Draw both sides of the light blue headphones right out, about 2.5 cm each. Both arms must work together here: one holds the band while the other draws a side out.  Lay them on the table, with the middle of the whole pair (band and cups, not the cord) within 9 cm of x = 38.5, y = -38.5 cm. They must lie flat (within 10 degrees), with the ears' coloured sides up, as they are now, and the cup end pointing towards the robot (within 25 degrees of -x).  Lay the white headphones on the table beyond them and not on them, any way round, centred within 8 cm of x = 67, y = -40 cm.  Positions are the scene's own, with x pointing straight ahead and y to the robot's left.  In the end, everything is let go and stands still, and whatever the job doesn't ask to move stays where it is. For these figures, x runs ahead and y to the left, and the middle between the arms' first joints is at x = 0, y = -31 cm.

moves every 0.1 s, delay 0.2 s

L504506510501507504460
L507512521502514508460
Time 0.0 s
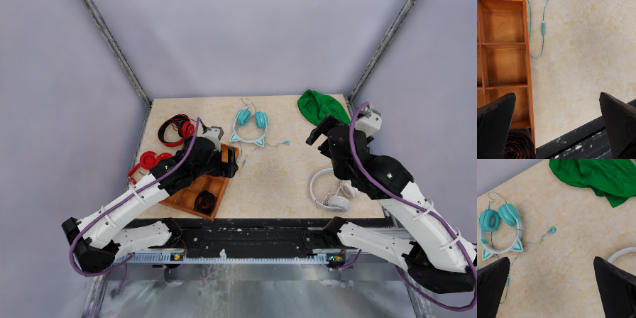C561 R563637342521536591589532468089 L481666336545563563589471466089

L511516530503521512462
L516513535505525512489
L521503536508529510493
L524495539510530508500
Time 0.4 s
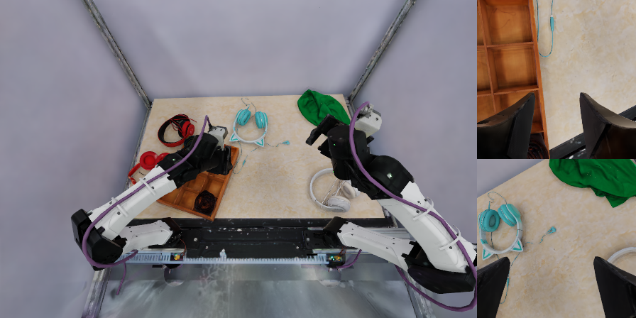C561 R563637342521536591589532468089 L481676341542573554588480457041

L523494540511531508500
L522497539510531509500
L521500539510531510500
L520502538509531510500
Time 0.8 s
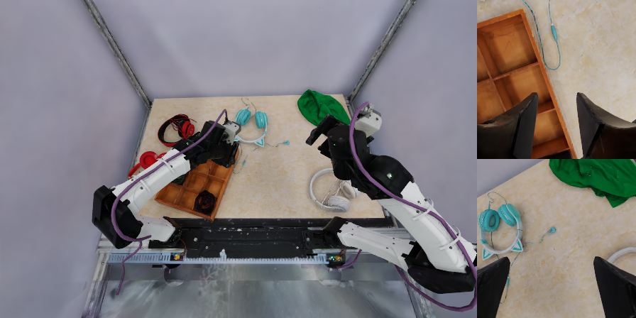C561 R563637342521536591589532468089 L486680351547577544576490436040

L518504536508531511500
L515506534507530511500
L514507533506530512500
L514509532506530512500
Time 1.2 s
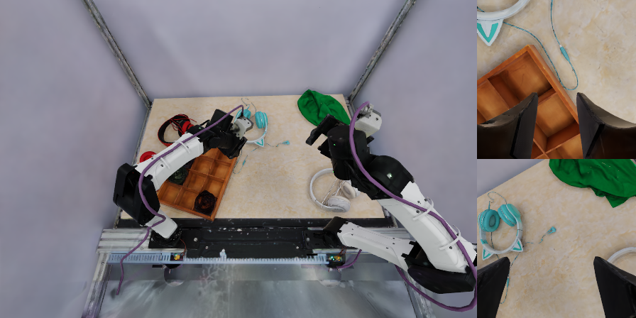C561 R563637342521536591589532468089 L491685363548580535557501418040

L513510531505530513500
L512512529504530513500
L511514528504530513500
L510516527503529513500
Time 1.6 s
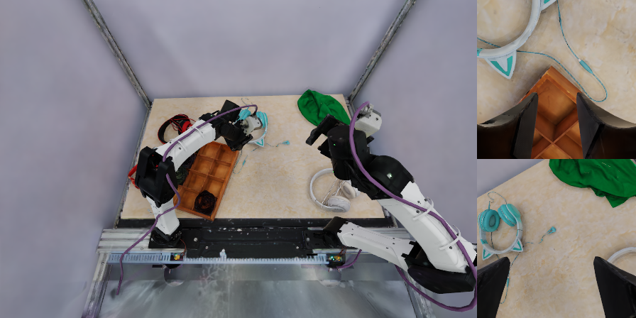C561 R563637342521536591589532468089 L496690373545585526534511407040

L505510516502522509500
L505509514501521509500
L503507512501519508500
L506505517502518508500
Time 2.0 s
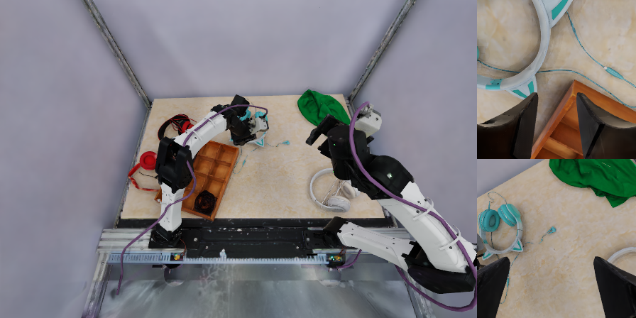C561 R563637342521536591589532468089 L498697380540590518511515402040

L503506510501514506500
L500507506500512506500
L499504506500511506500
L501500509502510505500
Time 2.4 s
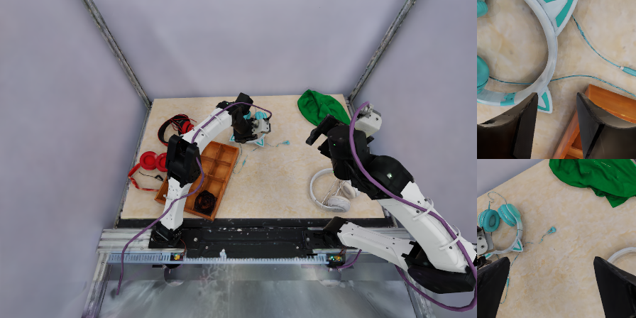C561 R563637342521536591589532468089 L500700384537592514497516401040

L501502509502509505500
L499504506501508505500
L499503507500508505500
L500503508501508505500
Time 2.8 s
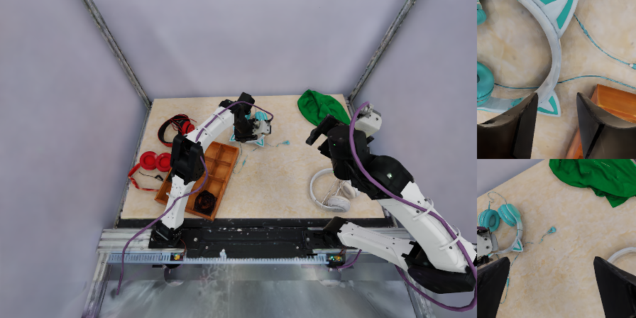C561 R563637342521536591589532468089 L501701387535593512489517402040

L499502505500507504500
L497501501500505503500
L497498500500503502500
L498496500
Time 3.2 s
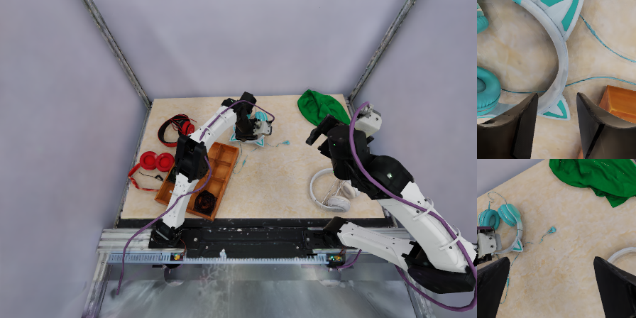C561 R563637342521536591589532468089 L501703389533594511483517403040

L498496500
L498496500
L498496501
L500496501
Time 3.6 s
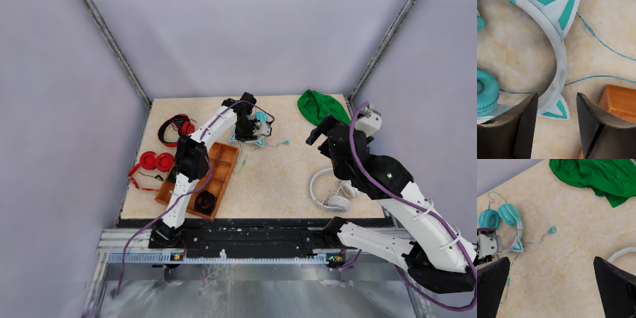C561 R563637342521536591589532468089 L501703388532594510482517403040

L500497501
hold
hold
hold
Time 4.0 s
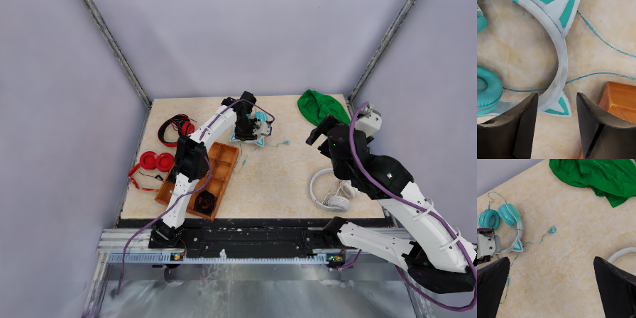C561 R563637342521536591589532468089 L501702389532594511481518403040

hold
L506512501498500500500
L511521502
L513526503497500500500
L512527501497500500500
L513520501
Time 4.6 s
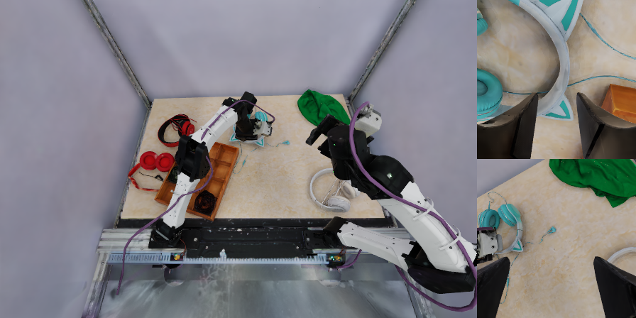C561 R563637342521536591589532468089 L502706389531595509481516403040

L513512501
L513506501
L513508499
L511512497499500499500
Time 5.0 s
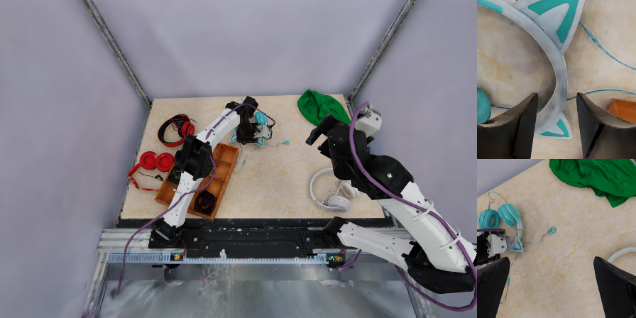C561 R563637342521536591589532468089 L503711390531595508480515403040

L511515496
L510518495
L510516495
L510510497
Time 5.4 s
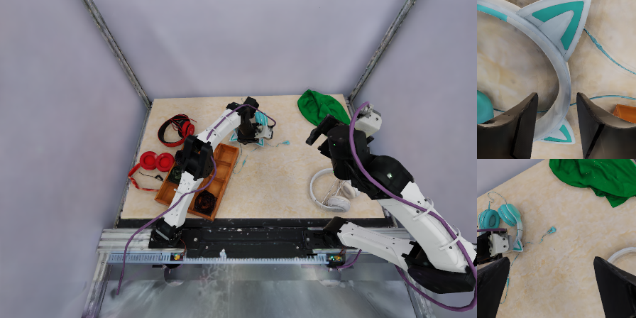C561 R563637342521536591589532468089 L503714390530595507480514403040

L509506497
L508506495
L507506495
L506507494
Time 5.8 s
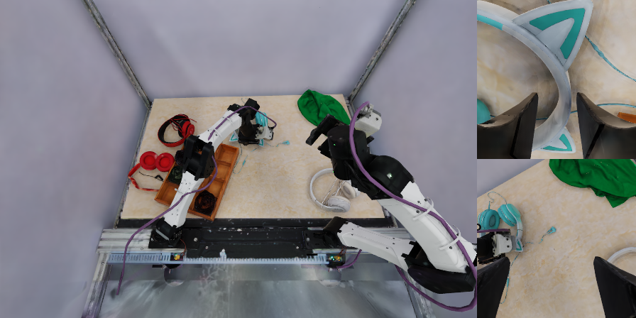C561 R563637342521536591589532468089 L504714391531595508480515403040

L506506494
L506505495
L505501497
L503499500
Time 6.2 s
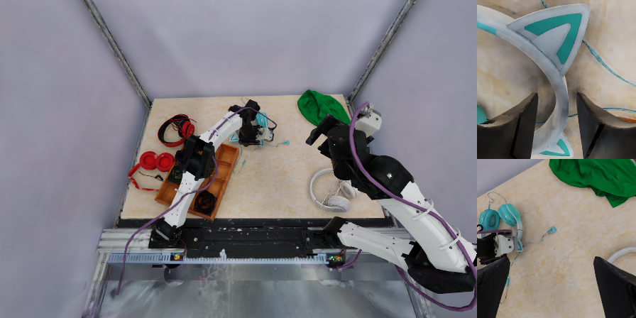C561 R563637342521536591589532468089 L505716390530595507480514403040

hold
hold
hold
hold
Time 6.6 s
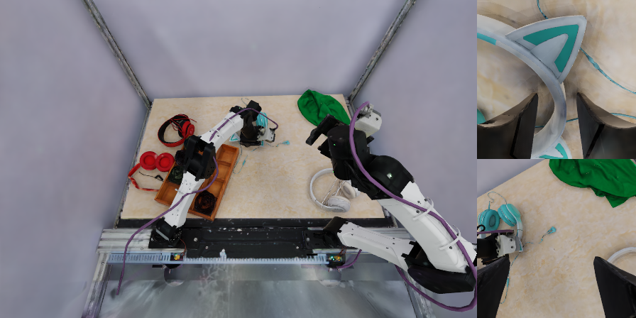C561 R563637342521536591589532468089 L506716390531595508480514403040

L499500500499500500460
L499500500499500500460
L499500500499500500474
L499500500499500500488
L499500500499500500488
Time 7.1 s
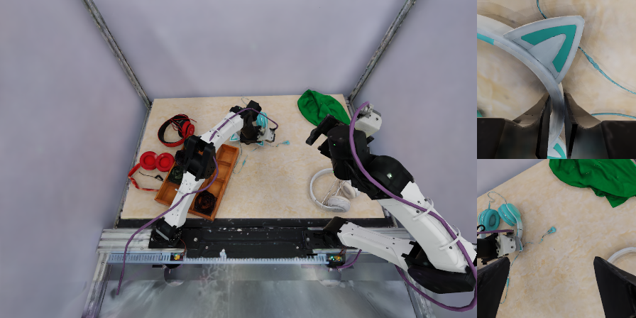C561 R563637342521536591589532468089 L506716389531595508481514403013

L500500500499500500488
R500509502493500503484 L505487494502503499490
R500517505487501507484 L510474487504506499490
R499516505487501507489 L510475488504506499490
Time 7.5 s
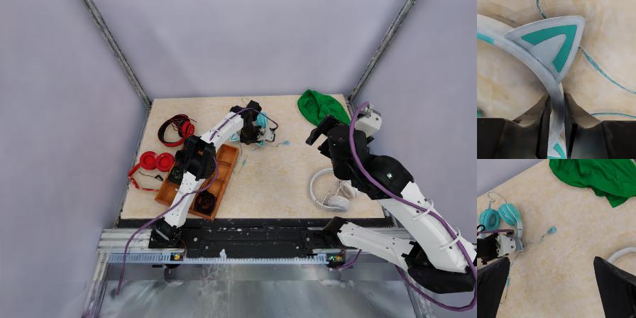C561 R563638342520538590589532467080 L506716389531595507481514403013

R497519505485500508500 L514466477505511498490
R494520503484498510500 L518458469506516498490
R495516502485499510500 L516456470507516497490
R496518503483500511500 L518457466506521496490
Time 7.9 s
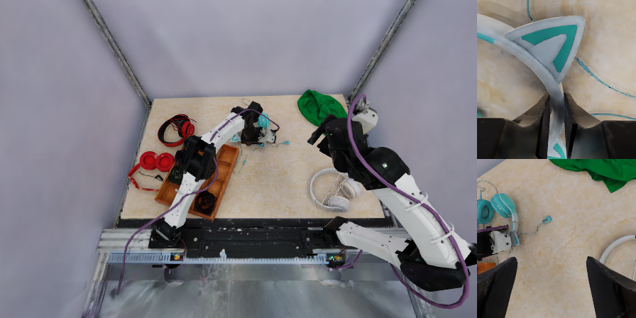C561 R564643344519550584587531462074 L507715384530595505475512404013

R493521502482499512500 L518461465506524495490
R494518501485499510500 L513465475507520495490
R495519501484500511500 L513465471506522495490
R493519501483500512500 L515466468506524495490
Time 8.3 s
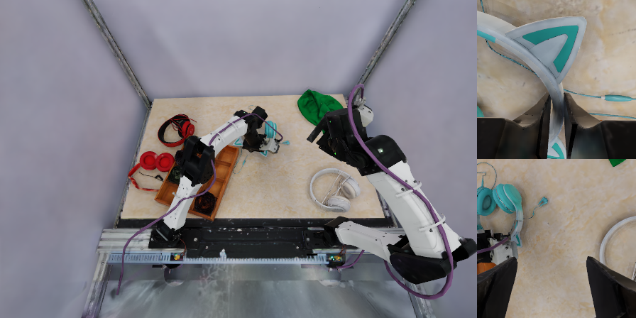C561 R564649346516565574584531455074 L510712372530595496458509410012

R495514502486500511500 L513467473506521495490
R496514502485501511500 L513470467506523494490
R494516501484500512500 L512474460504524494490
R495512501486500510500 L508477464504520494490
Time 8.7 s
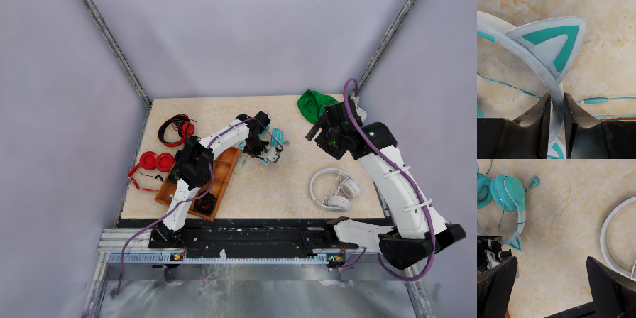C561 R563656347511578562581530449074 L513710364529595491442510419012

R495516501484500511500 L509481459503521494490
R494516500483500512500 L509486457503523494490
R496512501486500510500 L509485466505521493490
R496515501485500510500 L513483467506523491490
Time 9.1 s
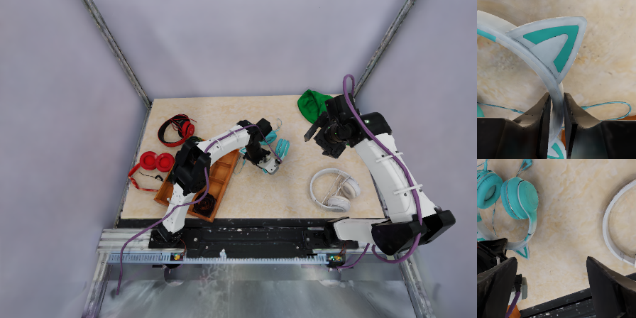C561 R562661348504587549577528443074 L512710351526595482428507431012

R495516500483499511500 L516482467507524489490
R496512500486500510500 L514483471507521490490
R496516501483499510500 L513481482506515490490
R495518499481499511500 L513480493506510490490
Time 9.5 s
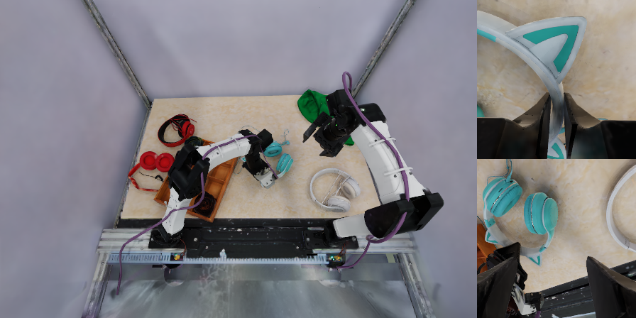C561 R562667350497594535573526437074 L512712339523595477416507446012

R487522495479499508500 L511480501506506491490
R481526491479499504500 L509480503506504492490
R480519486484498501500 L508480502506503492490
R478513485489499499500 L508480502505503492490
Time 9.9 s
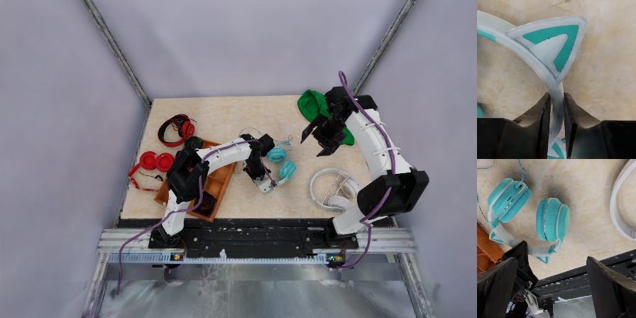C561 R560676350491598515572517432074 L513712337524594476413509451012

R481508486492501497500 L508481502505503493490
R483509487492502496500 L508484502504502494490
R487511487492502494500 L505492501502501497490
R491512489492502494500 L503499499
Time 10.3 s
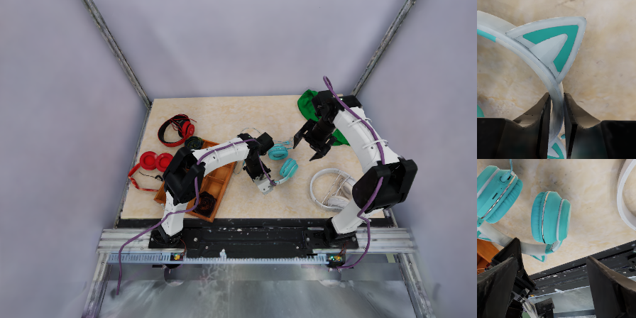C561 R554678349491599510573514434074 L514707338529594479413516453012

R494510489493502494500 L500504497
R496509490493502495500 L500504498
R497509489493502495500 L499504498
R496509489494502495500 L499504499
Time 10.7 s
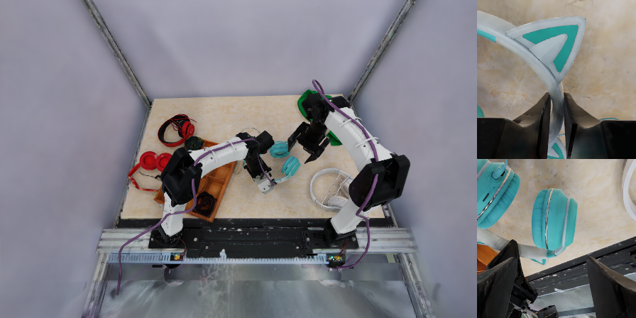C561 R550680347494600506574509433074 L515706338530593480413518454012

R496508489494502495500 L498504499
R498506489494501495500 L498504499
R501506491494502496500 L498504499
R503505491495502496500 L499504499
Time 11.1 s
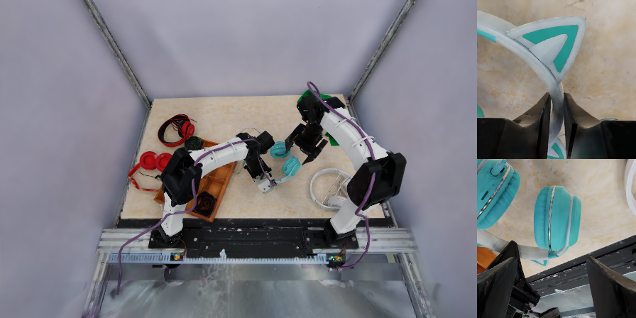C561 R548682347496600505574506433074 L516706338530593480413518454012

R503503492496501497500 L499504499
R503502492496501497500 L499504500
R503502492496501497500 L499503500
R502502492496501497500 L499503499
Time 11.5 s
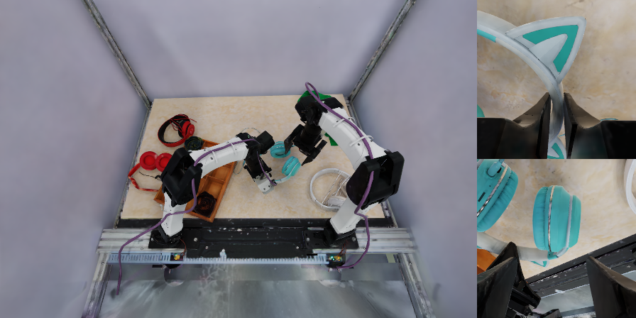C561 R549682346497600503573504432074 L516706338530593480413518454012

R501502494497500498500 L499503499
R501502496 L499503500
L499502500
hold
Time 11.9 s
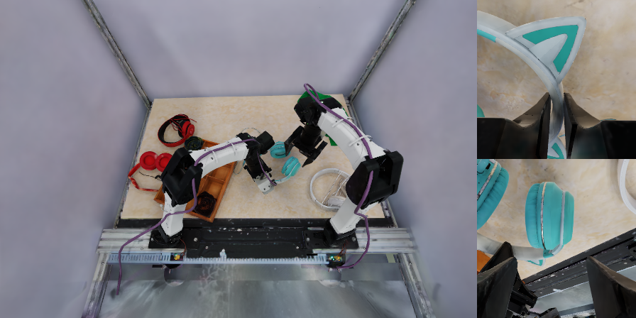C561 R549683344499600500573501432074 L515706338530593480413518454012

hold
hold
hold
hold
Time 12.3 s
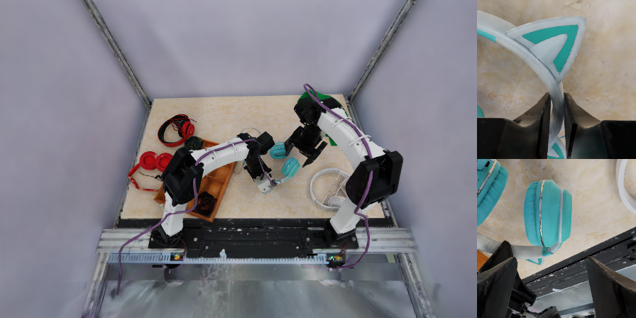C561 R549683344500600500573500432074 L515707338529593479413517454012

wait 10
R496514500
R491528498
R491528499
R490524503503500501500
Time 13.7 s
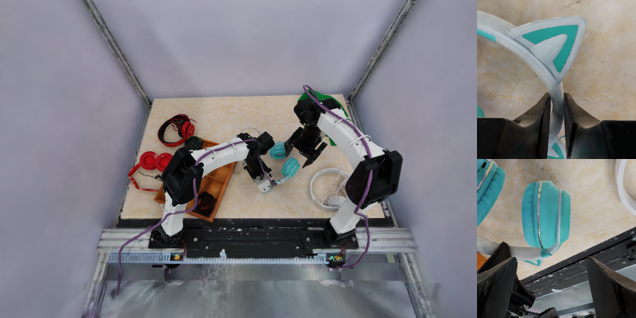C561 R549688342501600496573497432074 L515707338529593479413516454012

R490519509505501502500
R492521508505501502500
R493520507504501502500
R493522507504501502500
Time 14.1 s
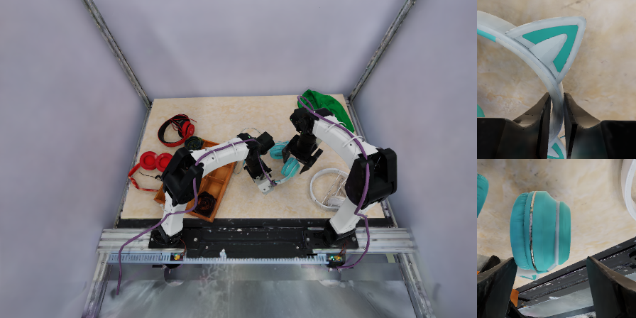C561 R548695341501600497573497432074 L515707338529593479413516454012

R493524508504501502500
R494515507503501501500
R494504507503501501500
R494497507503501501460
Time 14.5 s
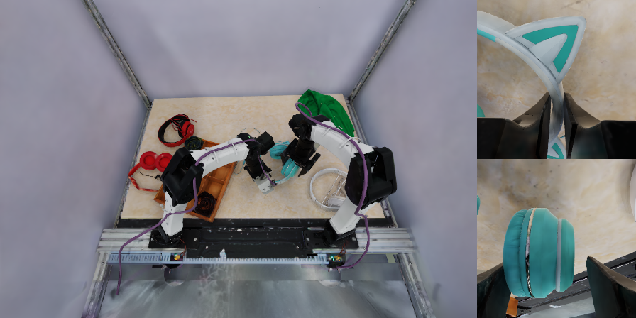C561 R548702341500600498573498432074 L515707338529593479413516454012

R494496506503501501460
R494496506502500501460
R495496505502501501460
R495496505502501501460
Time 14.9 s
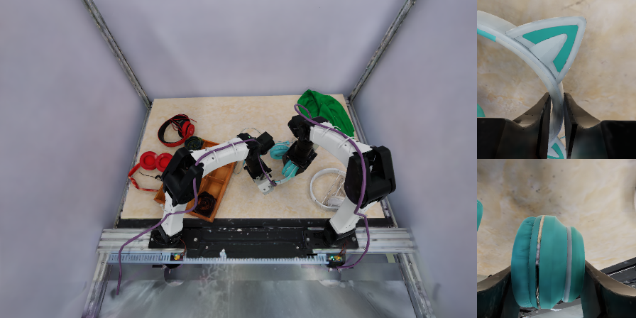C561 R548702342500600499573499432052 L515707337529593479413517454012

R495496505502501501460
R508494510 L493500498
R521492515 L486502495
R529491518 L482503493
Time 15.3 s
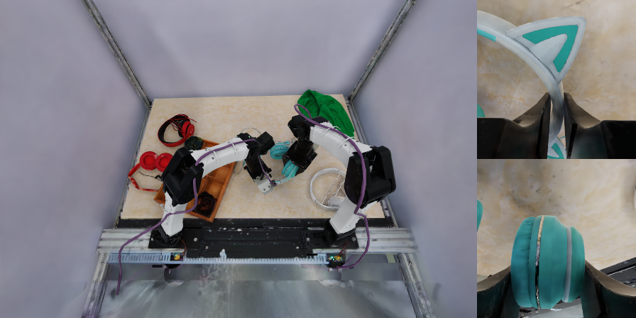C561 R548702342500600499574499432052 L515707338529593479413517454012

R534491518 L476504489
R535492517 L470507483497501504490
R537494517503498498490 L464511479494501507490
R538495518503498496490 L461513476493501509490
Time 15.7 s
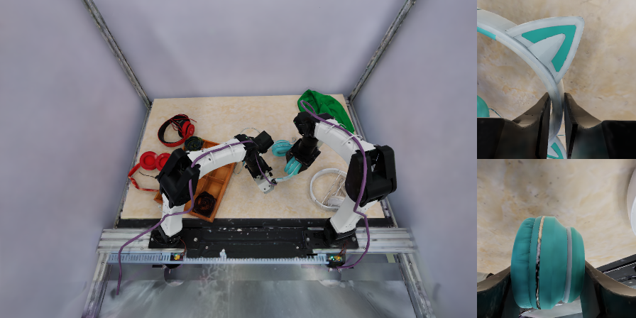C561 R552700344496600497572501431051 L518705340538592486415528455013

R538496517504498495490 L460514475492501510490
R533497515504498495490 L462515475491502511490
R532498514504498495490 L462515475491502511490
R533498515504498494490 L461516474491502512490
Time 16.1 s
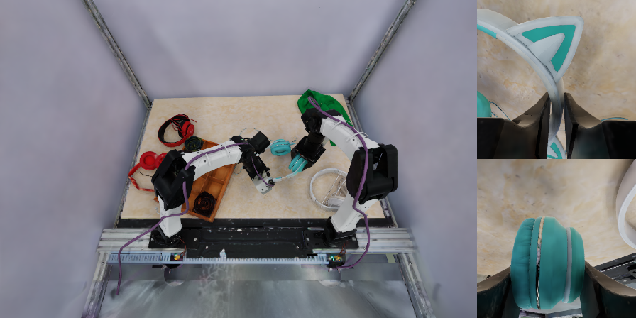C561 R556699346494600496572502430051 L516704340540591488416531454013

R535497516505498494490 L459517473490502512490
R534497515505498493490 L458518472490502513490
R536498515505498492490 L456519472489502514490
R537498516505498491490 L454521471489502515490
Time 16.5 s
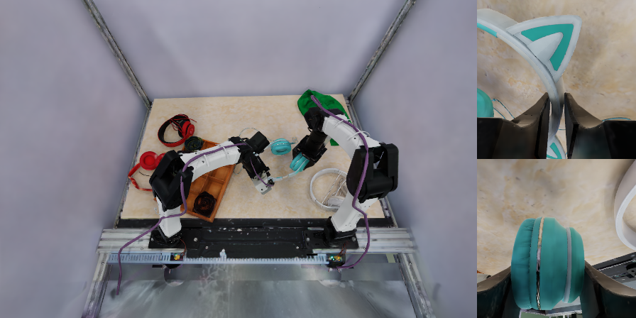C561 R557698347491600495572503430051 L517703341543590490418534455014

R539498516505498491490 L452522470489502516490
R540499516506498491490 L451522469488502517490
R539499515506498490490 L450523469488502517490
R538500515506498490490 L450524469488502518490
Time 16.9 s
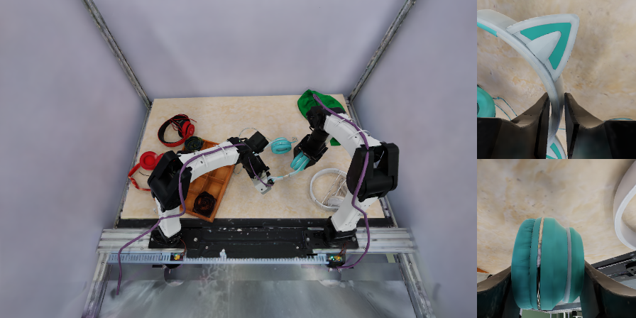C561 R558698348490599494572503430051 L518702341545589490418537455015

R537500514506497489490 L449525469488502519490
R537500514506497489490 L449525469488502519490
R537500514506498489490 L449525469488502519490
R537500514506498489490 L449525469488502519490
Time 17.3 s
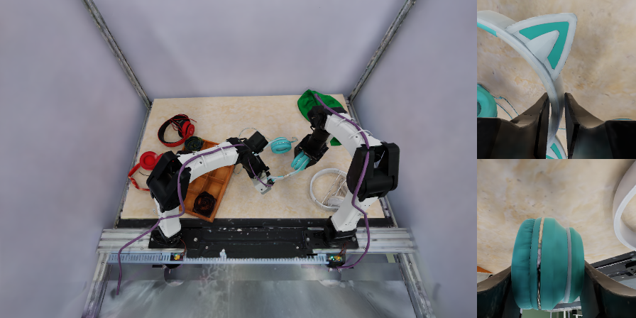C561 R557697347489599494572504430051 L517702341545589490418536455015

R537500514506498489490 L449525469487502519490
R537500514506498489490 L449525469487502519490
R524502509506498489490 L460523474487502519490
R510504503506498489490 L471521478488502519490
R509505503506498489490 L472521479488502519490
R498507498507498489490 L484520485489502517490
R489508495507499489490 L496516493492501514490
R491506495506500490490 L500512496494502511490
R496503499505501493490 L502508497498502507490
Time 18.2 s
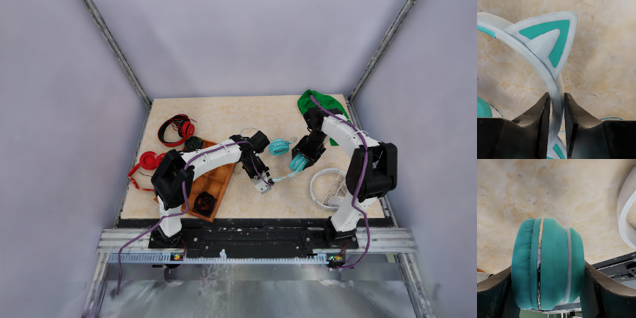C561 R554699346493600495573502432051 L515705339535592482415523452012

R499501500503502497490 L503504497500502503490
R499500499502501500520 L504503497
R499499498502501500520 L505504497
R500499498502501500519 L505504497
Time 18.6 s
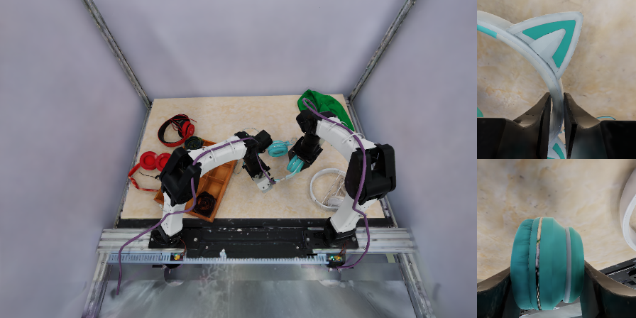C561 R553700346499600499573500432059 L514706338530593479414517452012

R501499497 L504505498
R502499497 L502505499
R501498499 L500505501
L500503502
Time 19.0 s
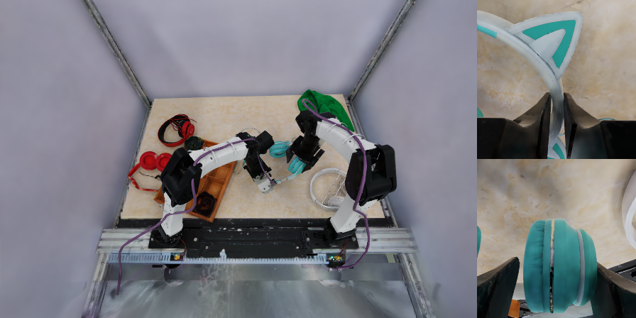C561 R553700346499600500573501431069 L515706337529593479413517453012

R501485500
R501471500
R500456500
R500461501
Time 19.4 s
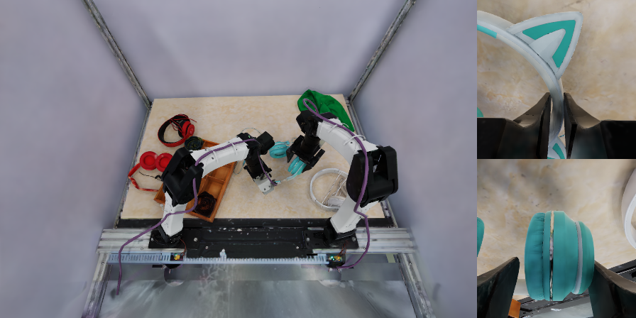C561 R553697346499600501573501431069 L515707338529594480413517453012

R499472500502491501500
R498483500503484503500 L498500498
R497489502505477503500 L498500498
R496489506507472504500 L498501498
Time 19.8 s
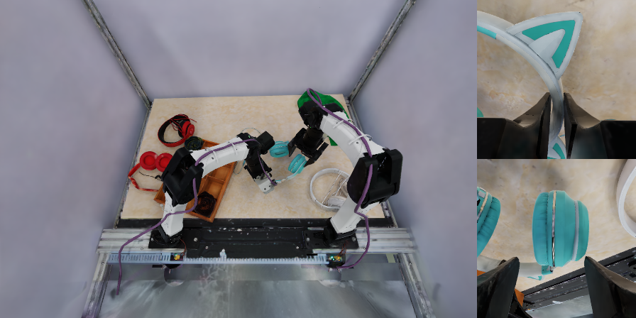C561 R553690348499600504575503434069 L516707338529594480413517453012

R494488509509470506500 L498501498
R492488512510469507500 L498500498
R491488514511469507500 L498500498
R491489515512468507500 L498500498
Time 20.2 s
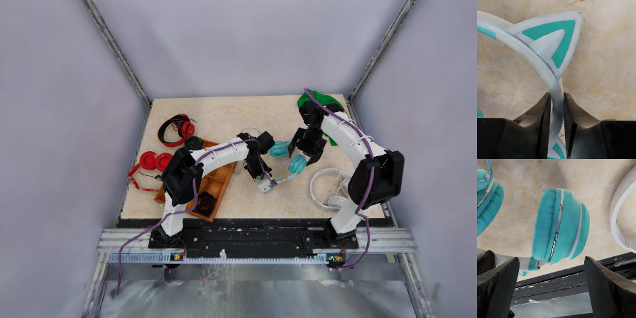C561 R554688348496600507588507453069 L516707338529594480413518454012

R491488516513468508500 L499501498
R491488516513468508500 L499500498
R491489516513468508500
R492490516512468508500
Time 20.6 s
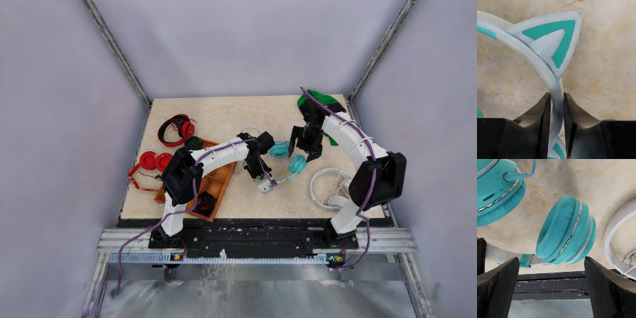C561 R553687350488598514597514478069 L515707338529594480413517454012

R492490517513468508500
R492489517513469508500
R492488517513469508500
R493487518514469508500
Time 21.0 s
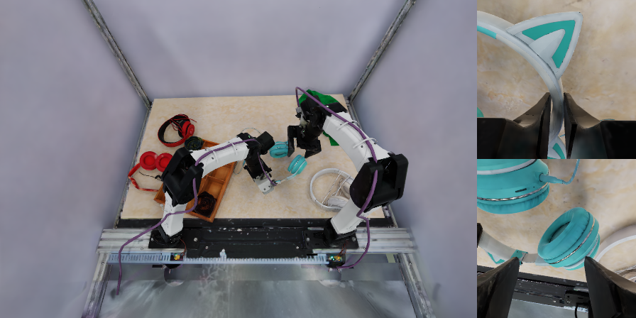C561 R551686352478596517597520510069 L515707338529594480413517454012

R493488519514469508500
R492488520515469509500
R490490520515469509500
R489492519514469509500
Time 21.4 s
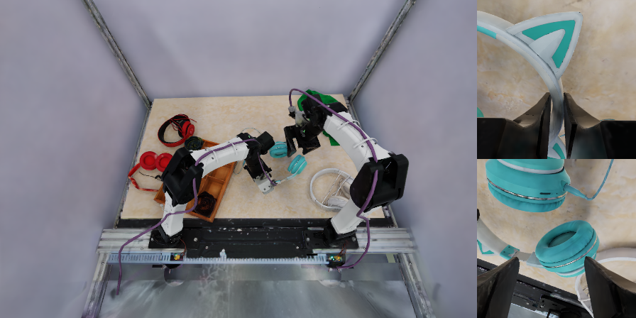C561 R550685354470594518592523533069 L515707338529594480413517454012

R489493519514468509500
R488495519514468510500
R488496520514469510500
R488499520513469510500
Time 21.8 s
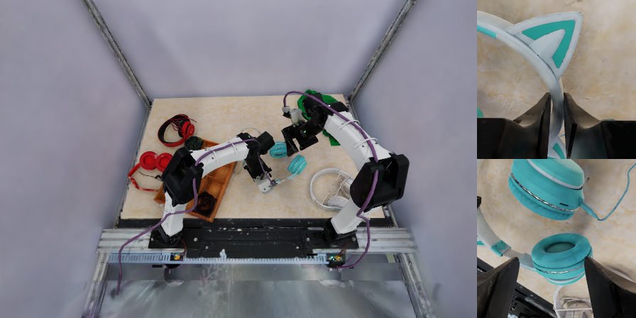C561 R548684356461590517578523558069 L515707338529594480413517454012

R487500519513469509500
R487499519513468509500
R487498519513468510500
R487498518512468510500
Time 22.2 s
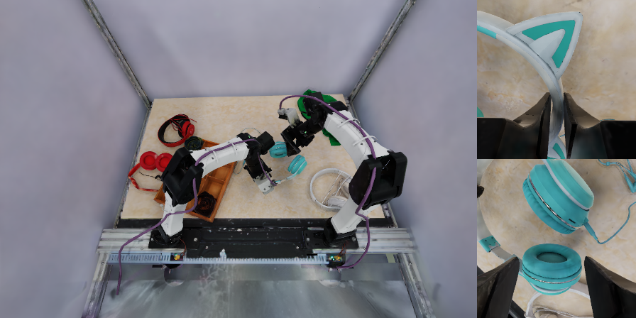C561 R547685359453587514559520578069 L515707338529594480413517454012

R488499515511469510500
R488500512510469510500
R488500510510469510500
R488499510510469510500
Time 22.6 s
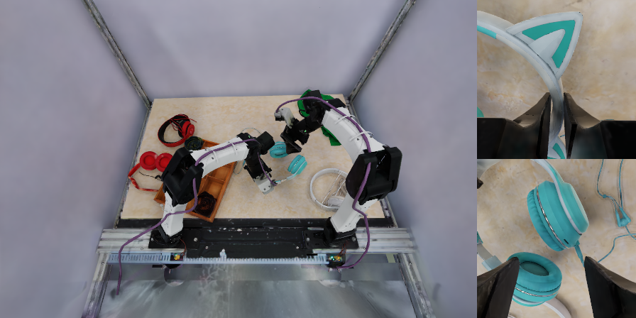C561 R544686363446583509535513593069 L515707338529594480413517454012

R490498507507477509500
R490499506506477509500
R490499506506476509500
R491499505505480509500
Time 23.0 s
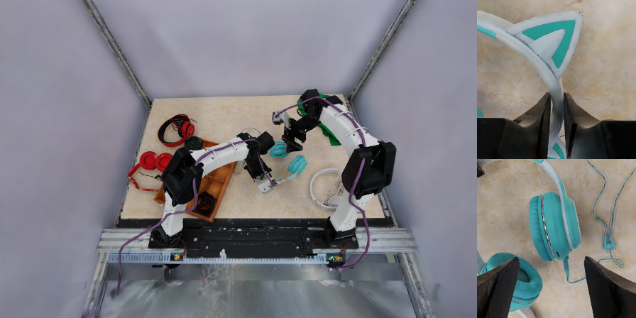C561 R542686366441581503512505599069 L515707338529594480413517454012

R493499503502486508500
R495499500500492507500
R496498501499495507500
R496498502499497507500
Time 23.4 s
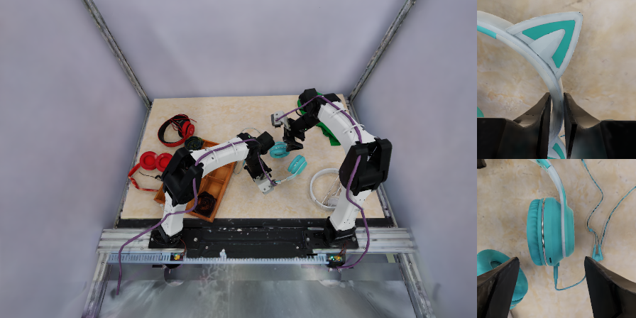C561 R541686367440580498498501600069 L515707338529594480413517454012

R496498502498497507500
R496499502498498506500
R496499500499499504500
R496499498
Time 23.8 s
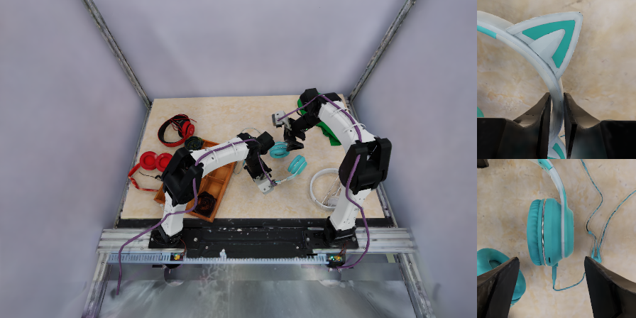C561 R541686368437578496495501600069 L515707338529594480413517454012

R498498498
R499499498
hold
hold
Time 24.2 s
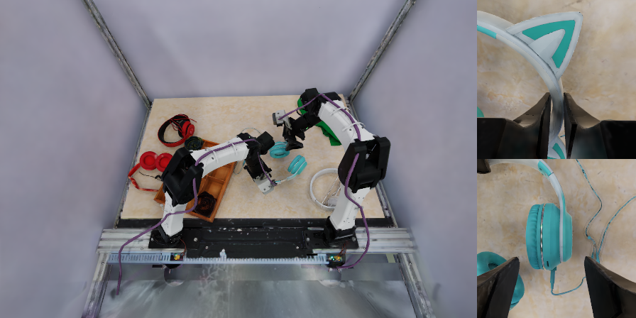C561 R540686368435576495495502600069 L515707338529594480413517454012

hold
R495514498500500500500
R490528497500499500500
R490526498
R489520504
R489516507504500500500
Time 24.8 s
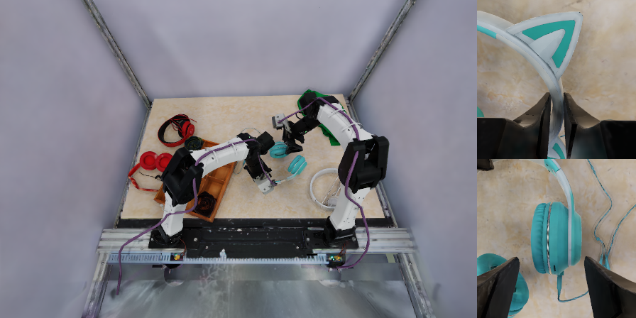C561 R540693365436576492494506600069 L515707338529594479413516453012

R490524506 L502499502
R491530504 L502499502
R493521505 L502499502
R494510506 L502499502
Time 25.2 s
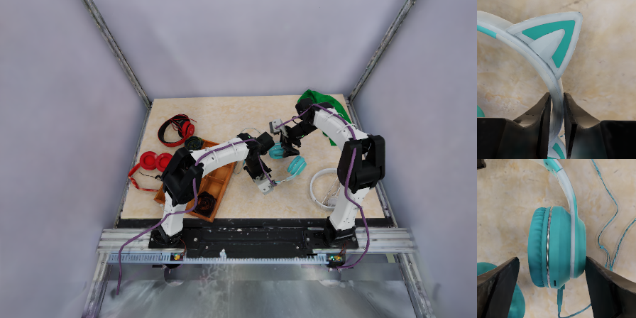C561 R538698365435576493493503600069 L515707337528594479413516453012

R495504506501501500460 L502499502
R495503504500501499460 L502499502
R496503503499501499460 L501499502
R496503501499501499460 L501499502
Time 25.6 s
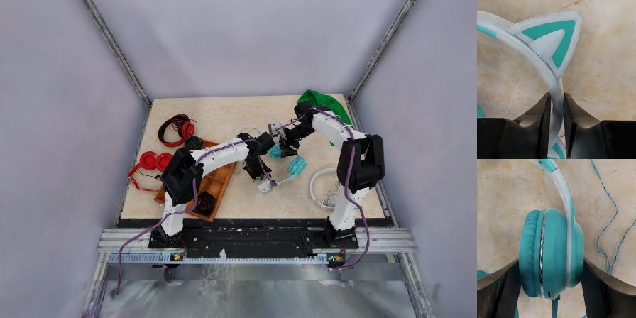C561 R537700366435576495493501600052 L515707337528593479413516453012

R496503501499501499460 L501499502
R496503501499501499460 L501499502
R509501508 L496500500
R523499514 L491501497
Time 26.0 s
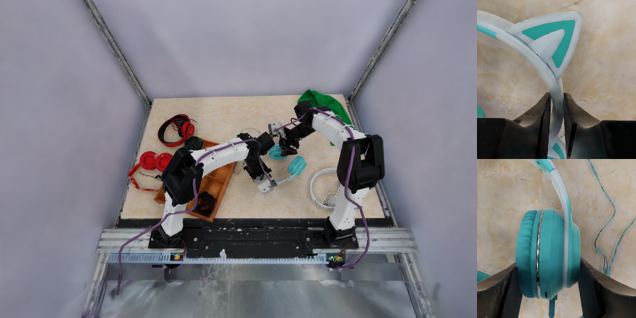C561 R537700366435576495493500600052 L515707337528593479413516453012

R529498517 L488501495
R538494520 L484501491
R544491523 L478501487
R547491527503501499490 L473504484496500505490
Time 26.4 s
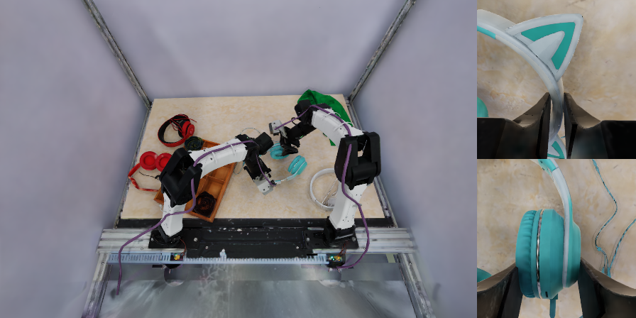C561 R540700367435575490492505600051 L516707339534593483414523455013

R549494529505502498490 L467507479493499508490
R551497529506503496490 L462511476491498510490
R553499529507503494490 L458514473489497512490
R547500527508503493490 L459514473488496514490
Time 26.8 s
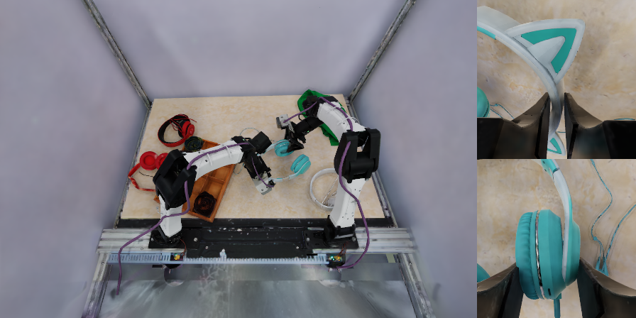C561 R545697370430571486490509599050 L518704341540591488415533460014

R546500528509503492490 L459515472487496514490
R546501527509504492490 L458516472487496515490
R546501528510504492490 L457516471487495515490
R545502526510504492490 L457516471486495515490
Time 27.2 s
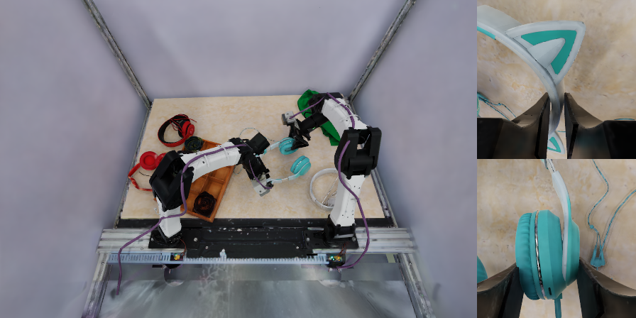C561 R549696372430570485489510599050 L517704340542590489415535461014

R545503526510504491490 L457517471486495516490
R546503528510504491490 L455518471486494517490
R547504530511504491490 L453519471485494518490
R549504530511505491490 L452519470485494518490
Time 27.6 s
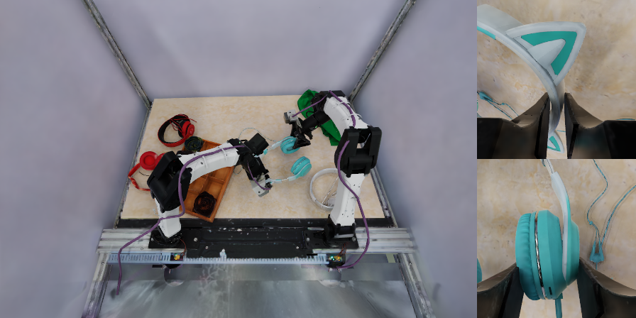C561 R550695373429569484488511599050 L518703340544589490415537463014

R550505530511505490490 L451520469484493519490
R548504529512505490490 L450521469484493519490
R547505529512505489490 L449522469484493520490
R546506529513505489490 L449523468483493520490
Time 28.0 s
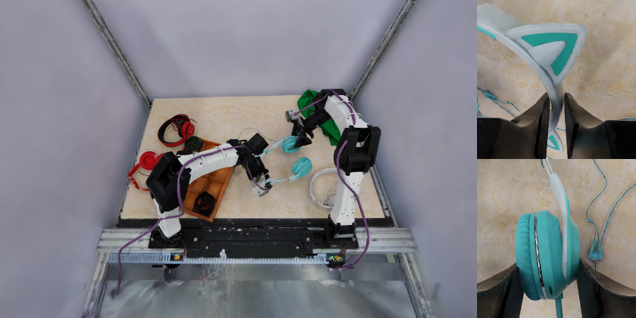C561 R552694373428568483488513598050 L518703340545589491415540464014

R546506529513505489490 L449523469483492520490
R545506529513505489490 L449523469483492521490
R545506529513505489490 L449523469483492521490
R545506529513505489490 L449523469483492521490
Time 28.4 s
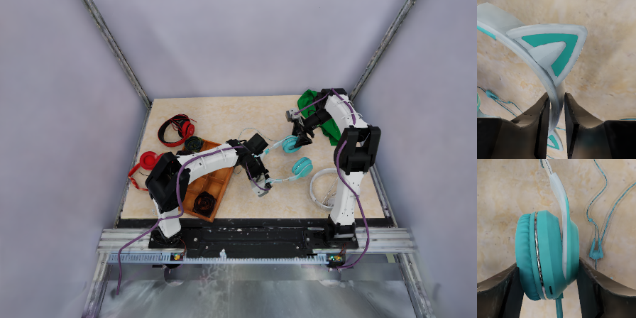C561 R552694373428568482488513598050 L518703340546588491416540465014

R545506529513505489490 L449523469483492521490
R532508522513505489490 L456521472483492521490
R519511515513505489490 L462521476483492521490
R506512509513505489490 L469519480483492521490
R505508512514504488490 L473518484485492519490
R495503510514503490490 L483516492487492516490
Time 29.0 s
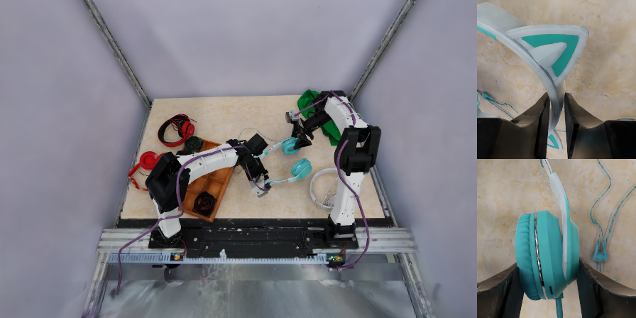C561 R551698371429569484490514599049 L516703338541590487414534463014

R486501505513503492490 L490514496490492514490
R476502498512502494490 L498511500491493512490
R479499500511501495490 L501508501493494509490
R487497502509500496490 L504503503497496505528
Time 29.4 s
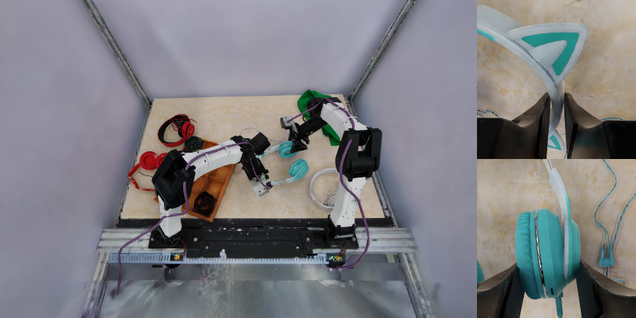C561 R546700369433573489494509599049 L514706337533593481412522457013

R494497503506500498490 L505500505500498502528
R498497502504500498490 L506500505501499500525
R501494501 L500505500499499503500
R502494500 L499506499498499503500
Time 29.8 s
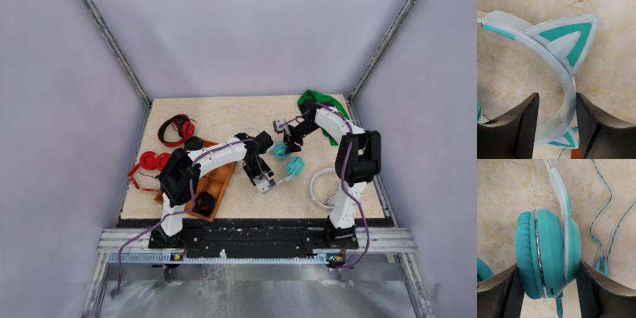C561 R542701370435576493493504600049 L515705338532593481413520454040

R502493499 L498506499498499503500
R501493499 L498506499498499503500
R501493499 L491493499499499503500
R500495499 L482480500499500503500
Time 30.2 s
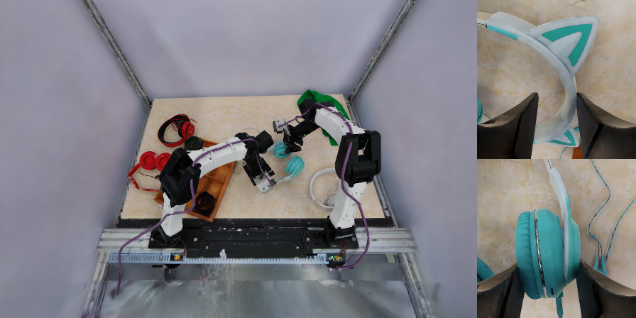C561 R543701370436577494494503600049 L516705338532593481413520454040

R499497498 L474468500499500503500
R499499498 L464461498499499503500
R499499498 L457456496
L453454494
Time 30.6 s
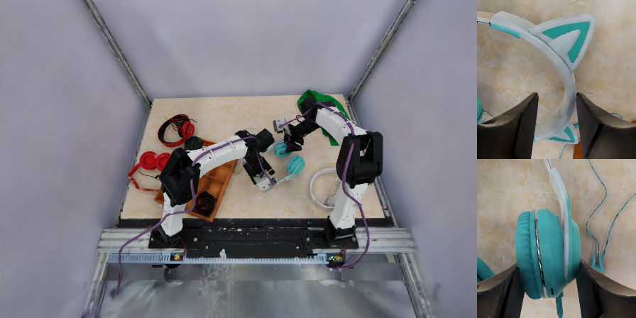C561 R543700370436577495494502600049 L515701339531593480413520455040

R502499498499507501490 L451458490496495504500
R505499496499514502490 L449465487493490506500
R506499497500515502490 L456475487493490506500
R507497502501519502490 L455476485491485507500
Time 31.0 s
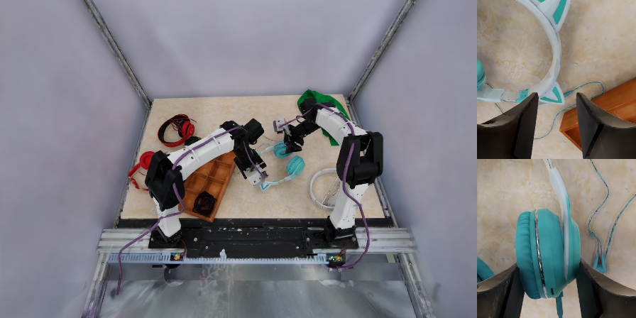C561 R544700367436577496500504600049 L503687340532593482416519450040

R509497508502523502490 L454475484490482508500
R508500510502520501490 L460478486491484507500
R511501510502522500490 L457476485491482508500
R513500513503524500490 L454475484490480508500
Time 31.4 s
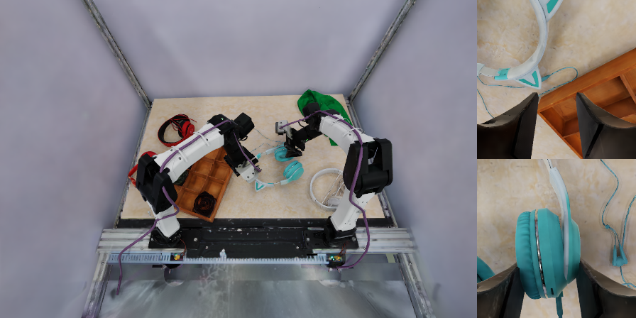C561 R544700363435576504514507599049 L495682338530593481421513440040

R513502512503521500490 L459479484491482508500
R514500512503523500490 L456476484490481508500
R514499514504525500490 L453474482490480508500
R513500513504522500490 L459479484491483508500
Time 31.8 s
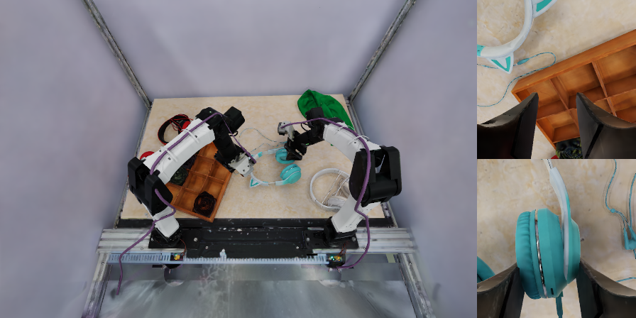C561 R545700362437576514531508595049 L486676338530594480432506427040

R514498512504524500490 L468485484493488506500
R514497513505526500490 L479492485494493505500
R516498510505530500490 L485496487495496504500
R516497509505532500490 L487497489496497504500
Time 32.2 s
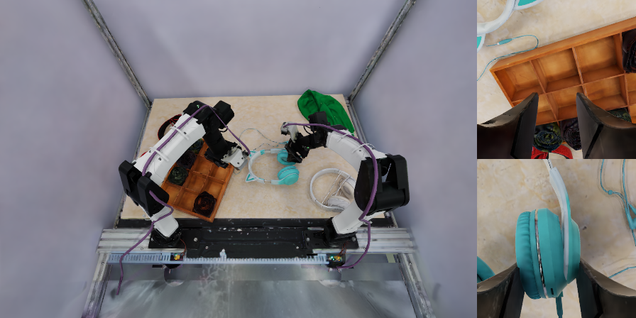C561 R548701359441577525549510586049 L479671336529594480441500419040

R515496511506533500490 L488497491497497503500
R514495513506533500490 L489497492498498502500
R509496513507533500490 L492497495
R504496512507533499490 L494499497
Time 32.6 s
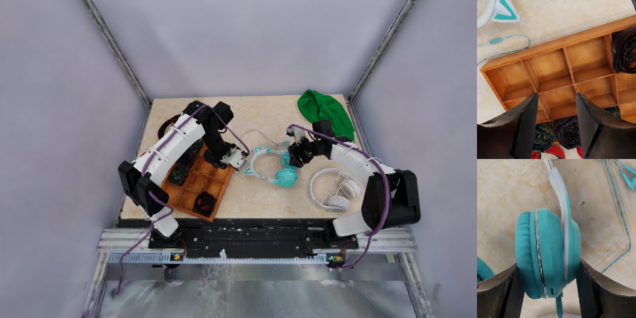C561 R552701354452578540574511566049 L478670334527594478442497418040

R502496512508533499490 L496502498
R501495513508534499490 L498504500
R503494515509535499490 L499504500
R503494515509536498490 L500504500
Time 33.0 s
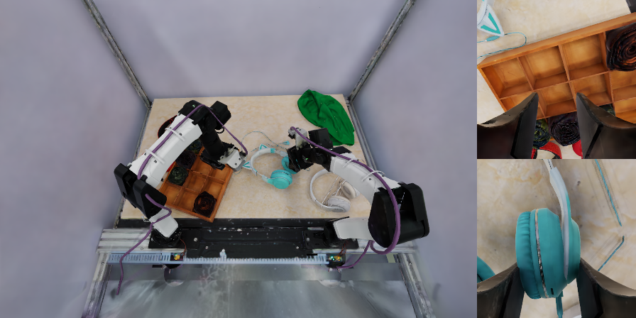C561 R551703350464580548587510548049 L477669333528594478443498418040

R500494515510537498490 L500504500
R496495515510537499490 L500503500
R490497515511538499490 L501502501
R487498515510538499490 L501501501
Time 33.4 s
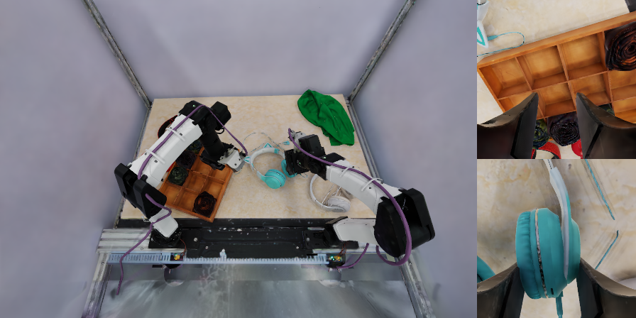C561 R548704346481581555597507524049 L476670333527594477443496418040

R486500515510538498490 L502501502
R488500517509536498490 L502501502
R494498518509532497490 L501501502
R499500517508528497490 L501501502
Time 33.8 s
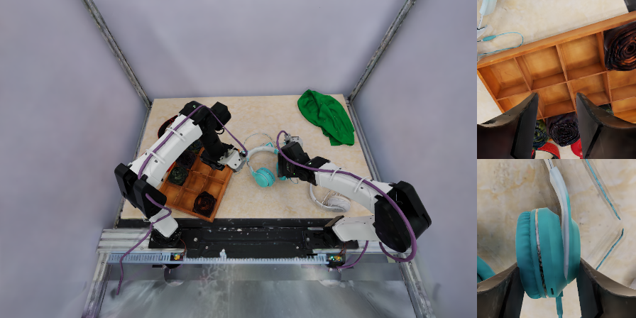C561 R541706344496580560600506498049 L476670333527594477443496418040

R503502516508524496490
R505503515508520495490
R505504515507517494490
R505505514506516493490
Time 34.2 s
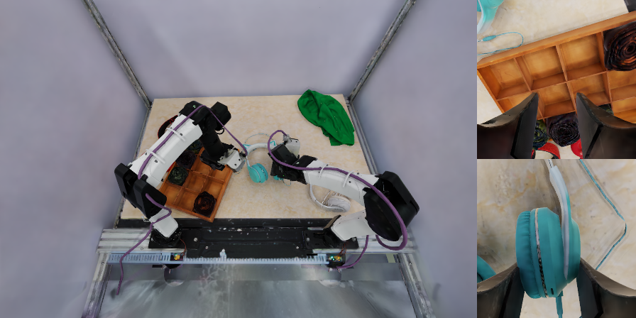C561 R537707345506579561598508479049 L476670333527594477443496418040

R505505513505515493490
R505506511505513493490
R506506510505510494490
R508506510504508494490
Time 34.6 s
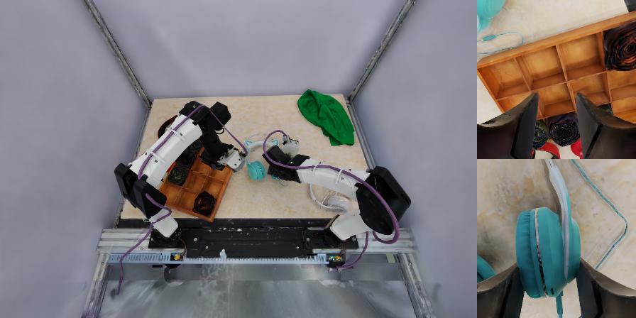C561 R536707345513578561595508469049 L476670333527594477443496418040

R508505510504506494490
R508504510504504493490
R508504510503504493490
R508504510503503493490
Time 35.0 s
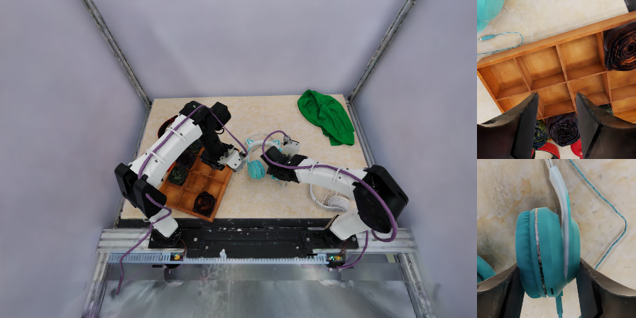C561 R536708345515578561594509466049 L476670333526594477443496418040

R508504509503503493490
R508504507503503494490
R508504505503503495490
R508504505502502495490
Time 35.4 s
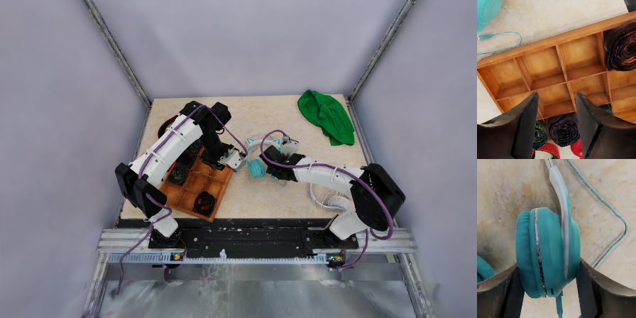C561 R536708346517577561594507465049 L476670333526594477443496418040

R508504505502502496490
R508504505502502496490
R507504504502502496490
R507504504501502496490
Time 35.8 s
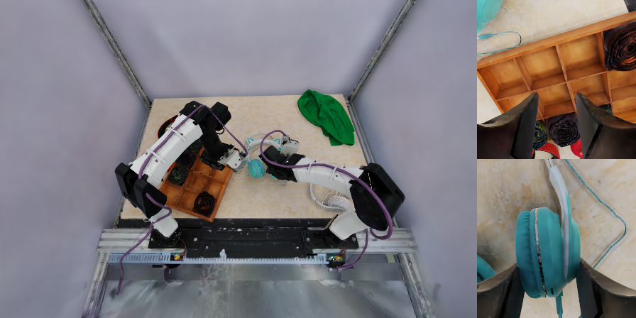C561 R536708347518576562593507465049 L476670333526594477443496418040

R507504503501502496490
R507504503501501496490
R506504502501501497490
R506504502501501497490
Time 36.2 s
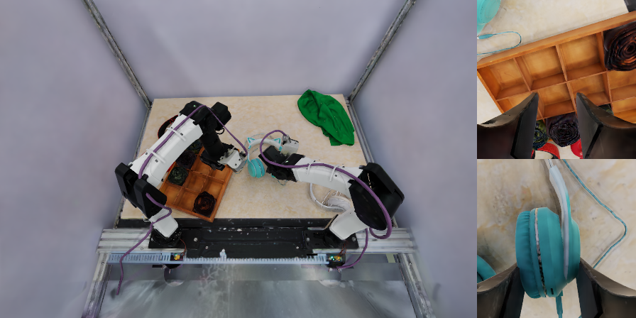C561 R536708347518576562593506465049 L476670333526594477443496418040

R506504502501501497522
R506504502501501497522
R506504502501501497520
R506501503501501497500
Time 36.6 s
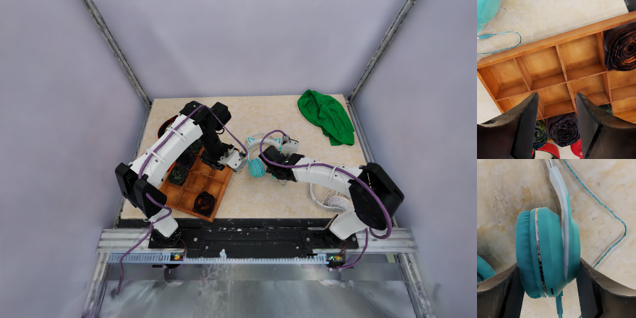C561 R536709347519576562593506464068 L476670333526594477443496418040

R504497504
R502496504
R501497503
R500477501
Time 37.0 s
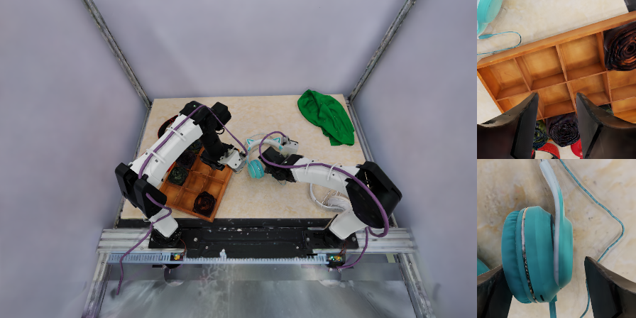C561 R538710347521576562593504464070 L476670333526594477443496418040

R499457499
R508447492502500500500
R519443487503500499500
R535464477502500497500
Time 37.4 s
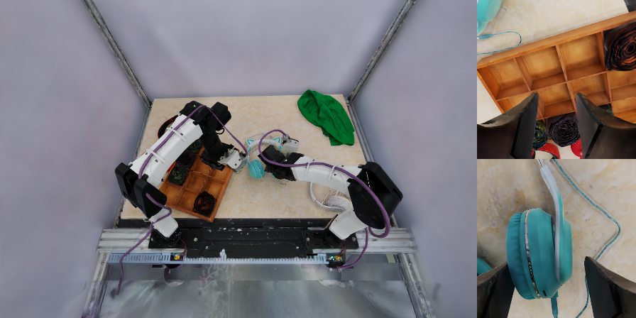C561 R537702348521575563593504463070 L476670333526594477443496418040

R543483473500500495500
R544498473498499493500
R546504474498499492500
R542503477499498493500
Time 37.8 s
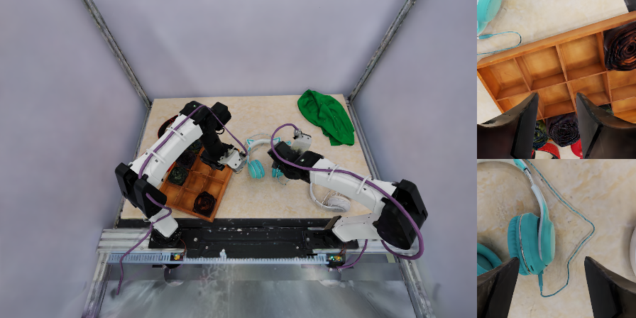C561 R547692342522571567592507463070 L476670333526594477443496418040

R539502479500498494500
R528501485499498495500
R523501487499498496472
R520503488498498496472
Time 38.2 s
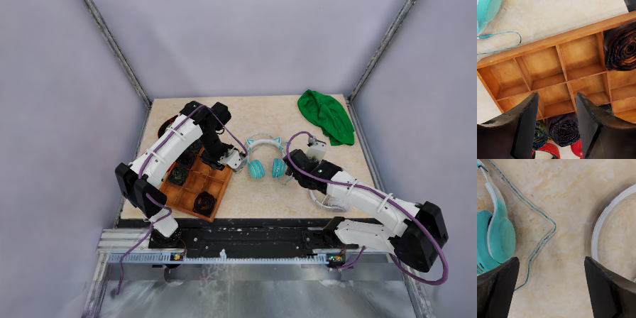C561 R559692337525569568592504462070 L476670333526594477443496418040

R520504487498498496480
R517501489499498497500
R514502490498497497500
R513504490497497496500
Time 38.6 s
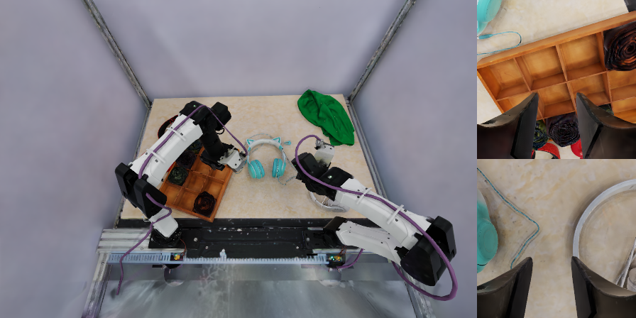C561 R564692335526567569592503462042 L476670333526594477443496418040

R512504491497498497500
R510504491497498497500
R510504491497498498500
R508504491497498498500
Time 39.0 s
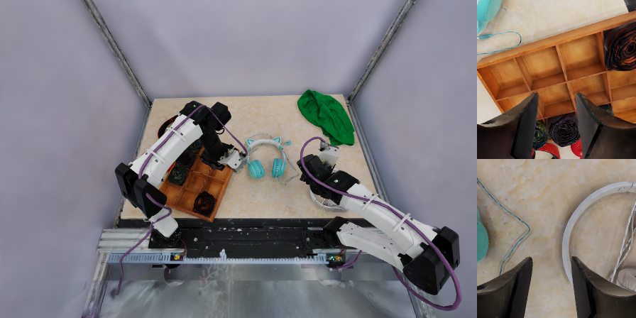C561 R567692333527566570592502462042 L476670333526594477443496418040

R506504493497498498500
R503504494496497498500
R502505495496497498500
R501505495496498499500
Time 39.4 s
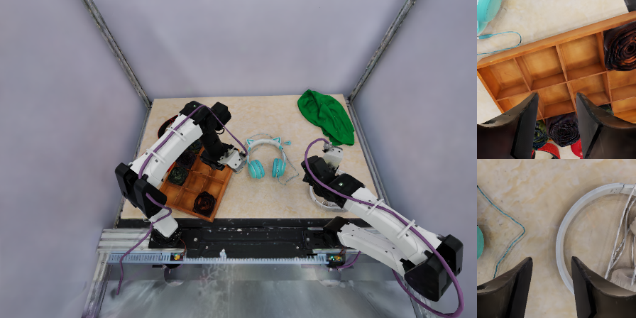C561 R569691332527565571592503462042 L476670333526594477443496418040

R501505495496498499500
R500505495497498500500
R499504496497498500500
R498503497
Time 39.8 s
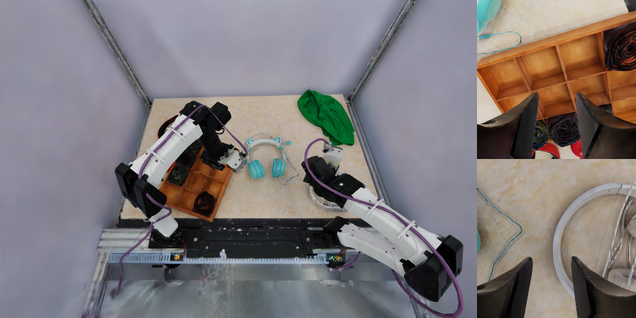C561 R570692332528565570593500463042 L476670333526594477443496418040

R497501499
R498500500
R498499501
hold
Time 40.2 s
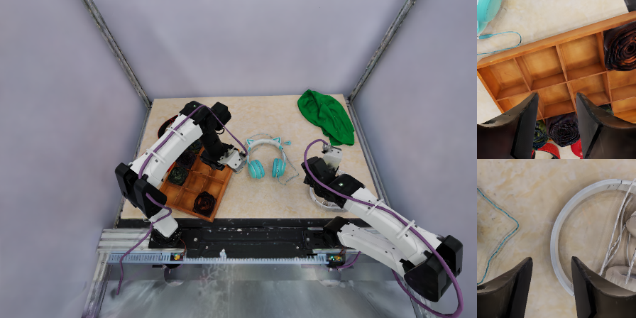C561 R570693331527567569593500464042 L476670333526594477443496418040

R499499501
R500498501
R500498501
R500498501
R500498501
R500498501
R500498501
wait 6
R497514504502499501500
R495528506504498502500
R494538507505497503500
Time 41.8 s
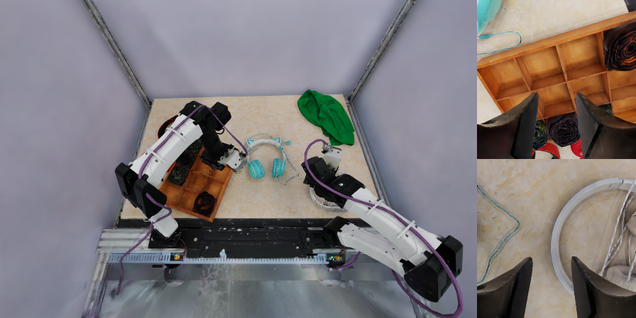C561 R570693331527567569593500464042 L476670333526594477443496418040

R496539506504497502500
R495529509505498503500
R494522510504498503500
R495516508503499503500
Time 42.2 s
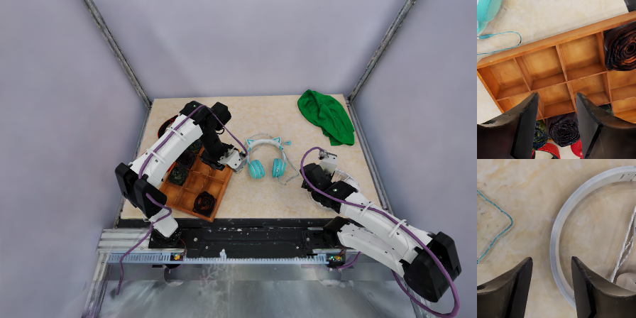C561 R570704331525566571594501466042 L476670333526594477443496418040

R497515504501499502500
R498514501500499501500
R500516499
R501517497498499499500
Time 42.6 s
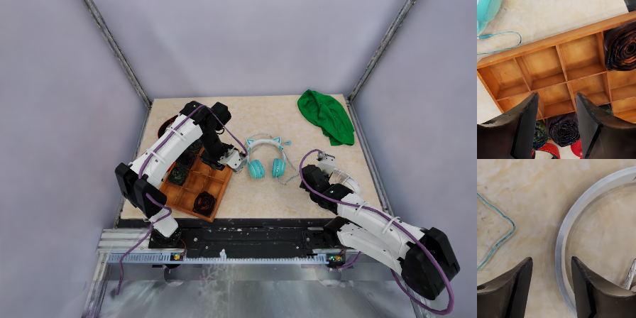C561 R569708333524565572594503466042 L476670333526594477443496418040

R501517497
R501516497498499499500
R501516496
R501514496
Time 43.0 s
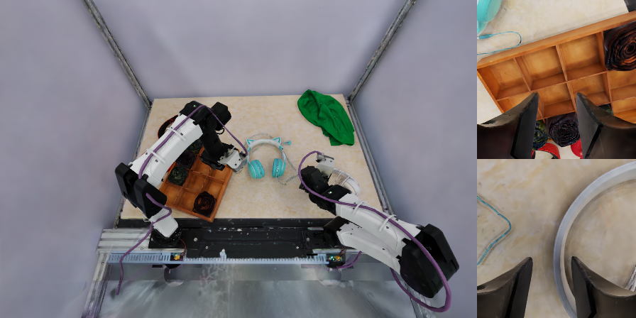C561 R570711333525566571594502466042 L476670333526594477443496418040

R501511497
R500508498
R500507498
R500508498
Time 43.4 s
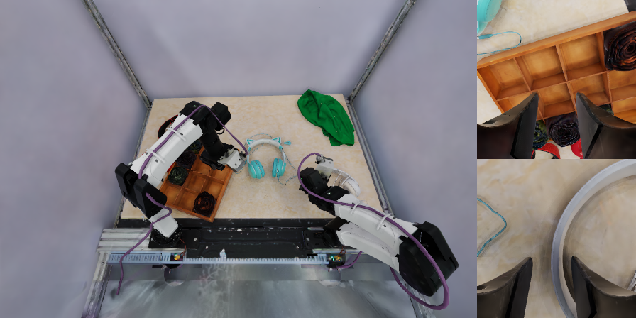C561 R570712332525566571594502466042 L476670333526594477443496418040

R500508497
R500507497
R500504499
hold
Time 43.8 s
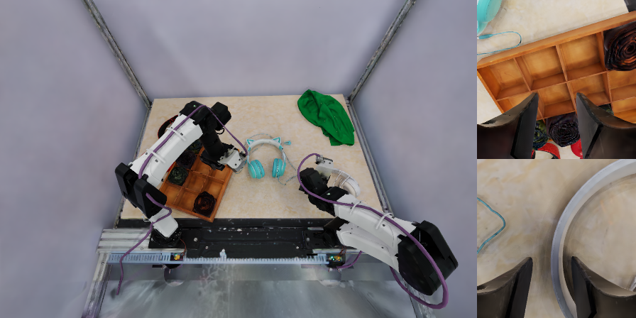C561 R570714332525566571594501466042 L476670333526594477443496418040

hold
hold
hold
hold
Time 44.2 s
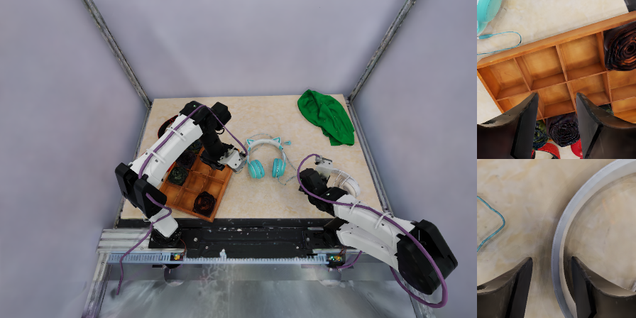C561 R570714332524566571594502467042 L476670333526594477443496418040

R501500499499500499460
R501500499499500499460
R500500499499500499473
R500500499499501500490
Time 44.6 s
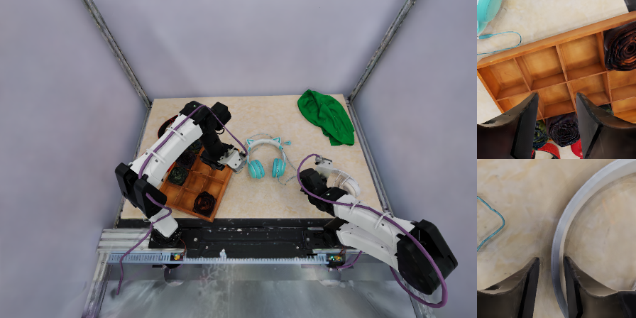C561 R570714332524566571595500467011 L476670333526594477443496418040

R499500499500501501490
R500500499500501501490
R498486502
R496472505
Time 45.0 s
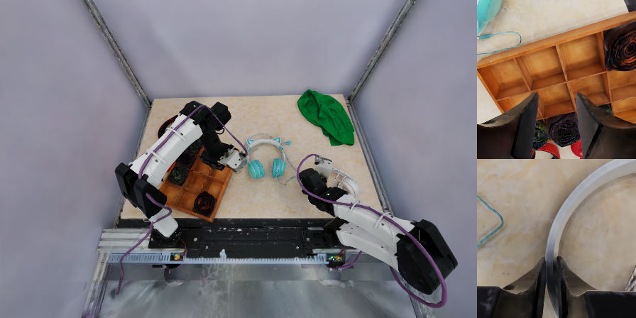C561 R570714332524566571595500468011 L476670333526594477443496418040

R491454514
R488442521
R486451530500495501492
R488464535499490498492
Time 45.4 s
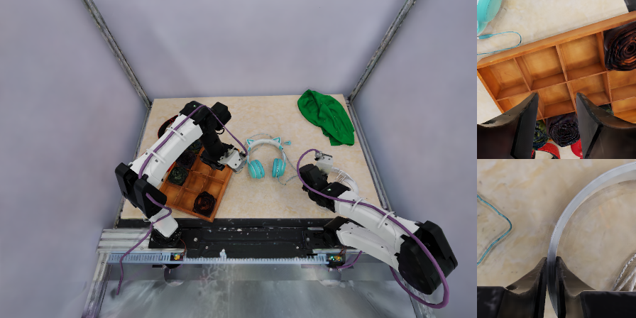C561 R567704335524567571594502467009 L476670333526594477443496418040

R490478536498485496492
R492485527499486496492
R486479535504484498492
R483473543507483499492
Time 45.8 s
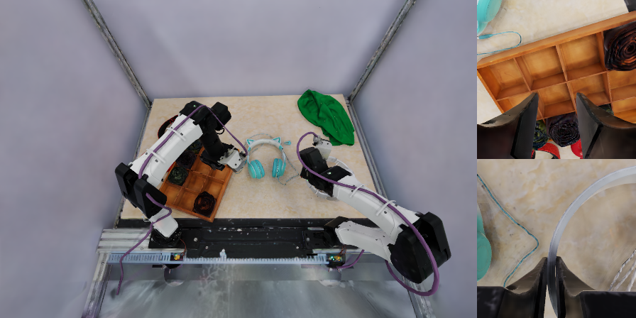C561 R565700343520572567596499472009 L476670333526594477443496418040

R481470554508482500492
R485472545508485500492
R483472546509484500492
R482471546509483499492
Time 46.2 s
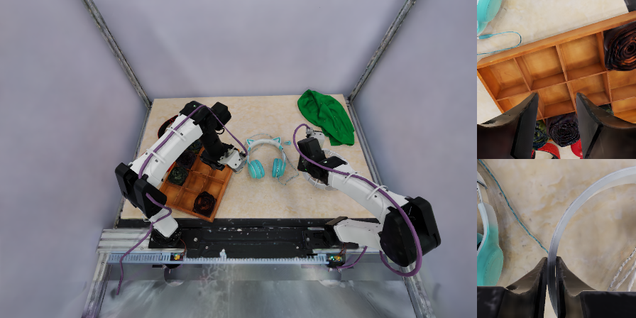C561 R561698353511573568599500484009 L476670333526594477443496418040

R480470555508482499492
R484471546509485500492
R481472545510484500492
R478475544510483500492
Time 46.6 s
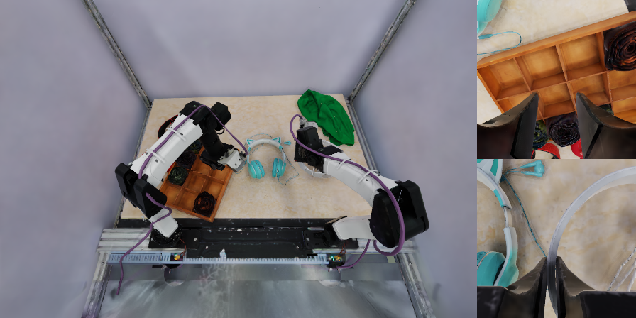C561 R556697364502574568600501496009 L476670333526594477443496418040

R473476552510481500492
R479475545511485500492
R476476543511485501492
R473477542511484501492
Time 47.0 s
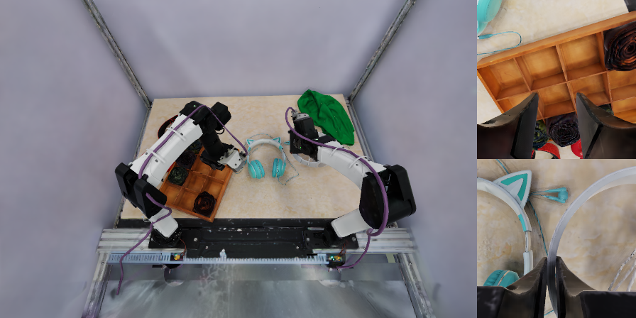C561 R550698373492574566600502509009 L476670333526594477443496418040

R466480549511483501492
R472479541512486500492
R471479540512485501492
R469477541512484501492
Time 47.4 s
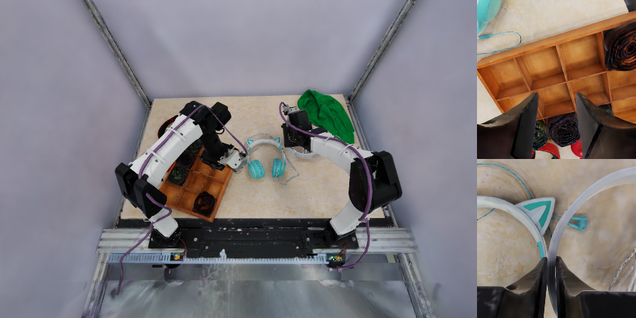C561 R544700381484575565598503520009 L476670333526594477443496418040

R461477548513481502492
R467477540512484501492
R465478537512483501492
R463478538512483501492
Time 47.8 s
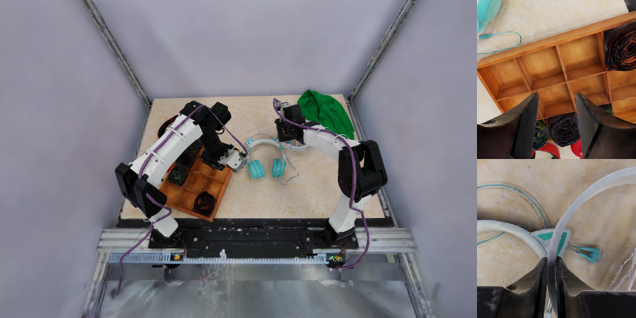C561 R538702390477574563595505530009 L476670333526594477443496418040

R458478544512481502492
R466478535511484501492
R465480532510483501492
R464482531509482501492
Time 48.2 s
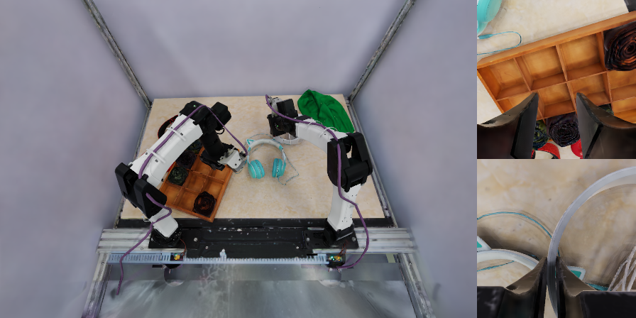C561 R530704400469572562591505540009 L476670333526594477443496418040

R456484537509479501492
R463484528508482501492
R462490524507483502492
R463494522506483502492
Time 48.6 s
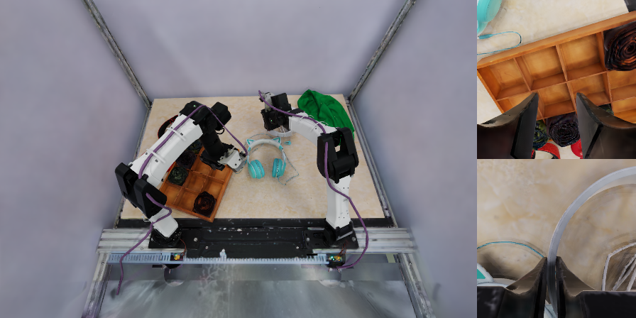C561 R523705409463571560587503550009 L476670333526594477443496418040

R459498525506483503492
R464499518505485503492
R469502509503488502492
R474503504501490502492
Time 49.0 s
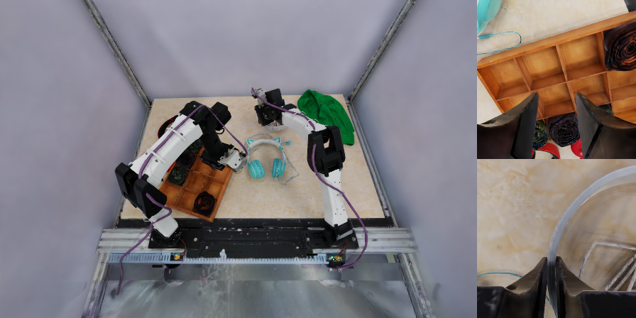C561 R516707418458569559582501557009 L476670333526594477443496418040

R475506504501491502492
R476507501500492502492
R478508498499493503492
R479507497499494503491
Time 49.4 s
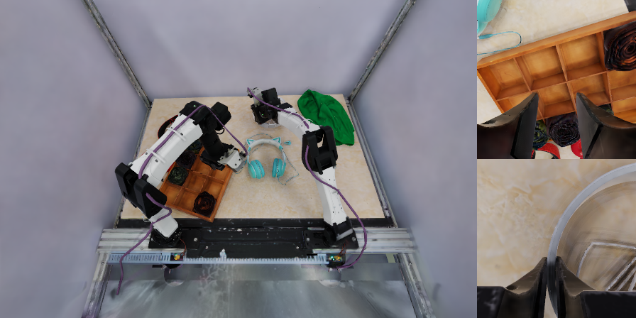C561 R513709421456568559580499560009 L476670333526594477443496418040

R480508496499494503491
R480509496498494503491
R479510497498494503491
R479512497498494503491
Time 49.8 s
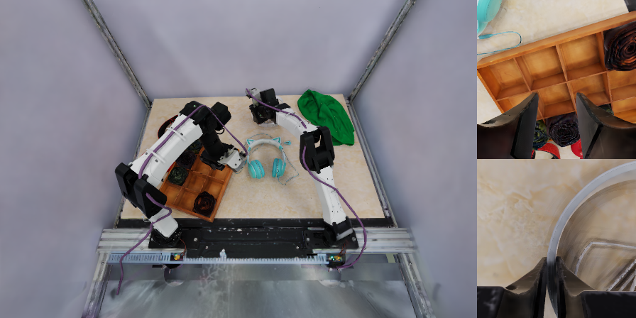C561 R512710423456567560580499560009 L476670333526594477443496418040

R481511494497494503491
R483510491497494503491
R484509490496494503491
R484509489496494503491
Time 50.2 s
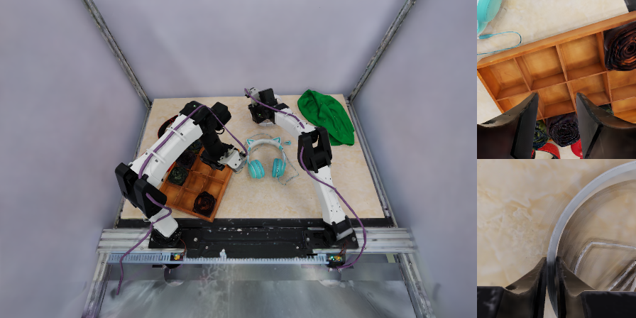C561 R511711425456566561580498560009 L476670333526594477443496418040

R484509489496494503491
R484509489496494503491
R484509489496495503491
R485508489496495503491
R487506490496495503491
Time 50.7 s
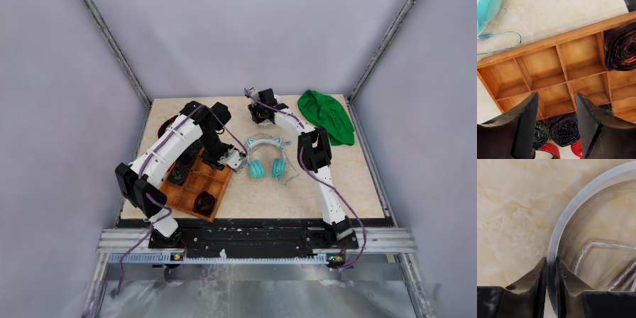C561 R510712425455566560579498561010 L476670333526594477443496418040

R489504491497496503491
R492504493497498502491
R496503494497499501490
R499503496
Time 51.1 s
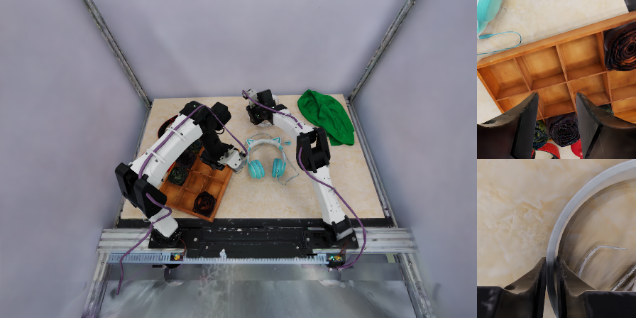C561 R507712423452566558577500564010 L476670333526594477443496418040

R501503496
R501504497
R502504497
R502504497
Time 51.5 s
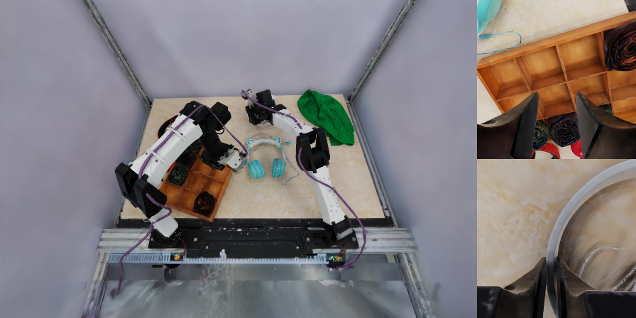C561 R507712423451566557576500565010 L476670333526594477443496418040

R502504497
R502504497
R501503498
R501503498
R501502498
R501503498
R501502498
R501502498
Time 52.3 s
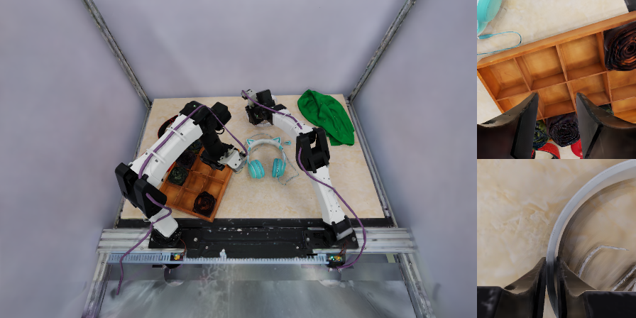C561 R507712423451566557576501565010 L476670333526594477443496418040

R501503498
R501502498499501500528
R501502498499501500528
R502501501501500499525
R505488513508501497500
R506489514509501496500
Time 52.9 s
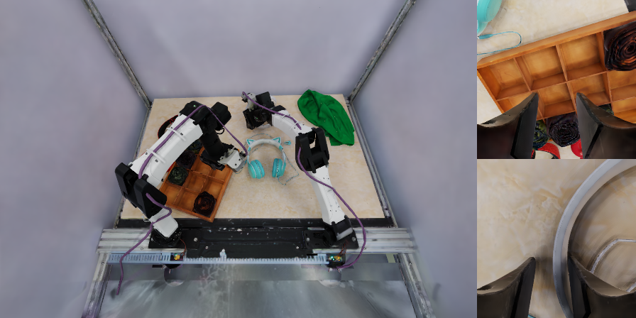C561 R505716419449570551576509564038 L476670333526594477443496418040

R507489514509500496500
R507489514509500496500
R507476514511500497500
R507462514512500498500
R507444513513500499500
R507425513515501501500
R507426514515501501500
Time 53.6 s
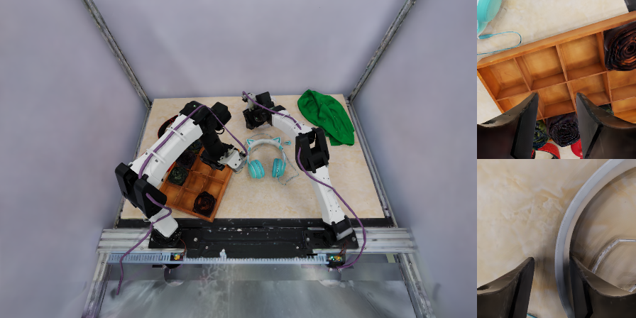C561 R505716418449570550576510564038 L476670333526594477443496418040

R506427519518501501500
R505430524520501501500
R514419516521501501500
R514420517521501501500
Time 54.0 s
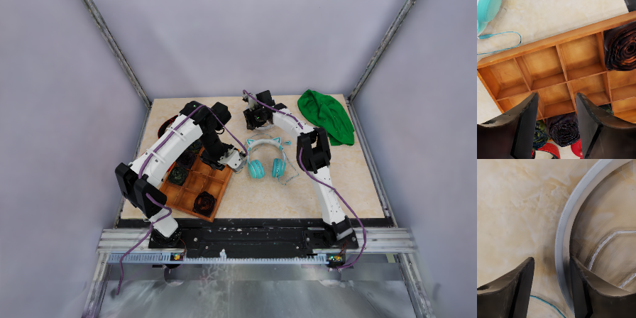C561 R506713415449572546576513564038 L476670333526594477443496418040

R512420519522501501500
R508424529524502502500
R518421520523502501500
R519429519522502500500
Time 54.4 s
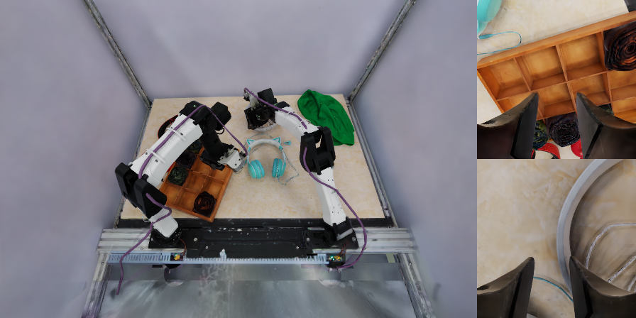C561 R507707411448572546575514564038 L476670333526594477443496418040

R517429521522502500500
R513429531524503501500
R523423521523503501500
R523428521522503500500
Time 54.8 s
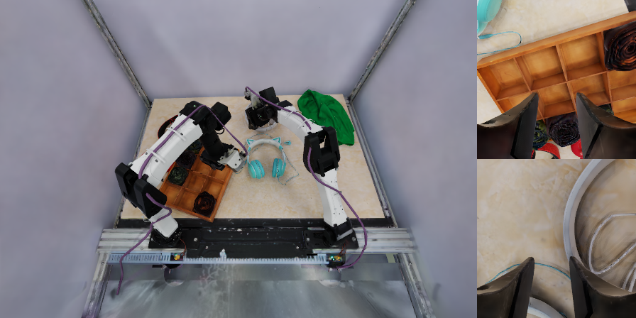C561 R508704408447572545575515564038 L476670333526594477443496418040

R522429522523503500500
R516431530525503500500
R526427519523503500500
R526433520522503499500
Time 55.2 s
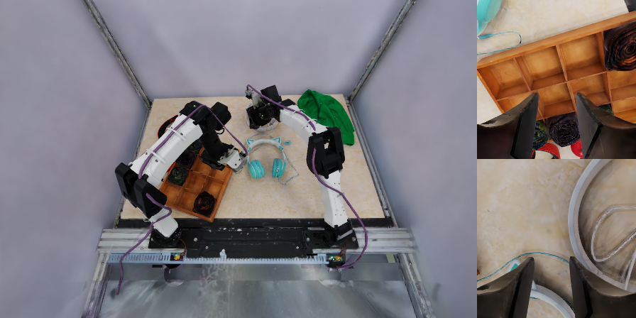C561 R509699405447572545575515565038 L476670333526594477443496418040

R524432522523503500500
R520433531525503500500
R518443531523503499500
R517448531522503499500
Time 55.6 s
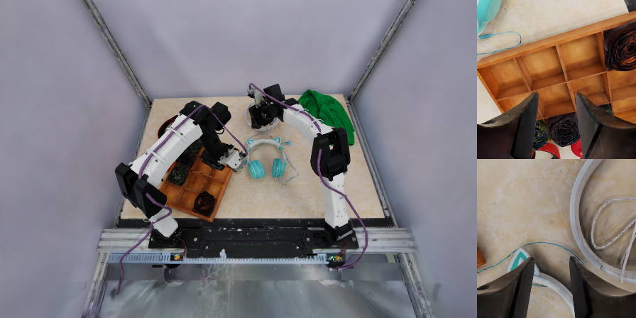C561 R511695402446571545575515565038 L476670333526594477443496418040

R517449531522503499500
R515450530522503499500
R511454527520502499500
R504466520516501500500
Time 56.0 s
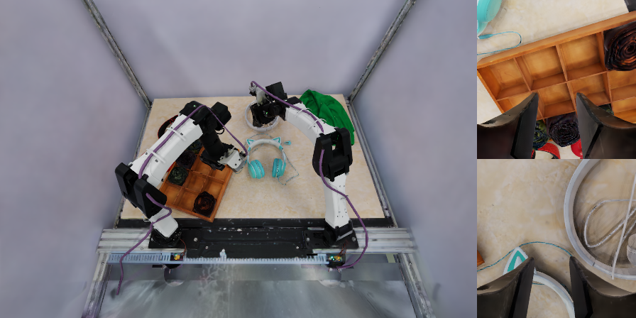C561 R514691405448569550576511564038 L476670333526594477443496418040

R498483513510500500500
R497496508505500500500
R497503504
R498505501
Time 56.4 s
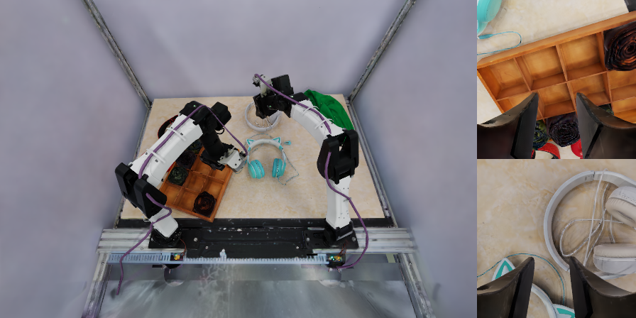C561 R516681410448561560577501564038 L476670333526594477443496418040

R498506500
R498506499
R499507499
R499506499
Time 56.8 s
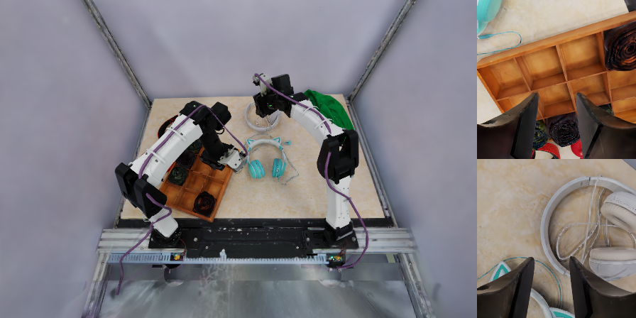C561 R516680411449561561577501564038 L476670333526594477443496418040

R499506499
R499506499
R499506499
R500505500
R499503499
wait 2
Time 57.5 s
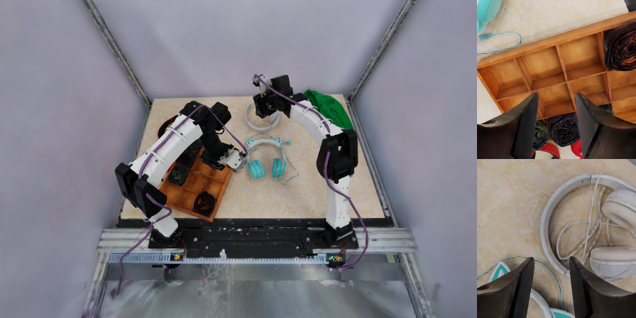C561 R516682411449561560577501564038 L476670333526594477443496418040

hold
hold
hold
hold
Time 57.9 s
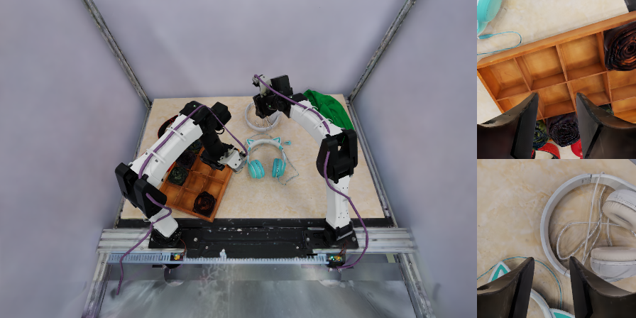C561 R516682411449561560577501564038 L476670333526594477443496418040

hold
hold
hold
hold
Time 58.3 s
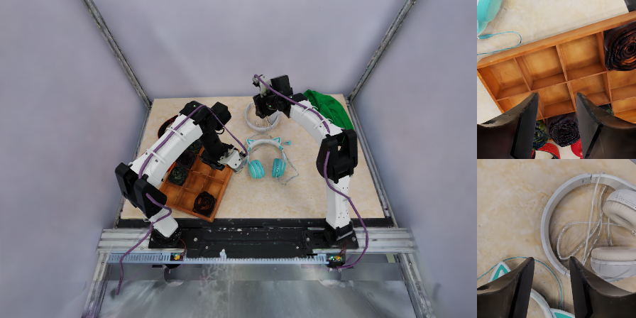C561 R516682411449561560577502564038 L476670333526594477443496418040

hold
hold
hold
hold
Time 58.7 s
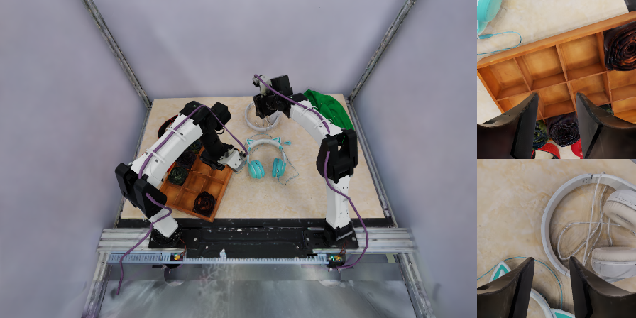C561 R516682411449561560577502564038 L476670333526594477443496418040

done
